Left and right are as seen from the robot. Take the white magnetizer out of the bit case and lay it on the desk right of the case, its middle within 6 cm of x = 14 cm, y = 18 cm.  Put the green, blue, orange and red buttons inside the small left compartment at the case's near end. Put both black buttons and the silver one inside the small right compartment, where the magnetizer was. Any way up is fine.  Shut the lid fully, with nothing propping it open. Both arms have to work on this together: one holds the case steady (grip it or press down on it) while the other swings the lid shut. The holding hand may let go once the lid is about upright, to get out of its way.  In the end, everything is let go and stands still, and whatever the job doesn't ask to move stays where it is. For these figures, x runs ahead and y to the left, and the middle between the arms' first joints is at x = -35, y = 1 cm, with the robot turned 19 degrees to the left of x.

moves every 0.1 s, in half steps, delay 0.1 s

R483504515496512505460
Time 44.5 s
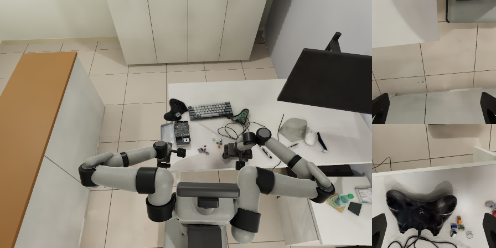C558 R562769368501600498400501506089e619705309 L468778368499600498498498400089e413690318

R465508529491526508460 L506498499
R431514560485552516460 L506498499
R405516583481568521460e457570565 L504498501
R387518594478578526475e443564577
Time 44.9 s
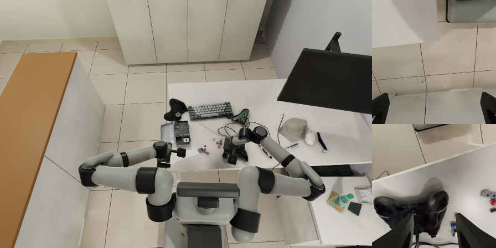C558 R553772376492599490405495532031e616714314 L468778368499600498498498400089e413690318

R385510603482578524491
R381508611483580525500
R376518598479578527500e419548572
R376522598476580527500e414536572
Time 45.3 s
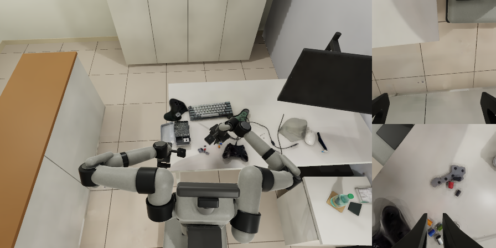C558 R532775395469594486439492579014e603727328 L468778368499600498498498400089e413690318

R382512603480580525500
R389520584486562522500
R396542556489544517500
R432548529494524508500
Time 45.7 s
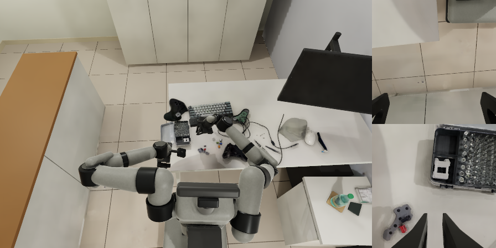C558 R510780413449586494484498599014e586735339 L468778368499600498498498400089e413690318

R459548507496508502500
R486528502
R498514503
R500504503
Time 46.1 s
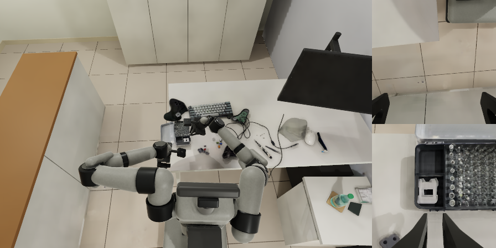C558 R503787415446584494491501600014e578739341 L468778368499600498498498400089e413690318

R500504503
R500504503
R500504503
hold
hold
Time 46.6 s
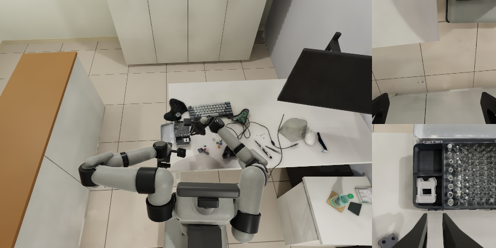C558 R503787415447584495492500600014e578739341 L468778368499600498498498400089e413690318

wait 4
R485514496
R471526492
R460534487
R460534489
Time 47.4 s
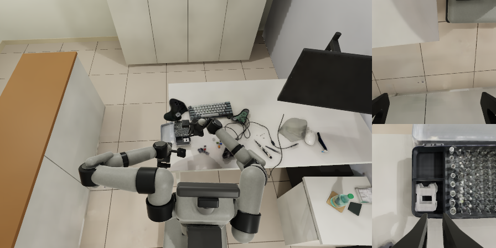C558 R500790414447585495492500600014e576740341 L468778368499600498498498400089e413690318

R475528496
R487524500
R499522504
R501522506
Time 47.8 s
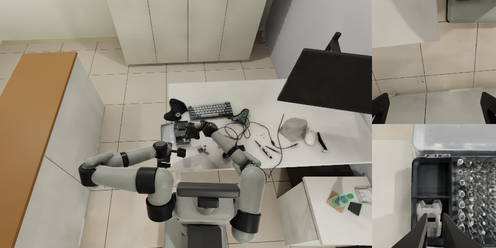C558 R495796413447585495491500600014e572743341 L468778368499600498498498400089e413690318

R500514503
R500504503
R503502502501502498486
R504502505501502498486
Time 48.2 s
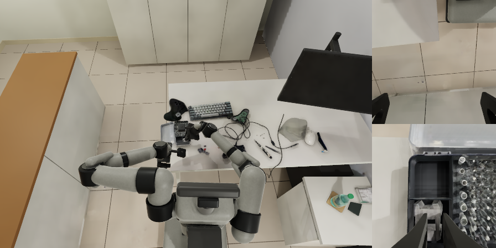C558 R495798414447585495491500600009e571743341 L468778368499600498498498400089e413690318

R505500506
R508498506
R509480505
R508464503
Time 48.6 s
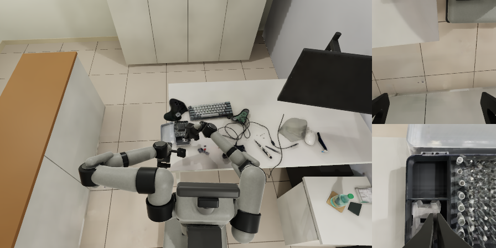C558 R495798414447585496491499600003e571743341 L468778368499600498498498400089e413690318

R511446506
R511432506
R540452521
R567474534
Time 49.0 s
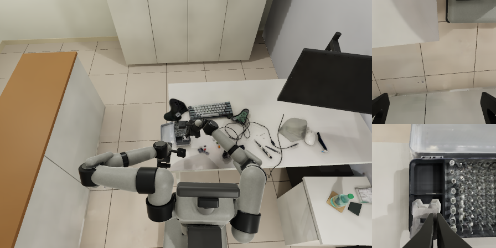C558 R497790415447585497492499600003e573741342 L468778368499600498498498400089e413690318

R591498543
R599512542
R574532532
R547550521
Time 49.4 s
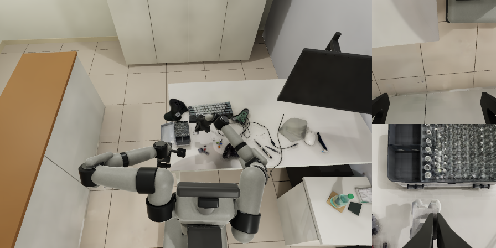C558 R513791424447585497493498600003e577738343 L468778368499600498498498400089e413690318

R518550506
R499536502
R496514502
R499498504
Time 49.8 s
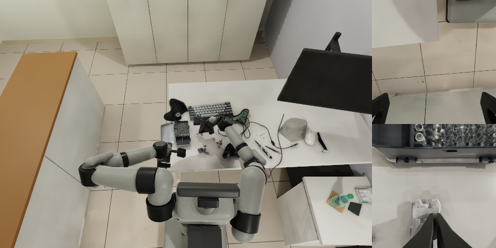C558 R517800425448585495492500600003e576739343 L468778368499600498498498400089e413690318

R501494506
R501494506
R501494506
R500496503
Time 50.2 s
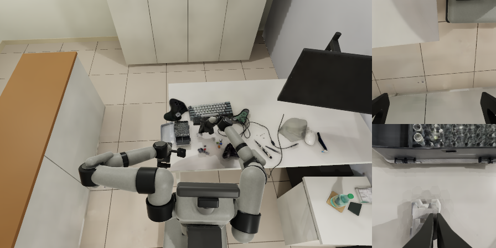C558 R517800425447585496492500600003e575739343 L468778368499600498498498400089e413690318

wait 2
R502508501
R502520501
R500528500
R500528497
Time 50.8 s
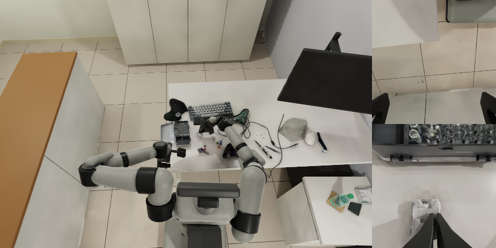C558 R517801426447585496492499600003e575739343 L468778368499600498498498400089e413690318

R498520496
R500512497
R501506498499500502514
R501504498499500502508
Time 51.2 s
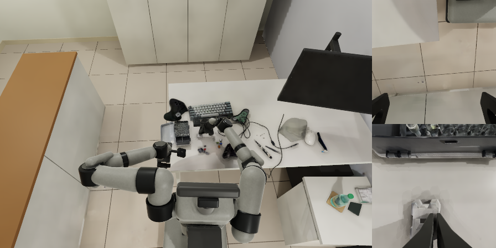C558 R517804426447585496492499600004e573740343 L468778368499600498498498400089e413690318

R500504497497500500506
R498506496
R499504494
hold
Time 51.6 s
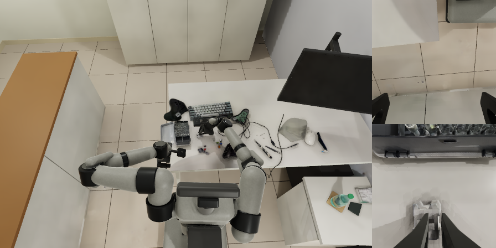C558 R517804426447585496492500600012e573740344 L468778368499600498498498400089e413690318

R502486497501498498500
R504472495501496498500
R530468478511460489511
R555478459522428479511
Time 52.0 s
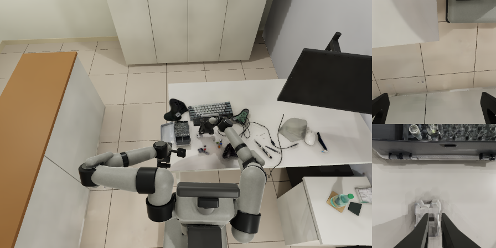C558 R517802425448585495486498599013e575739343 L468778368499600498498498400089e413690318

R580484453529410472507
R585490452530404468500
R585498449530402468500
R582504450530402468500
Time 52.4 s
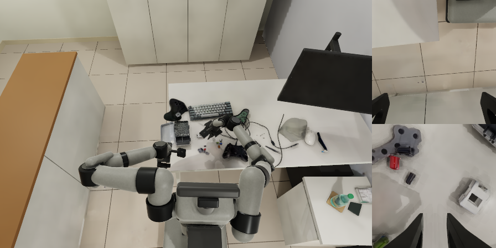C558 R530799415470595487429487569021e584732342 L468778368499600498498498400089e413690318

R584506451530406470500e538456494
R578504454531408473500e541464486
R556502473522436482500
R534510486511466489500
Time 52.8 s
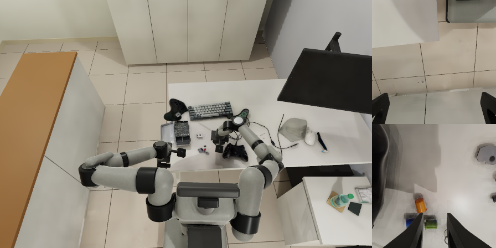C558 R546802404496600496400497509021e591726341 L468778368499600498498498400089e413690318

R512510494505488496500
R496504495
R496500499
hold
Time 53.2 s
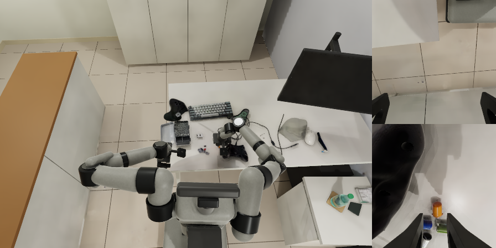C558 R548803403500600500400500499021e592726339 L468778368499600498498498400089e413690318

hold
hold
R499502502
R497506500
R497510500
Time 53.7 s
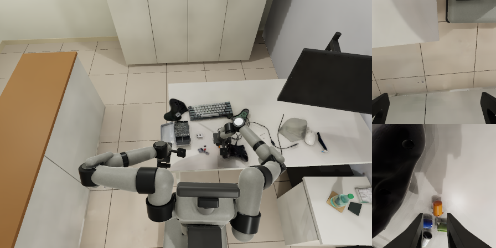C558 R549803404500600500400500499021e592726339 L468778368499600498498498400089e413690318

R497510500
R496510502500502500500
R497510500
R501514498
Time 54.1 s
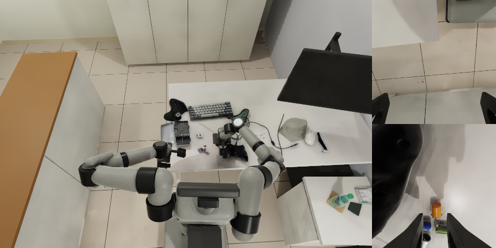C558 R548804404500600501400500499021e592727339 L468778368499600498498498400089e413690318

R500512500498504499500
R499512502
R499512502
R500514500498504499500
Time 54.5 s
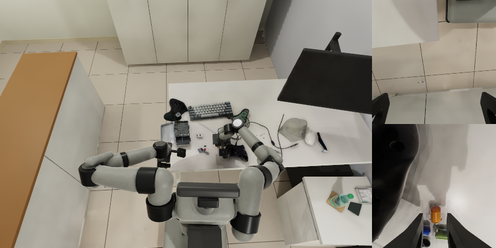C558 R548806404500600500400500500021e591728339 L468778368499600498498498400089e413690318

R500512500
R502512501
R502512501
R500510500
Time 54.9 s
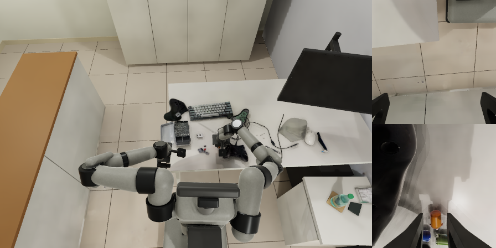C558 R548808404501600500400501501021e590729339 L468778368499600498498498400089e413690318

R498510499
R500512500
R500510500
R501510498
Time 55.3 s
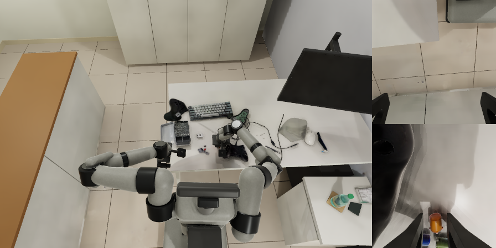C558 R548809404501600500400501501021e590730340 L468778368499600498498498400089e413690318

R500512497
R500500500
R500500500500500500500
hold
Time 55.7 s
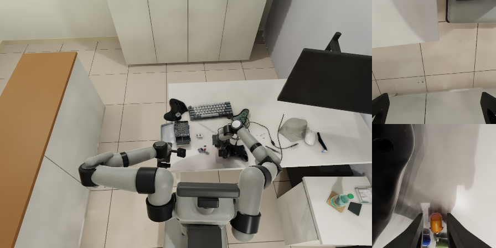C558 R548809404500600501400500501021e590730340 L468778368499600498498498400089e413690318

hold
R500502500500500500486
R500500500500500500486
R500478500500506500493
R500456500500510500500
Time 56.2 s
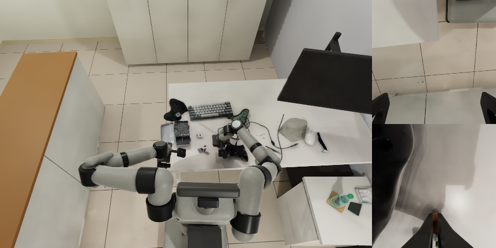C558 R547809404500600500400500502004e590729339 L468778368499600498498498400089e413690318

R492424504500532497500
R483402509501554496500
R439426511501564498500
R405462512501568498500
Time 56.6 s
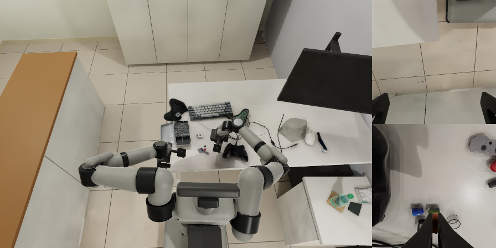C558 R543795406499600501405499531005e594725338 L468778368499600498498498400089e413690318

R367494506497574500500
R344502503496578502500e411532543
R340500508498580503500e386518553
R345492517500580500500
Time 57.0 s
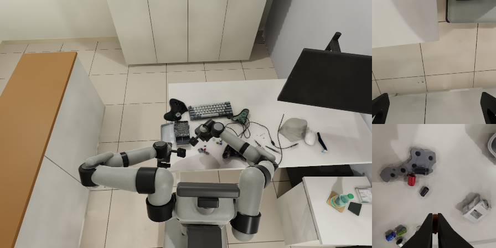C558 R519794407500600499436501577006e582730342 L468778368499600498498498400089e413690318

R362484522502574501500
R365490512500564503500
R400496501498546503500e388472527
R432500496496530502500e420464519
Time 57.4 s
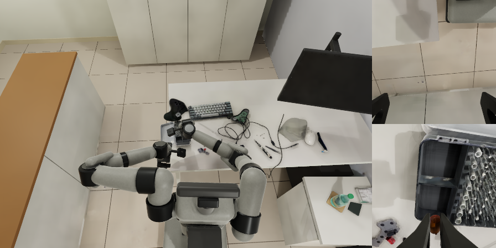C558 R494793412500600500482500598009e557732350 L468778368499600498498498400089e413690318

R474492508501514498500
R494490511
R500496503
R503500502
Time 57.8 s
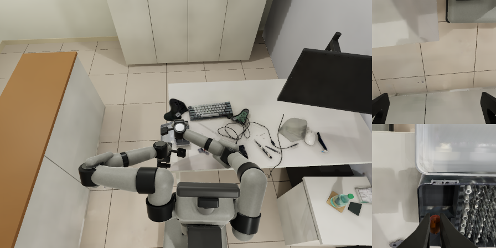C558 R487793411499600499490501600009e548728352 L468778368499600498498498400089e413690318

hold
hold
hold
hold
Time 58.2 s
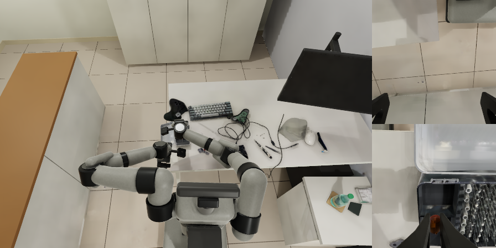C558 R488793411500600499491501600009e548728352 L468778368499600498498498400089e413690318

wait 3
R495510506
R490520513500504500500
R488530506
R486536495
R491534493e490500500
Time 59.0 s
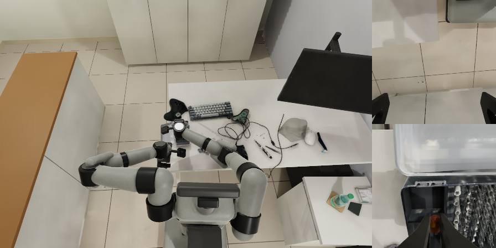C558 R487797414500600500494500600009e545728352 L468778368499600498498498400089e413690318

R496526495e493494502
R498510493497498500506
R496498495500496500506
R495480494500496500505
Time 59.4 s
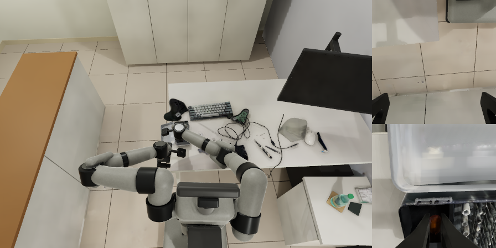C558 R487801413500600499495501600012e544728352 L468778368499600498498498400089e413690318

R495462494
R516456499499490502510
R536464500499480502510
R586488501497460500506e603470504
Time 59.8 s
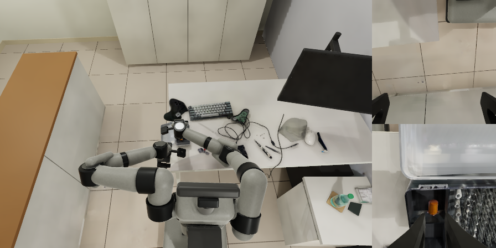C558 R488794414499600501489499599020e550726353 L468778368499600498498498400089e413690318

R621502500497442498500e630464495
R651502514501436496500
R655500516502434497500
R647498510500432500500
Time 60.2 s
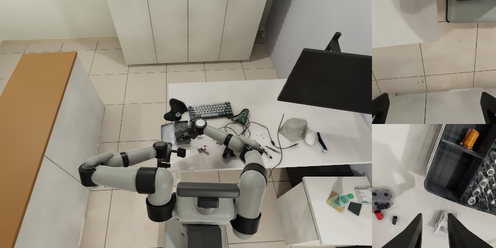C558 R510794414500600499450501587023e571720351 L468778368499600498498498400089e413690318

R644498507500432500500
R642498509500434500500
R644502510500434497500
R617520509500450497500
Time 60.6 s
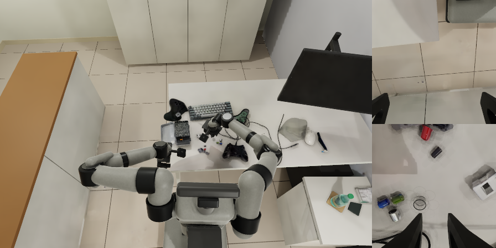C558 R537793416499600499414499552023e586714347 L468778368499600498498498400089e413690318

R585536505500466497500
R535544497500482500500
R502546491498492503500
R489530491
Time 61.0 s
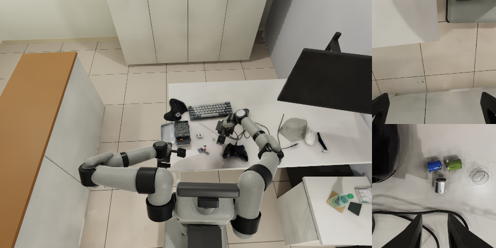C558 R554799418501600501406500534023e587713347 L468778368499600498498498400089e413690318

R493512492
R495502496
R495502496
R497502498
R495502496
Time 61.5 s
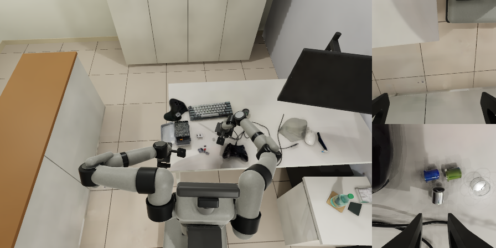C558 R553801418500600500406500534023e586715347 L468778368499600498498498400089e413690318

hold
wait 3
R498518496498510499500
R495536494498518499500
R496542492498514499500
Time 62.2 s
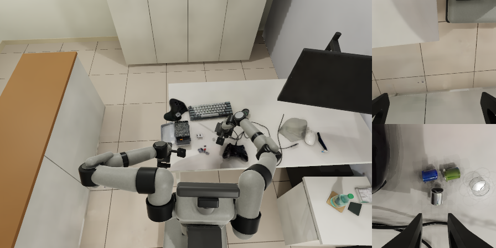C558 R553803418500600501407500537023e585716347 L468778368499600498498498400089e413690318

R495540491
R497524500
R499514502
R503504502502502501486
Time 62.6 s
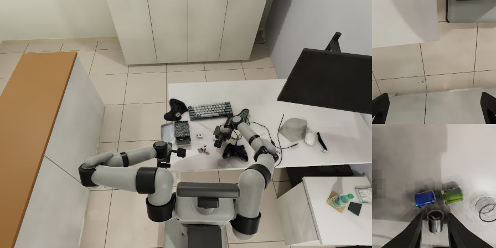C558 R552809416501600499408501540023e584720347 L468778368499600498498498400089e413690318

R502502501500502500486
R503502500500502500492
R503502500
R504502498
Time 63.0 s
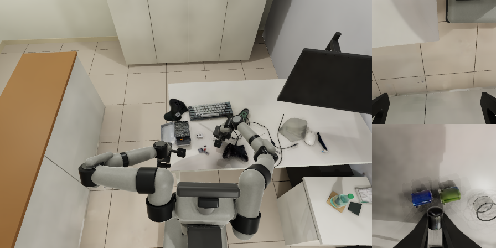C558 R551809417500600500408500540012e584720347 L468778368499600498498498400089e413690318

hold
R503480500500504500500
R504458501500508500500
R494426501500526497500
R488400509502542497500
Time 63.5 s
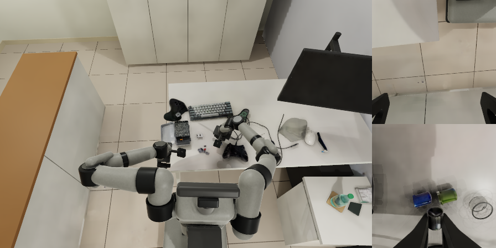C558 R551806415499600499411499545012e586718346 L468778368499600498498498400089e413690318

R446418504502548497500
R417452496500550497500
R377486483497554500500e465530516
R351498480499558502500e438544525
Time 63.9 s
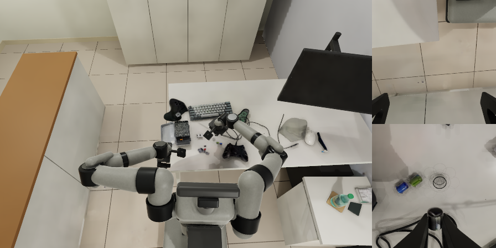C558 R540792417501600501433500575012e588713345 L468778368499600498498498400089e413690318

R343502480499560502500
R343502480499558502500
R358498484499552502500
R377500486498548503500
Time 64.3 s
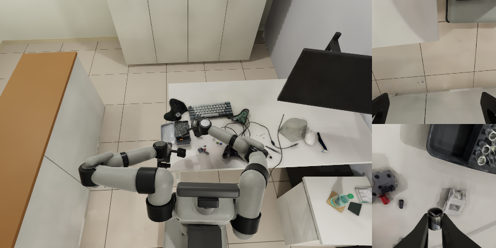C558 R511792415500600501471499596012e572721351 L468778368499600498498498400089e413690318

R413500488496534502500
R443502489497522500500e437492509
R476500494498512499500e469488507
R494498501
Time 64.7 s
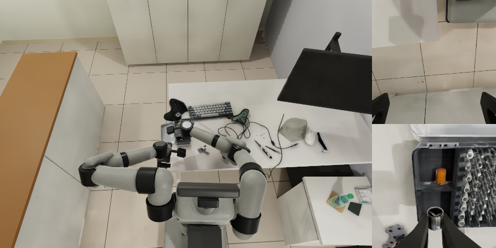C558 R495793412499600499491501600012e556723353 L468778368499600498498498400089e413690318

R502494507
R506496505
R506498505
R502498504
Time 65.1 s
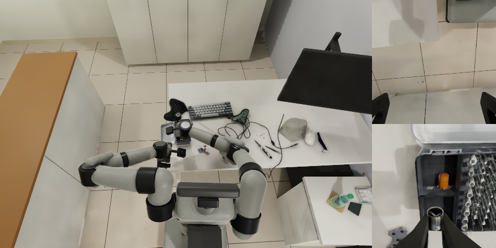C558 R495793412500600499492501600012e555723354 L468778368499600498498498400089e413690318

hold
hold
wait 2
R502508504500496500500
R504518508500492500500
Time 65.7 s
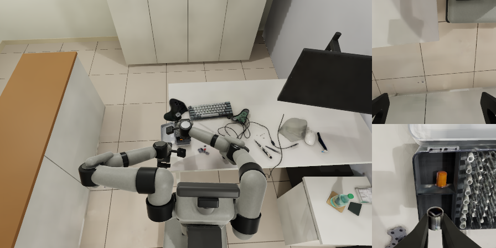C558 R495793412500600499492501600012e555723354 L468778368499600498498498400089e413690318

R504534505500494500500
R500544500
R496540492
R493526492
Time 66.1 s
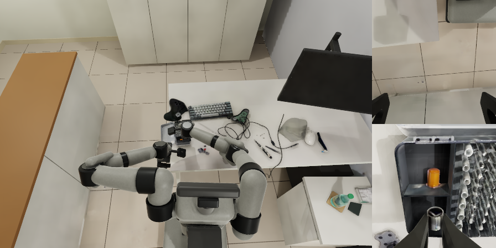C558 R497799414501600500491500600012e554724353 L468778368499600498498498400089e413690318

R492512494499498502506
R493506492499498502506
R496482492500498500505
R496458495
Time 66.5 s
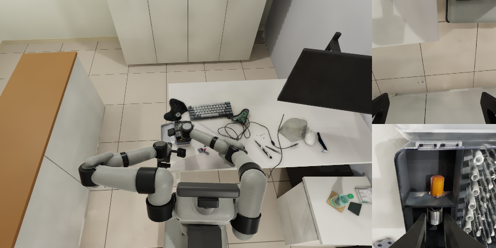C558 R497801414500600500491500600017e554725353 L468778368499600498498498400089e413690318

R520456490499498502496
R546466483
R603490468
R637504460495504496500e626480471
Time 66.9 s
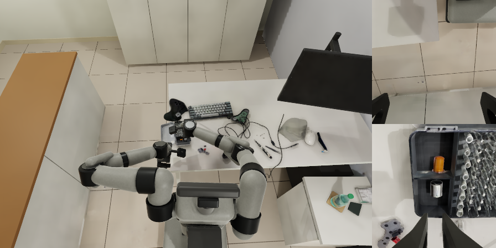C558 R501792412498600501489498599013e562722352 L468778368499600498498498400089e413690318

R635524463497504498500e611488465
R612536476
R559544480
R518550481
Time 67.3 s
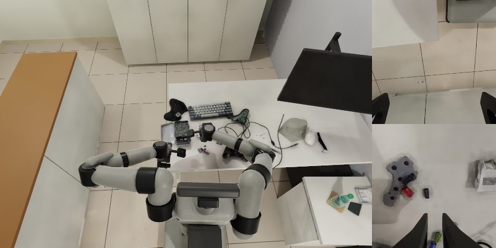C558 R526796408501600501493499600013e581721347 L468778368499600498498498400089e413690318

R494532488
R493514492
R495504496
R495502496
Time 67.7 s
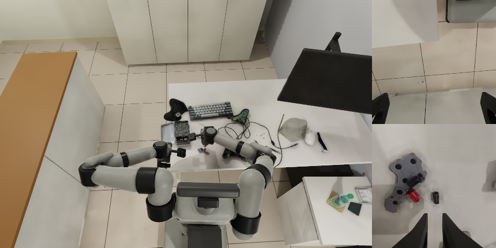C558 R527801406500600500492500600013e583723345 L468778368499600498498498400089e413690318

R494502498
R494502498
R495502496
R497502498
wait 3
R499518502500492500500
R498534503498486499500
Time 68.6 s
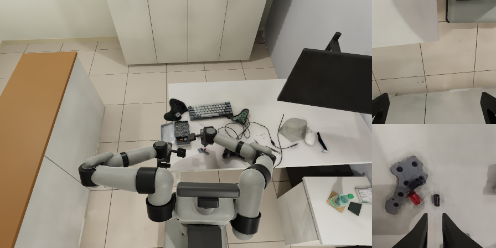C558 R526802406499600500490500599013e582724345 L468778368499600498498498400089e413690318

R502542501498492499500
R503538500
R500526497
R501514498
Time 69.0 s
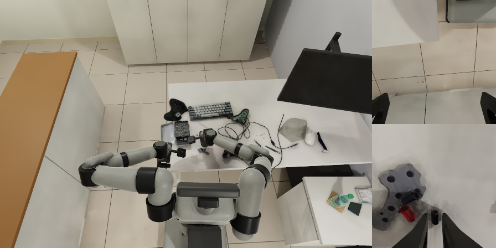C558 R526809406500600499485501599013e581726345 L468778368499600498498498400089e413690318

R502504501501500498493
R502504501501500498493
hold
R504502501
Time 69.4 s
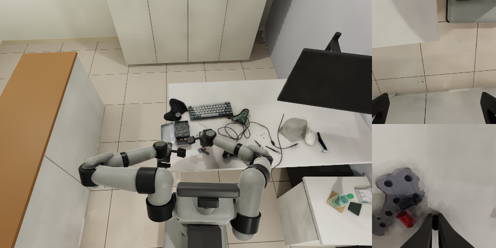C558 R525809406500600500485500599005e580727345 L468778368499600498498498400089e413690318

R504502501
R504502501
R503480500498500499507
R503458500
R490422503500502500500
R479400507500504500500
R438424515500504500500
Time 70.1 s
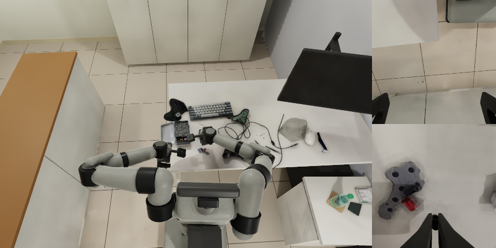C558 R524800407500600500486499599005e580723346 L468778368499600498498498400089e413690318

R401458520498504499500
R374486519497502500500
R377496518497502500500
R412496515
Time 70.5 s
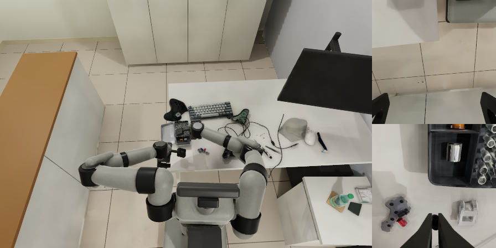C558 R507794411500600501488499599005e567721352 L468778368499600498498498400089e413690318

R439496506
R473496502
hold
R505500496
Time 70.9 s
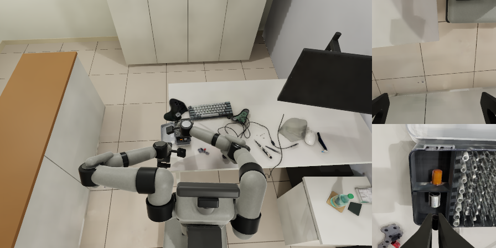C558 R495792413500600501488499599005e555721354 L468778368499600498498498400089e413690318

R505500496
R505500496
hold
hold
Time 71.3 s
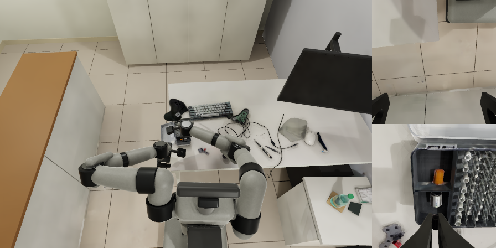C558 R496793413500600500488500599005e555721354 L468778368499600498498498400089e413690318

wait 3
R505504504500502500500
R511506509
R513512510
R514520508
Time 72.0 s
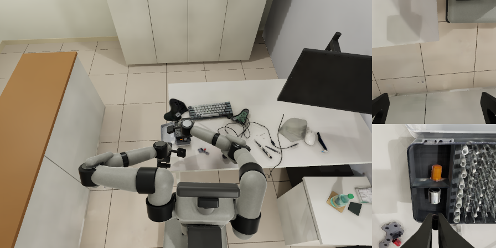C558 R497793414500600500490500599005e556721354 L468778368499600498498498400089e413690318

R508528503
R502530504
R498524503
R494516501
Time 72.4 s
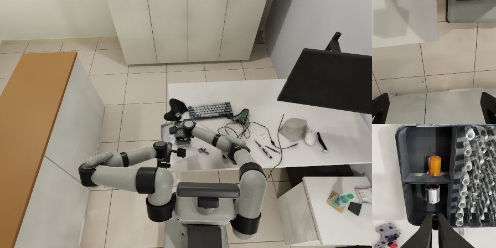C558 R500797414501600499491502600005e556723354 L468778368499600498498498400089e413690318

R493508499503498502514
R497506498502498501506
R500484497
R500464497
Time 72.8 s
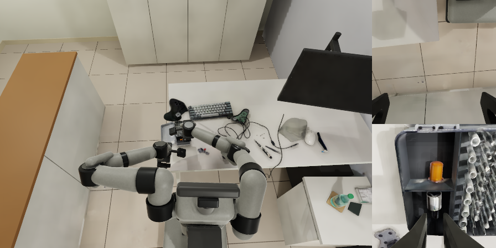C558 R499799414500600499491501600013e557723353 L468778368499600498498498400089e413690318

R528466484502482501510
R555476472502462501511
R602498453498442499507
R631506445498430496500
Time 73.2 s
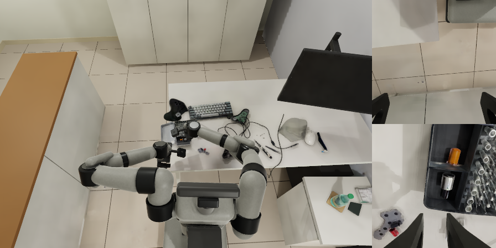C558 R504793410498600500471499596021e568720352 L468778368499600498498498400089e413690318

R621522452500442497500
R593534465503458500500
R544540479502478501500
R508538486500490503500
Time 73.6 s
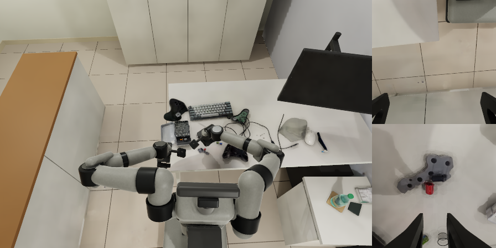C558 R527797402501600499440502580021e588715344 L468778368499600498498498400089e413690318

R491524495
R492514497
R494506498
R494504501
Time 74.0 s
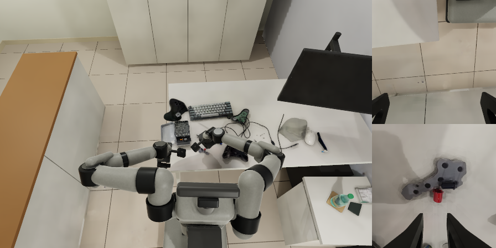C558 R527801400501600499438501579021e589716343 L468778368499600498498498400089e413690318

R494504501
R494504501
R496504499
R497502498
hold
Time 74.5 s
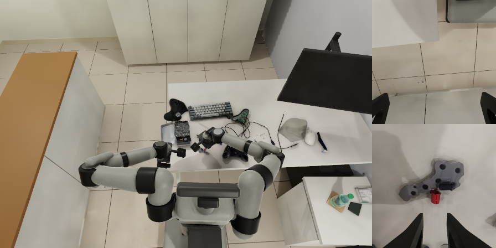C558 R526801401500600499438500578021e589716343 L468778368499600498498498400089e413690318

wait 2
R498518499500508500500
R497534498500516500500
R498542496500514500500
R498538496
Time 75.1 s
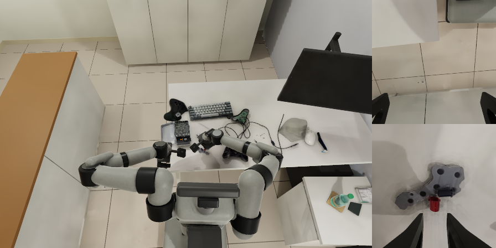C558 R526805400500600500442500582021e588719343 L468778368499600498498498400089e413690318

R499522502
R499510502
R500506500500500500486
R500504500500500500486
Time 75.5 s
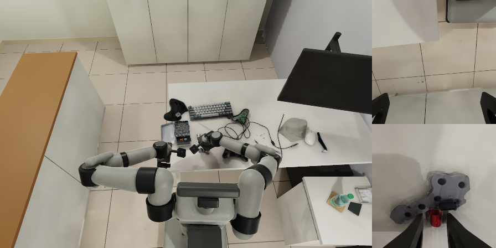C558 R526809400500600500443500582018e587721343 L468778368499600498498498400089e413690318

R500502500500500500493
R500502500
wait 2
R500482500500502500500
R500462500500504500500
R490426503500514500500
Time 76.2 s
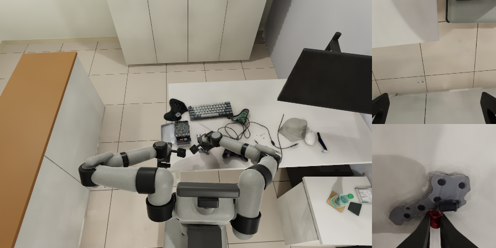C558 R526808400499600500444499583009e586721343 L468778368499600498498498400089e413690318

R485400506498526499500
R449418516500530500500
R418446528500530500500
R378476530499530502500
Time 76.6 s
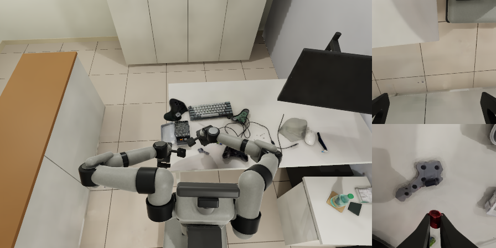C558 R521794403500600501460499592009e584717346 L468778368499600498498498400089e413690318

R363488533499534502500
R370492531499532502500
R382494522498528503500
R415494512498520503500
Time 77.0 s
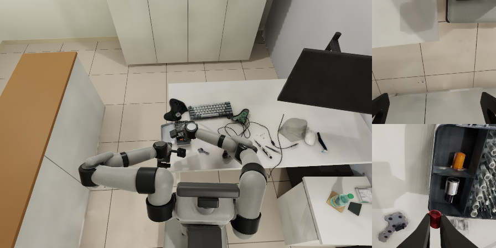C558 R498793410501600501482499598009e561721353 L468778368499600498498498400089e413690318

R441496507498514503500
R475498503497506500500
R494498501
hold
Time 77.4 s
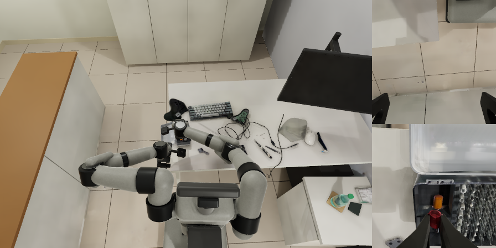C558 R488793412499600501489499599009e549721354 L468778368499600498498498400089e413690318

R503496500
R503496500
R503498500
hold
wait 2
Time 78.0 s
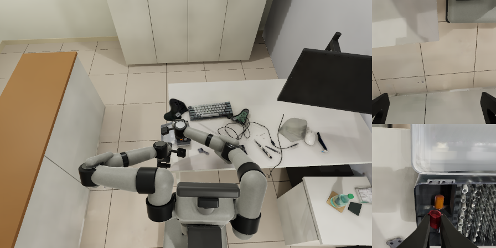C558 R488793412500600500489500599009e548721354 L468778368499600498498498400089e413690318

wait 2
R493502502500502500500
R485504503500504500500
R479510504
R476514502
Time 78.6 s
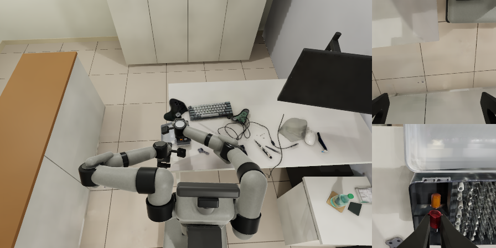C558 R488794413501600499492501600009e547721354 L468778368499600498498498400089e413690318

R486524502
R493528502
R494522501
R493516499
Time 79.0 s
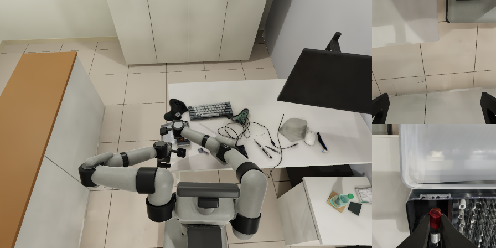C558 R486798413501600498492502600009e543723354 L468778368499600498498498400089e413690318

R493506499503498502506
R494502498502498501506
R497484498502498501505
R496466499
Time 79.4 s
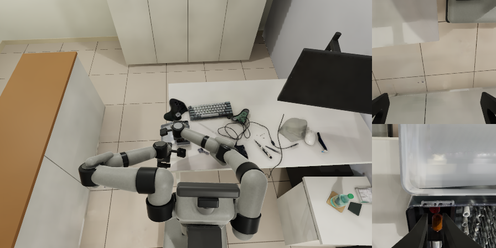C558 R486799412500600499492501600014e544723353 L468778368499600498498498400089e413690318

R519464492502490501511
R539472485502482501510
R585492472501468498506
R615502465500458497500
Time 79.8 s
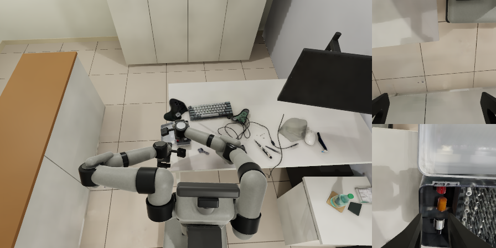C558 R489793410499600500482499598024e554721353 L468778368499600498498498400089e413690318

R631506462500454497500
R632504463500454497500
R603518468500464500500
R578530477502474501500
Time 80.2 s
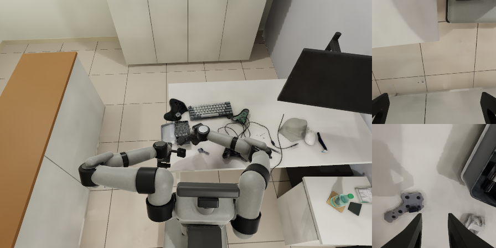C558 R513794403500600499453501588024e578718349 L468778368499600498498498400089e413690318

R538536484502486501500
R508534486500494503500
R492522491
R492510497
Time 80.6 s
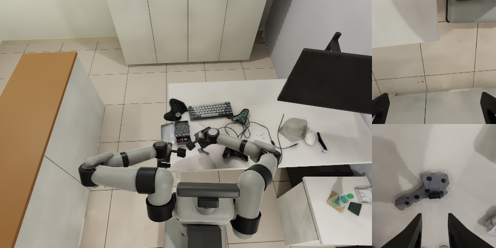C558 R521799400501600499446501584024e586717345 L468778368499600498498498400089e413690318

R493504499
R494502501
R496502499
R496502499
R494502498
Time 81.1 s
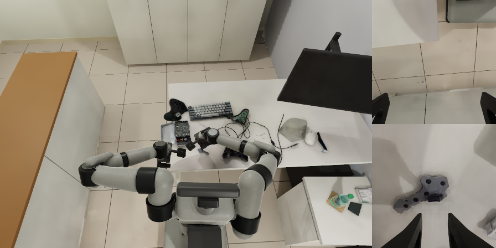C558 R521800400500600500446500584024e586718345 L468778368499600498498498400089e413690318

R497502498
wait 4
R496516499500496500500
R493534499498494499500
R496544499
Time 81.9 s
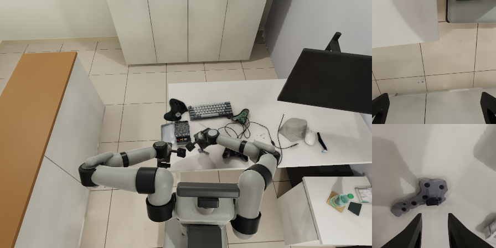C558 R520802400500600500444500583024e585718345 L468778368499600498498498400089e413690318

R498540499
R500522500
R502512501
R499502504502500501486
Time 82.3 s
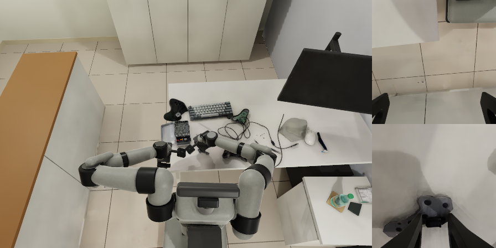C558 R520808400500600499443501582024e583722345 L468778368499600498498498400089e413690318

R500502503502500501486
R502500501500500500492
hold
hold
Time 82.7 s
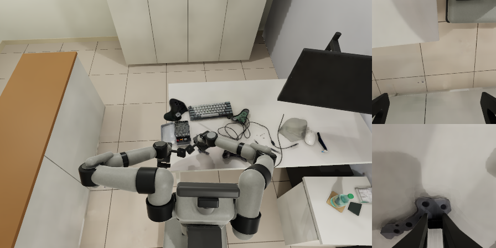C558 R520808400500600500443500582013e583722345 L468778368499600498498498400089e413690318

hold
R502480501500504500500
R502462501500506500500
R491430505500520500500
R483406512500534497500
R447424532500542500500
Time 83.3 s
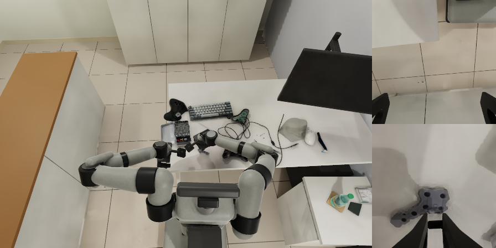C558 R520801400500600499451501587013e582720346 L468778368499600498498498400089e413690318

R413452544502542501500
R394482542499540502500
R398494537497538500500
R424498530499528502500
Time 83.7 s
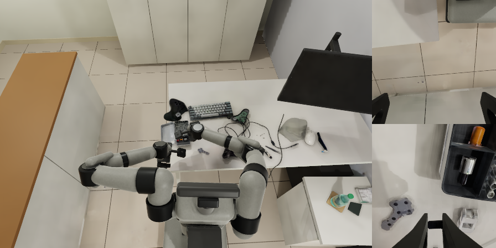C558 R505793409501600501479499598013e569720352 L468778368499600498498498400089e413690318

R445498516499518502500
R474498505497510500500
R498500503497506500500
hold
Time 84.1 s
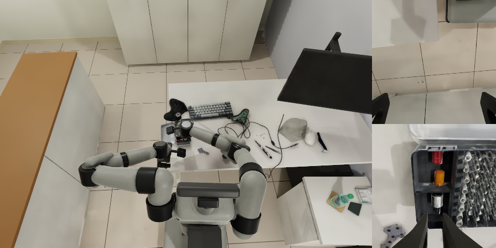C558 R495793413500600501490499599013e556721354 L468778368499600498498498400089e413690318

hold
hold
hold
hold
hold
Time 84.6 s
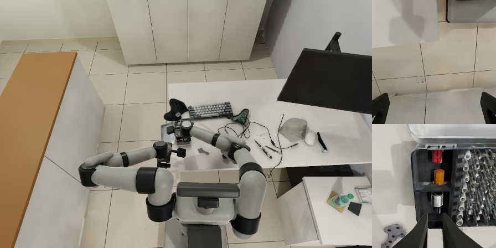C558 R496793413499600500490500600013e556721354 L468778368499600498498498400089e413690318

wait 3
R507510498500498500500
R514520495
R512528497
R501528498
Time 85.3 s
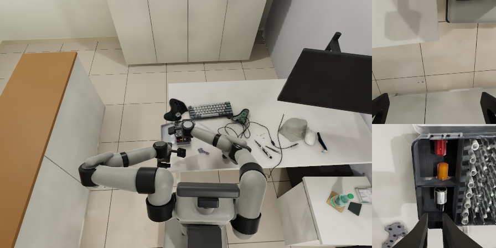C558 R498795412500600498491502600013e557722354 L468778368499600498498498400089e413690318

R496520502
R495514504
R495506509503496500506
R494502511503496500506
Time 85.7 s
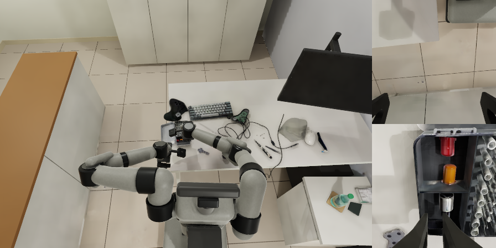C558 R499799411500600498491502600014e557724353 L468778368499600498498498400089e413690318

R498482509
R501464506
R523462503504502501500
R552472502503508500500
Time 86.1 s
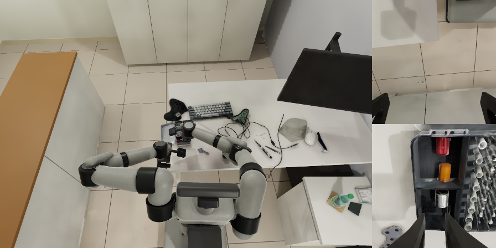C558 R499795412499600499490501599018e559723353 L468778368499600498498498400089e413690318

R599492496501514498500
R629500494500518497500
R643502495501522498500
R644500497501524498500
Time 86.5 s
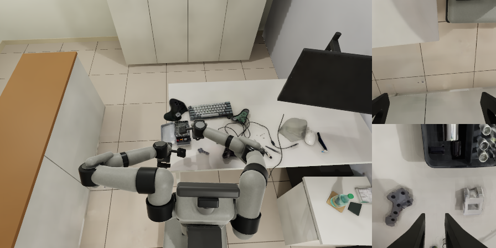C558 R517793411500600499500501600018e573721350 L468778368499600498498498400089e413690318

R639502494501522498500
R635506493501520498500
R608522495503516500500
R582540495503510500500
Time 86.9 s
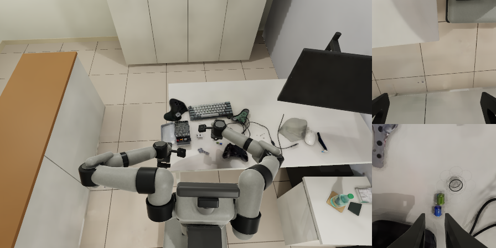C558 R545793410500600499516501599018e589719343 L468778368499600498498498400089e413690318

R536548493
R508544493
R496524502
R496508505
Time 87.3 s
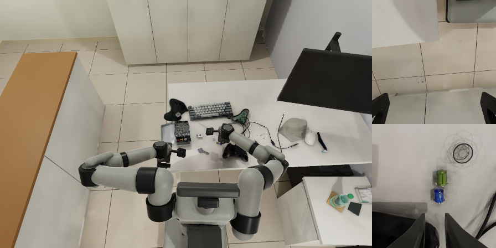C558 R553801408500600498519502598018e593722339 L468778368499600498498498400089e413690318

R497498508
R495498509
R497498508
R495498506
R498498506
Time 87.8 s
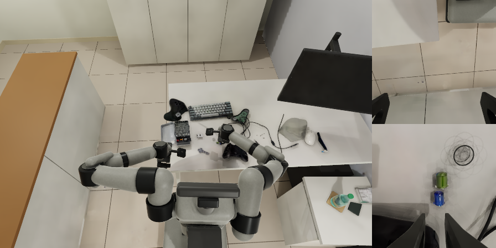C558 R552801409500600499518501598018e593723339 L468778368499600498498498400089e413690318

hold
hold
hold
hold
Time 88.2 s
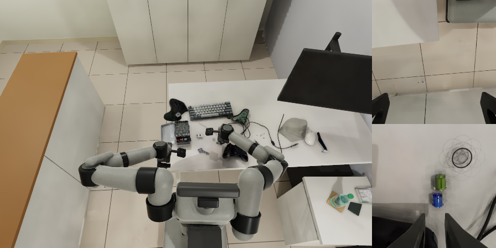C558 R552801409500600499518501598018e593723339 L468778368499600498498498400089e413690318

R502518501
R500534503
R500542500
R496542495
R497526498
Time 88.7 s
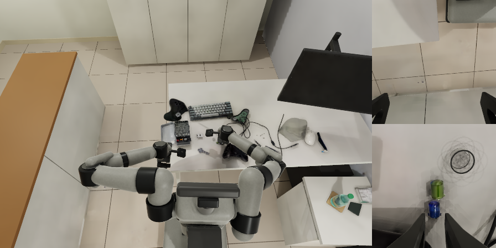C558 R552807410500600500518500598018e592725339 L468778368499600498498498400089e413690318

R497512500
R499504502500500500490
R500502500500500500490
R500502500500500500494
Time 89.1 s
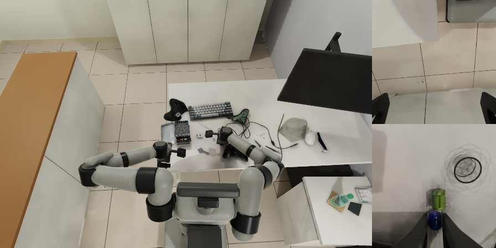C558 R552809410500600500518500598013e591727339 L468778368499600498498498400089e413690318

hold
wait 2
R501484498500500500504
R501464498
R491430498499494502500
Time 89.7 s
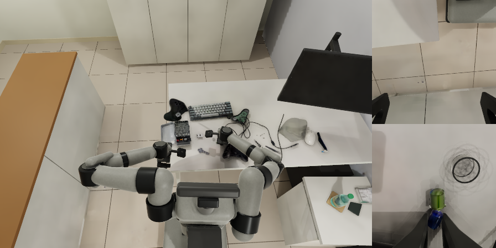C558 R552808410500600500518500598013e591726339 L468778368499600498498498400089e413690318

R484402501497490500500
R452416506500488500500
R425442505500490500500
R383476498499486502500
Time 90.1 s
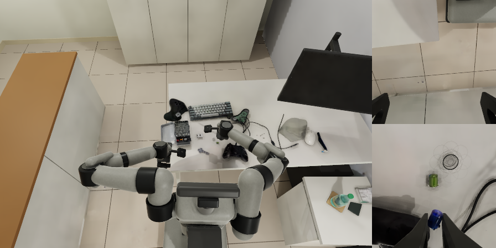C558 R548794411500600501513499599013e591719341 L468778368499600498498498400089e413690318

R360490498499484502500
R358494504500484500500
R360492505500484500500
R361492503499484502500
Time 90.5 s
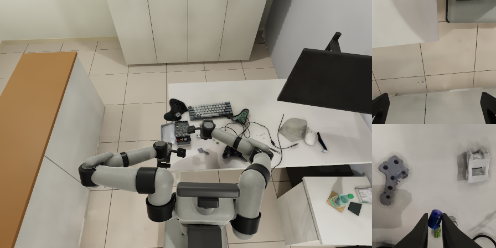C558 R522794411500600500502500600013e577721349 L468778368499600498498498400089e413690318

R359492502499486502500
R376492500500486500500
R388492497499486502500
R421494497497490500500
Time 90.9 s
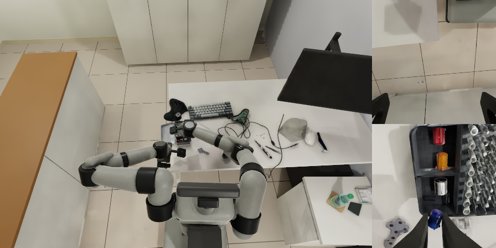C558 R497793412499600500493500600012e558722354 L468778368499600498498498400089e413690318

R448496498498494499500
R478498498
R494498498
hold
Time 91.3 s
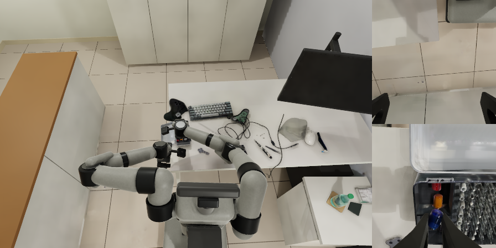C558 R488793412499600500489500599012e549721354 L468778368499600498498498400089e413690318

hold
hold
R501508493498502499500
R499518489
R499530492
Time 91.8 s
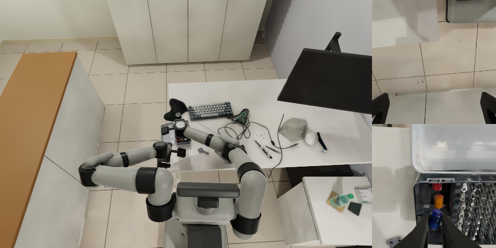C558 R488793412500600500489500599012e549721354 L468778368499600498498498400089e413690318

R499538494
R498522503502502501514
R494506505502500501506
R497480508
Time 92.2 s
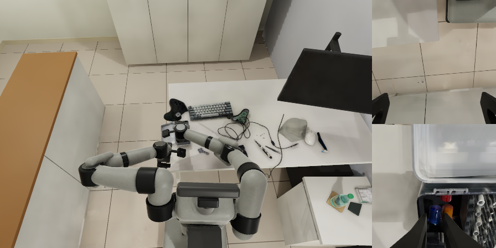C558 R489799410501600498491502600018e548724353 L468778368499600498498498400089e413690318

R499462504
R530462503502502501500
R563474501500506503500
R615496498498510499500
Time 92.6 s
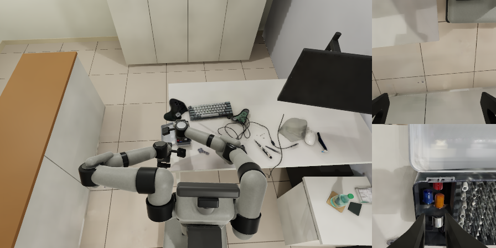C558 R491793412499600500490500600018e553722354 L468778368499600498498498400089e413690318

R644504500497512498500
R653502502500512497500
R652498504501512498500
R644496500502510501500
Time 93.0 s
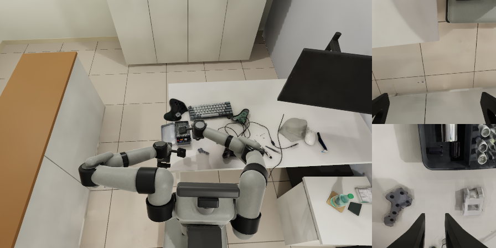C558 R517794411500600498497502600018e573721350 L468778368499600498498498400089e413690318

R643498502502510501500
R618520498500508500500
R589540496
R541546493
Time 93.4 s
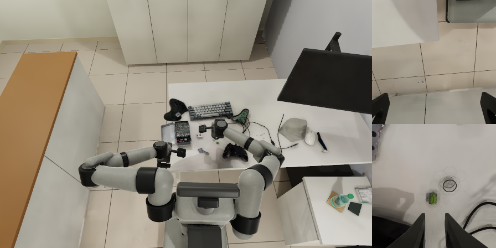C558 R544794412501600499504501600018e589719343 L468778368499600498498498400089e413690318

R514544495
R500524500
R495508504
R494498505
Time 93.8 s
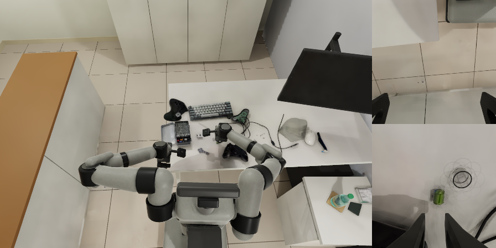C558 R548802410500600498504502600018e591721341 L468778368499600498498498400089e413690318

R495496506
R496498505
R496498505
R498498503
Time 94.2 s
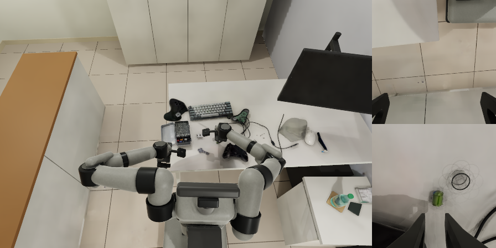C558 R547801411500600498503502600018e591722341 L468778368499600498498498400089e413690318

hold
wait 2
R496516502500510500500
R494532501502518501500
R495544496500514500500
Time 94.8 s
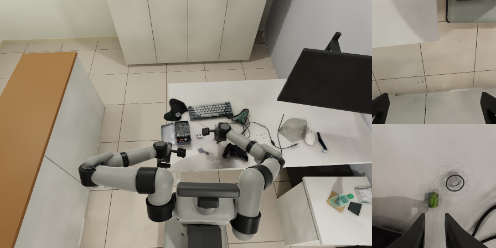C558 R547802412499600500507500600018e590723341 L468778368499600498498498400089e413690318

R502546491
R505528496
R503514500
R502504501500500500490
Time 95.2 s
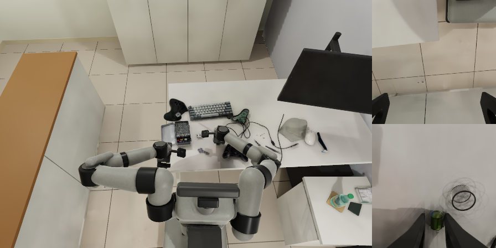C558 R546809411499600499512501599018e588727341 L468778368499600498498498400089e413690318

R502502501500500500490
R504504498498500499495
R504504498
R504504498
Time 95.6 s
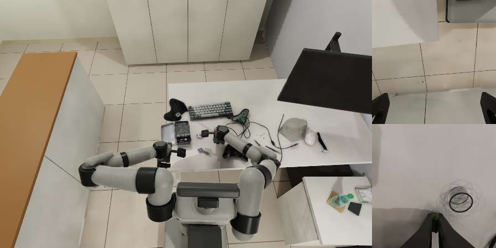C558 R546809412499600500511500599006e587727341 L468778368499600498498498400089e413690318

R502502497
R501480498
R501458498500498500500
R488422499500494500500
R480398502500492500500
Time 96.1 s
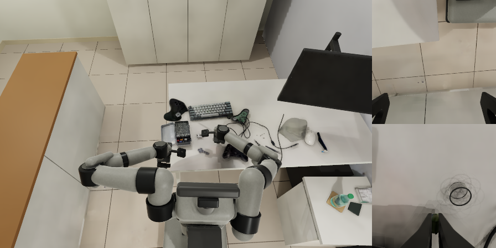C558 R546805411500600499510501599007e588725342 L468778368499600498498498400089e413690318

R436422504500492500500
R402454502500492500500
R360486495499486502500
R348496494499486502500
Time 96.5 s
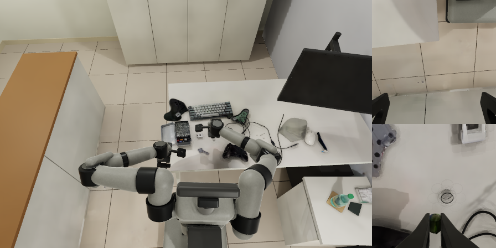C558 R533793412500600500504500600010e583719346 L468778368499600498498498400089e413690318

R349494502500488500500
R346492502500488500500
R359494499499488502500
R372494495499488502500
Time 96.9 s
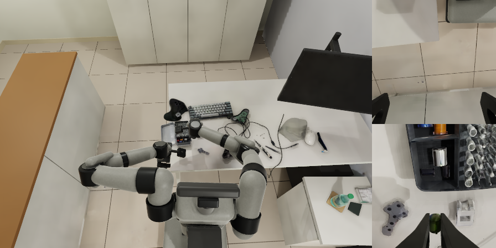C558 R505793412500600500496500600010e563721353 L468778368499600498498498400089e413690318

R411496494499492502500
R441498495
R475502496
R494504495
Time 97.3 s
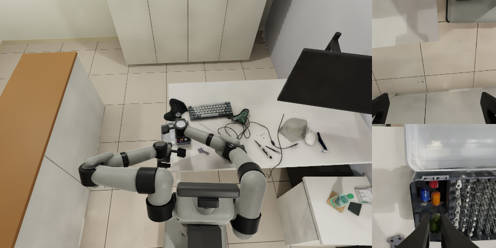C558 R488792412499600501491499600010e549721354 L468778368499600498498498400089e413690318

R502502497
R502502497
R502502497
R502502497
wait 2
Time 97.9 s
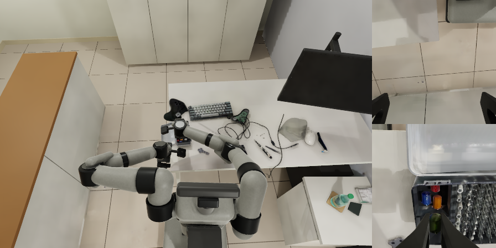C558 R488792412499600500491500600010e548721354 L468778368499600498498498400089e413690318

hold
R495504496500498500500
R489508491500496500500
R486512489
R486518489
R488522496 Le509480505
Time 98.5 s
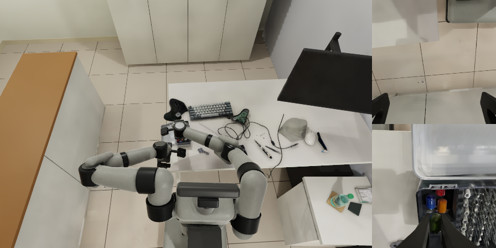C558 R487794410500600499491501600010e548722354 L468778368499600498498498400089e413689318

R493526499 Le511476506
R496520502 L501494508
R495514504 L504496508
R494504508503498500506 L501504496
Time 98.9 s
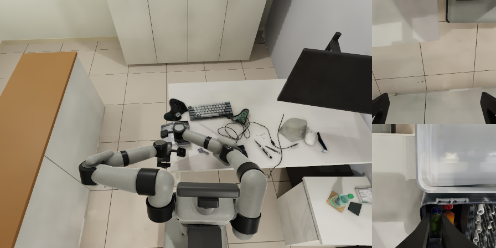C558 R487799409500600498490502600010e547724353 L468778368499600498498498400089e414687318

R493500509503498500506 L500504497
R494480508 L490512513504494488460e499484489
R495460506 L476522532508486476460e492486474
R505456506507472498500 L441544560517468458460
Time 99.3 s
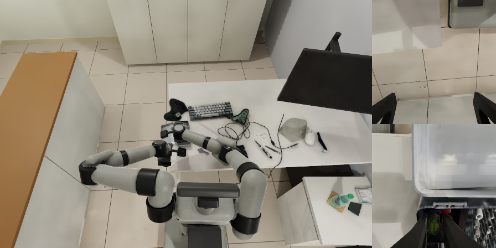C558 R486799410501600498490502599014e547723353 L469779370506600501498501400065e414687317

R518464506512444494500 L420562580524458440460
R536486505514420488500 L404588578523450432462
R547494508515410487500 L410598574520450429478
R546494513518406486500 L447608578521452428500
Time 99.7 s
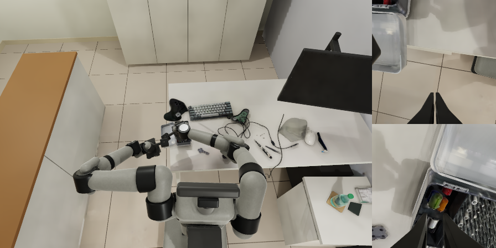C558 R490794410504600506449497586014e556718354 L456790388544586525528514405001e410693312

R541490516521406489500 L481614584523454424500
R537488514521404489500 L525616565521460428500
R534488511519404489500 L546612548517464435500
R530488510517412491500 L544582529511476453500
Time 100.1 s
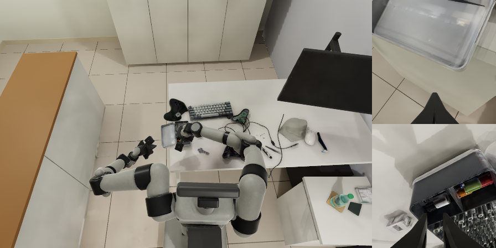C558 R498794411503598521406496533014e567711354 L450810406565552556561509421000e414721317

R527490511517422491500 L538552519509484466500
R517494508509456495500 L517520511505494484500
R506494505503488500500 L504502508502498494500
R495494504
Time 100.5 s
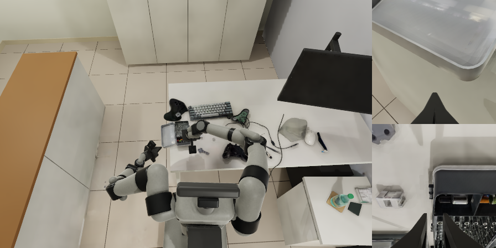C558 R503793412498595530400501490014e569705353 L456820409568536564569500427000e422740318

R492494501 L498498503
R490494500 L498498503
R490494500
R494494501 L500496503
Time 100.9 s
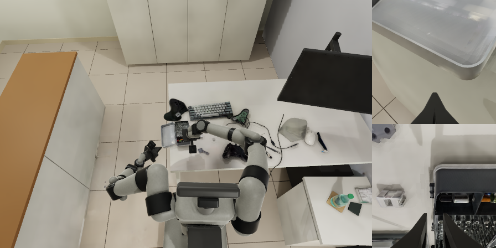C558 R503793413498595530400501490014e569705353 L456820409568536564569500427000e422740318

R497496500
R497498500
hold
hold
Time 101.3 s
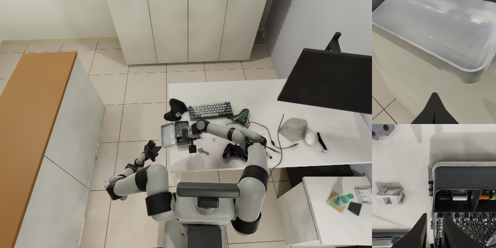C558 R503793413497595530401500490014e569705353 L456819409568535564569500427000e422740318

R497514500 L502502501
R498526503 L505502504498498499500
R500532503 L511506509
R501534498 L516508515
R501524498 L520512520
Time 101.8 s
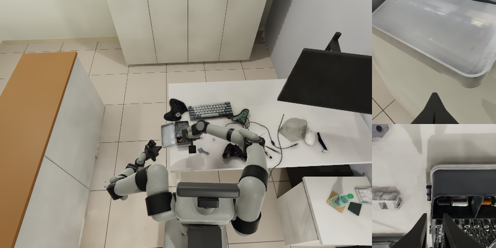C558 R502796413497595530401500490014e568706354 L457819410568535565569499428000e423740319

R500516500 L521512522
R502508501501500498485 L518510516
R503506502501500498485 L514508511
R503506500 L505502504
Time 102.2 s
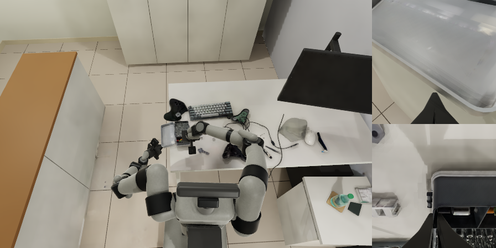C558 R502798413497595530401500490003e568708354 L461821414568534565570499428000e426743321

R503506500 L500494500
R503506500 L488478499
R503506500 L477466497
R501506498 L469444501
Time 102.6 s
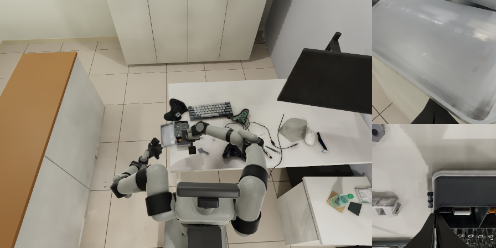C558 R502798413497595531401500490002e568708354 L461819414569534564568498427000e425741321

R503506500 L472430501
R501506498 L483412502499500504500
R502506497 L495404504
R502506497 L512400507498500506500
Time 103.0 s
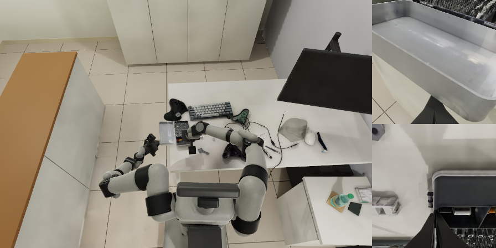C558 R502798414497595531401500490002e567708354 L457805413568536564569498428000e417729319

R502506497 L525404507498500506500
R502506497 L531420506497498508500
R501506496 L531436506495498509500
R501506496 L532456504491498511500
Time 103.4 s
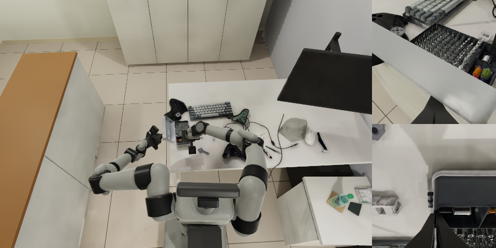C558 R502798414497595531401500490002e567708354 L464788415567539563568499427000e412715318

R502506497 L536464505490498513500
R501504496498500499514 L531474506493498512500
R501504496498500499511 L526480505495498509500
R504484495498500499509 L525492504493498509500
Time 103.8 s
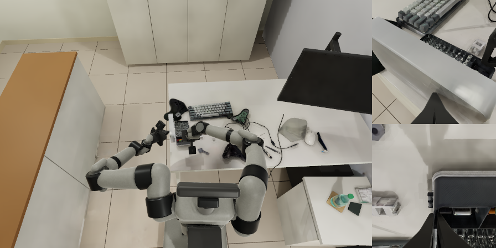C558 R502798413497595531401500490008e568707354 L470781416564548560569500427000e412709320

R506456502 L529494502490498510500
R540444501497512500517 L536492503490500510500
R577446499496526499517 L536494505491500511500
R614452500494538498540 L544500506489500514500
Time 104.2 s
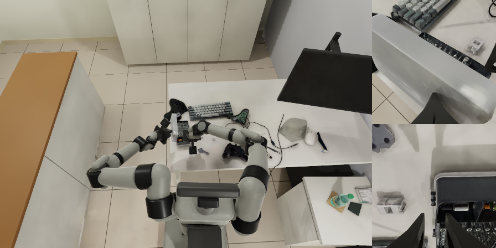C558 R505793411497596527400499494023e572704352 L475781416560556557569499428000e413708322

R628452498494542498540 L552504505485500516500
R623450494494540498540e581466457 L559508505485500516500
R616452494494538498525e573470455 L561512507488500516500
R585464495494528501512 L555526504489500514500
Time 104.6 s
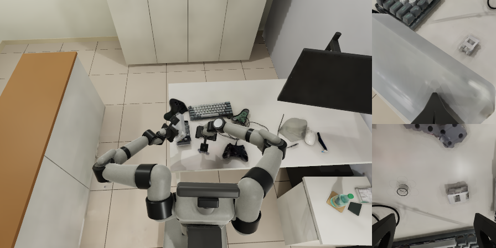C558 R528785410504597522402499521077e586697346 L485782417554568550569499428000e417709329

R561476494496518499500 L545534504486500515500
R525482497498508499500 L533536503487498513500
R502482501 L528530504490498513500
R493486502 L516524502494500511500
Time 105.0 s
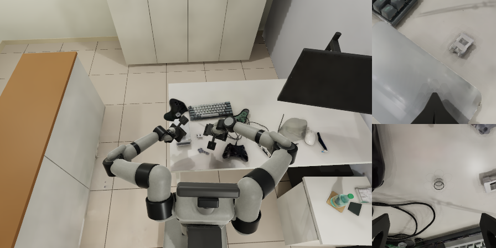C558 R539783408507598519406500533084e593695341 L494788418548576544569499428000e424714336

R496486502 L507520501497500508500
R496488502 L500510503
R496488502 L494506501
R496492502 L492506501
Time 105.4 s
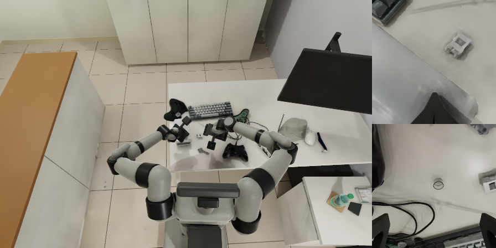C558 R539783408507598519405500533084e593695341 L496791418546578542569498428000e427716338

R497494500 L493506499
R499496502 L492506501
L492506501
L492504501
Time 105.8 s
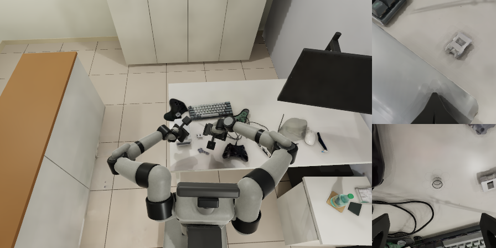C558 R539782408507598519405500532084e593694341 L496791418546579542569498428000e427716338

L493504499
L496504499
L496502499
L497502498
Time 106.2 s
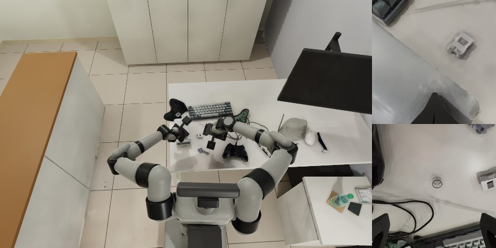C558 R539782408507598519405500532084e593694341 L496791418545579542569499428000e427715338

L495482496496506505500
L492460494493510509500
L463442476489520514540
L437430464487528517540
L411438454486528522540
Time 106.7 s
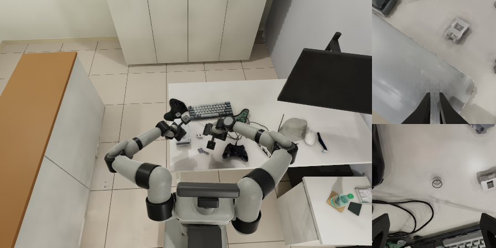C558 R539782408507598519405500532084e593694341 L490785414541585532562500422019e425708337

L406444455487526520540
L435456463489520514528
L457466477493514509514
L489480489496508502500
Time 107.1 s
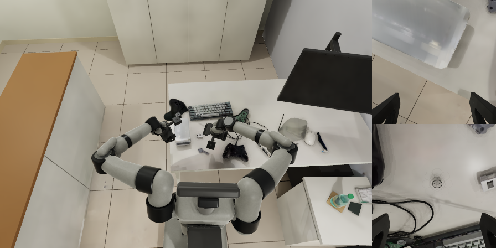C558 R539782408507598519405500532084e593694341 L473777406532593519550500413069e420693331

L505490494
L510494497
L510494497
L510494497
L510494497
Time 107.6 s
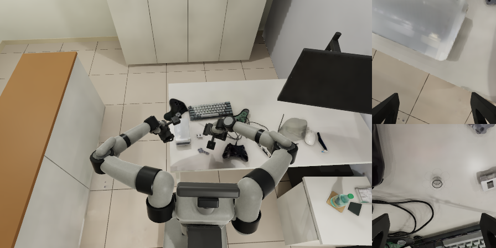C558 R539782408507598519405500532084e593694341 L472776406531593517548500412070e420691330

L507494498
L507496498
L503496500
hold
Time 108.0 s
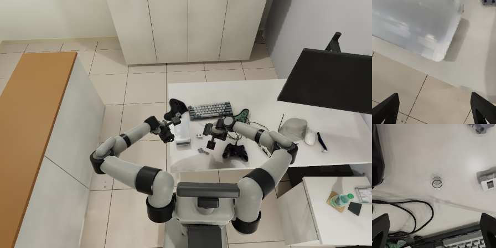C558 R539782408507598519405500532084e593694341 L473776405532593516547499412070e420691330

hold
hold
hold
hold
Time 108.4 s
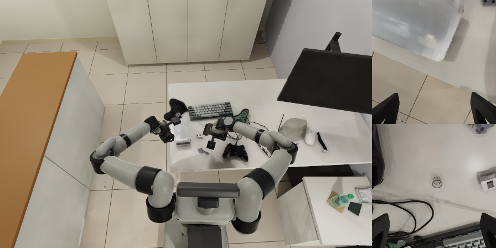C558 R539782408507598519405500532084e593694341 L473776405532593516547499412070e420691330

hold
hold
hold
hold
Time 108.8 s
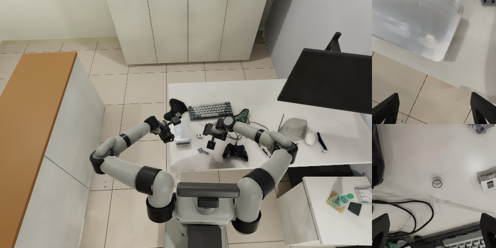C558 R539782408507598519405500532084e593694341 L473775405532593516547499412070e420691330

hold
hold
hold
hold
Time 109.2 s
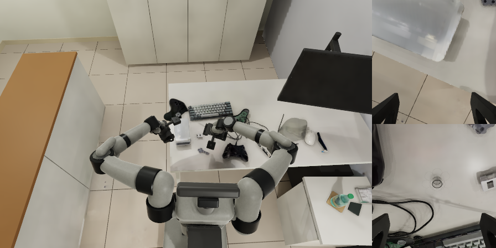C558 R539782408507598519405500532084e593694341 L473775405532593516547499412070e420691330

done
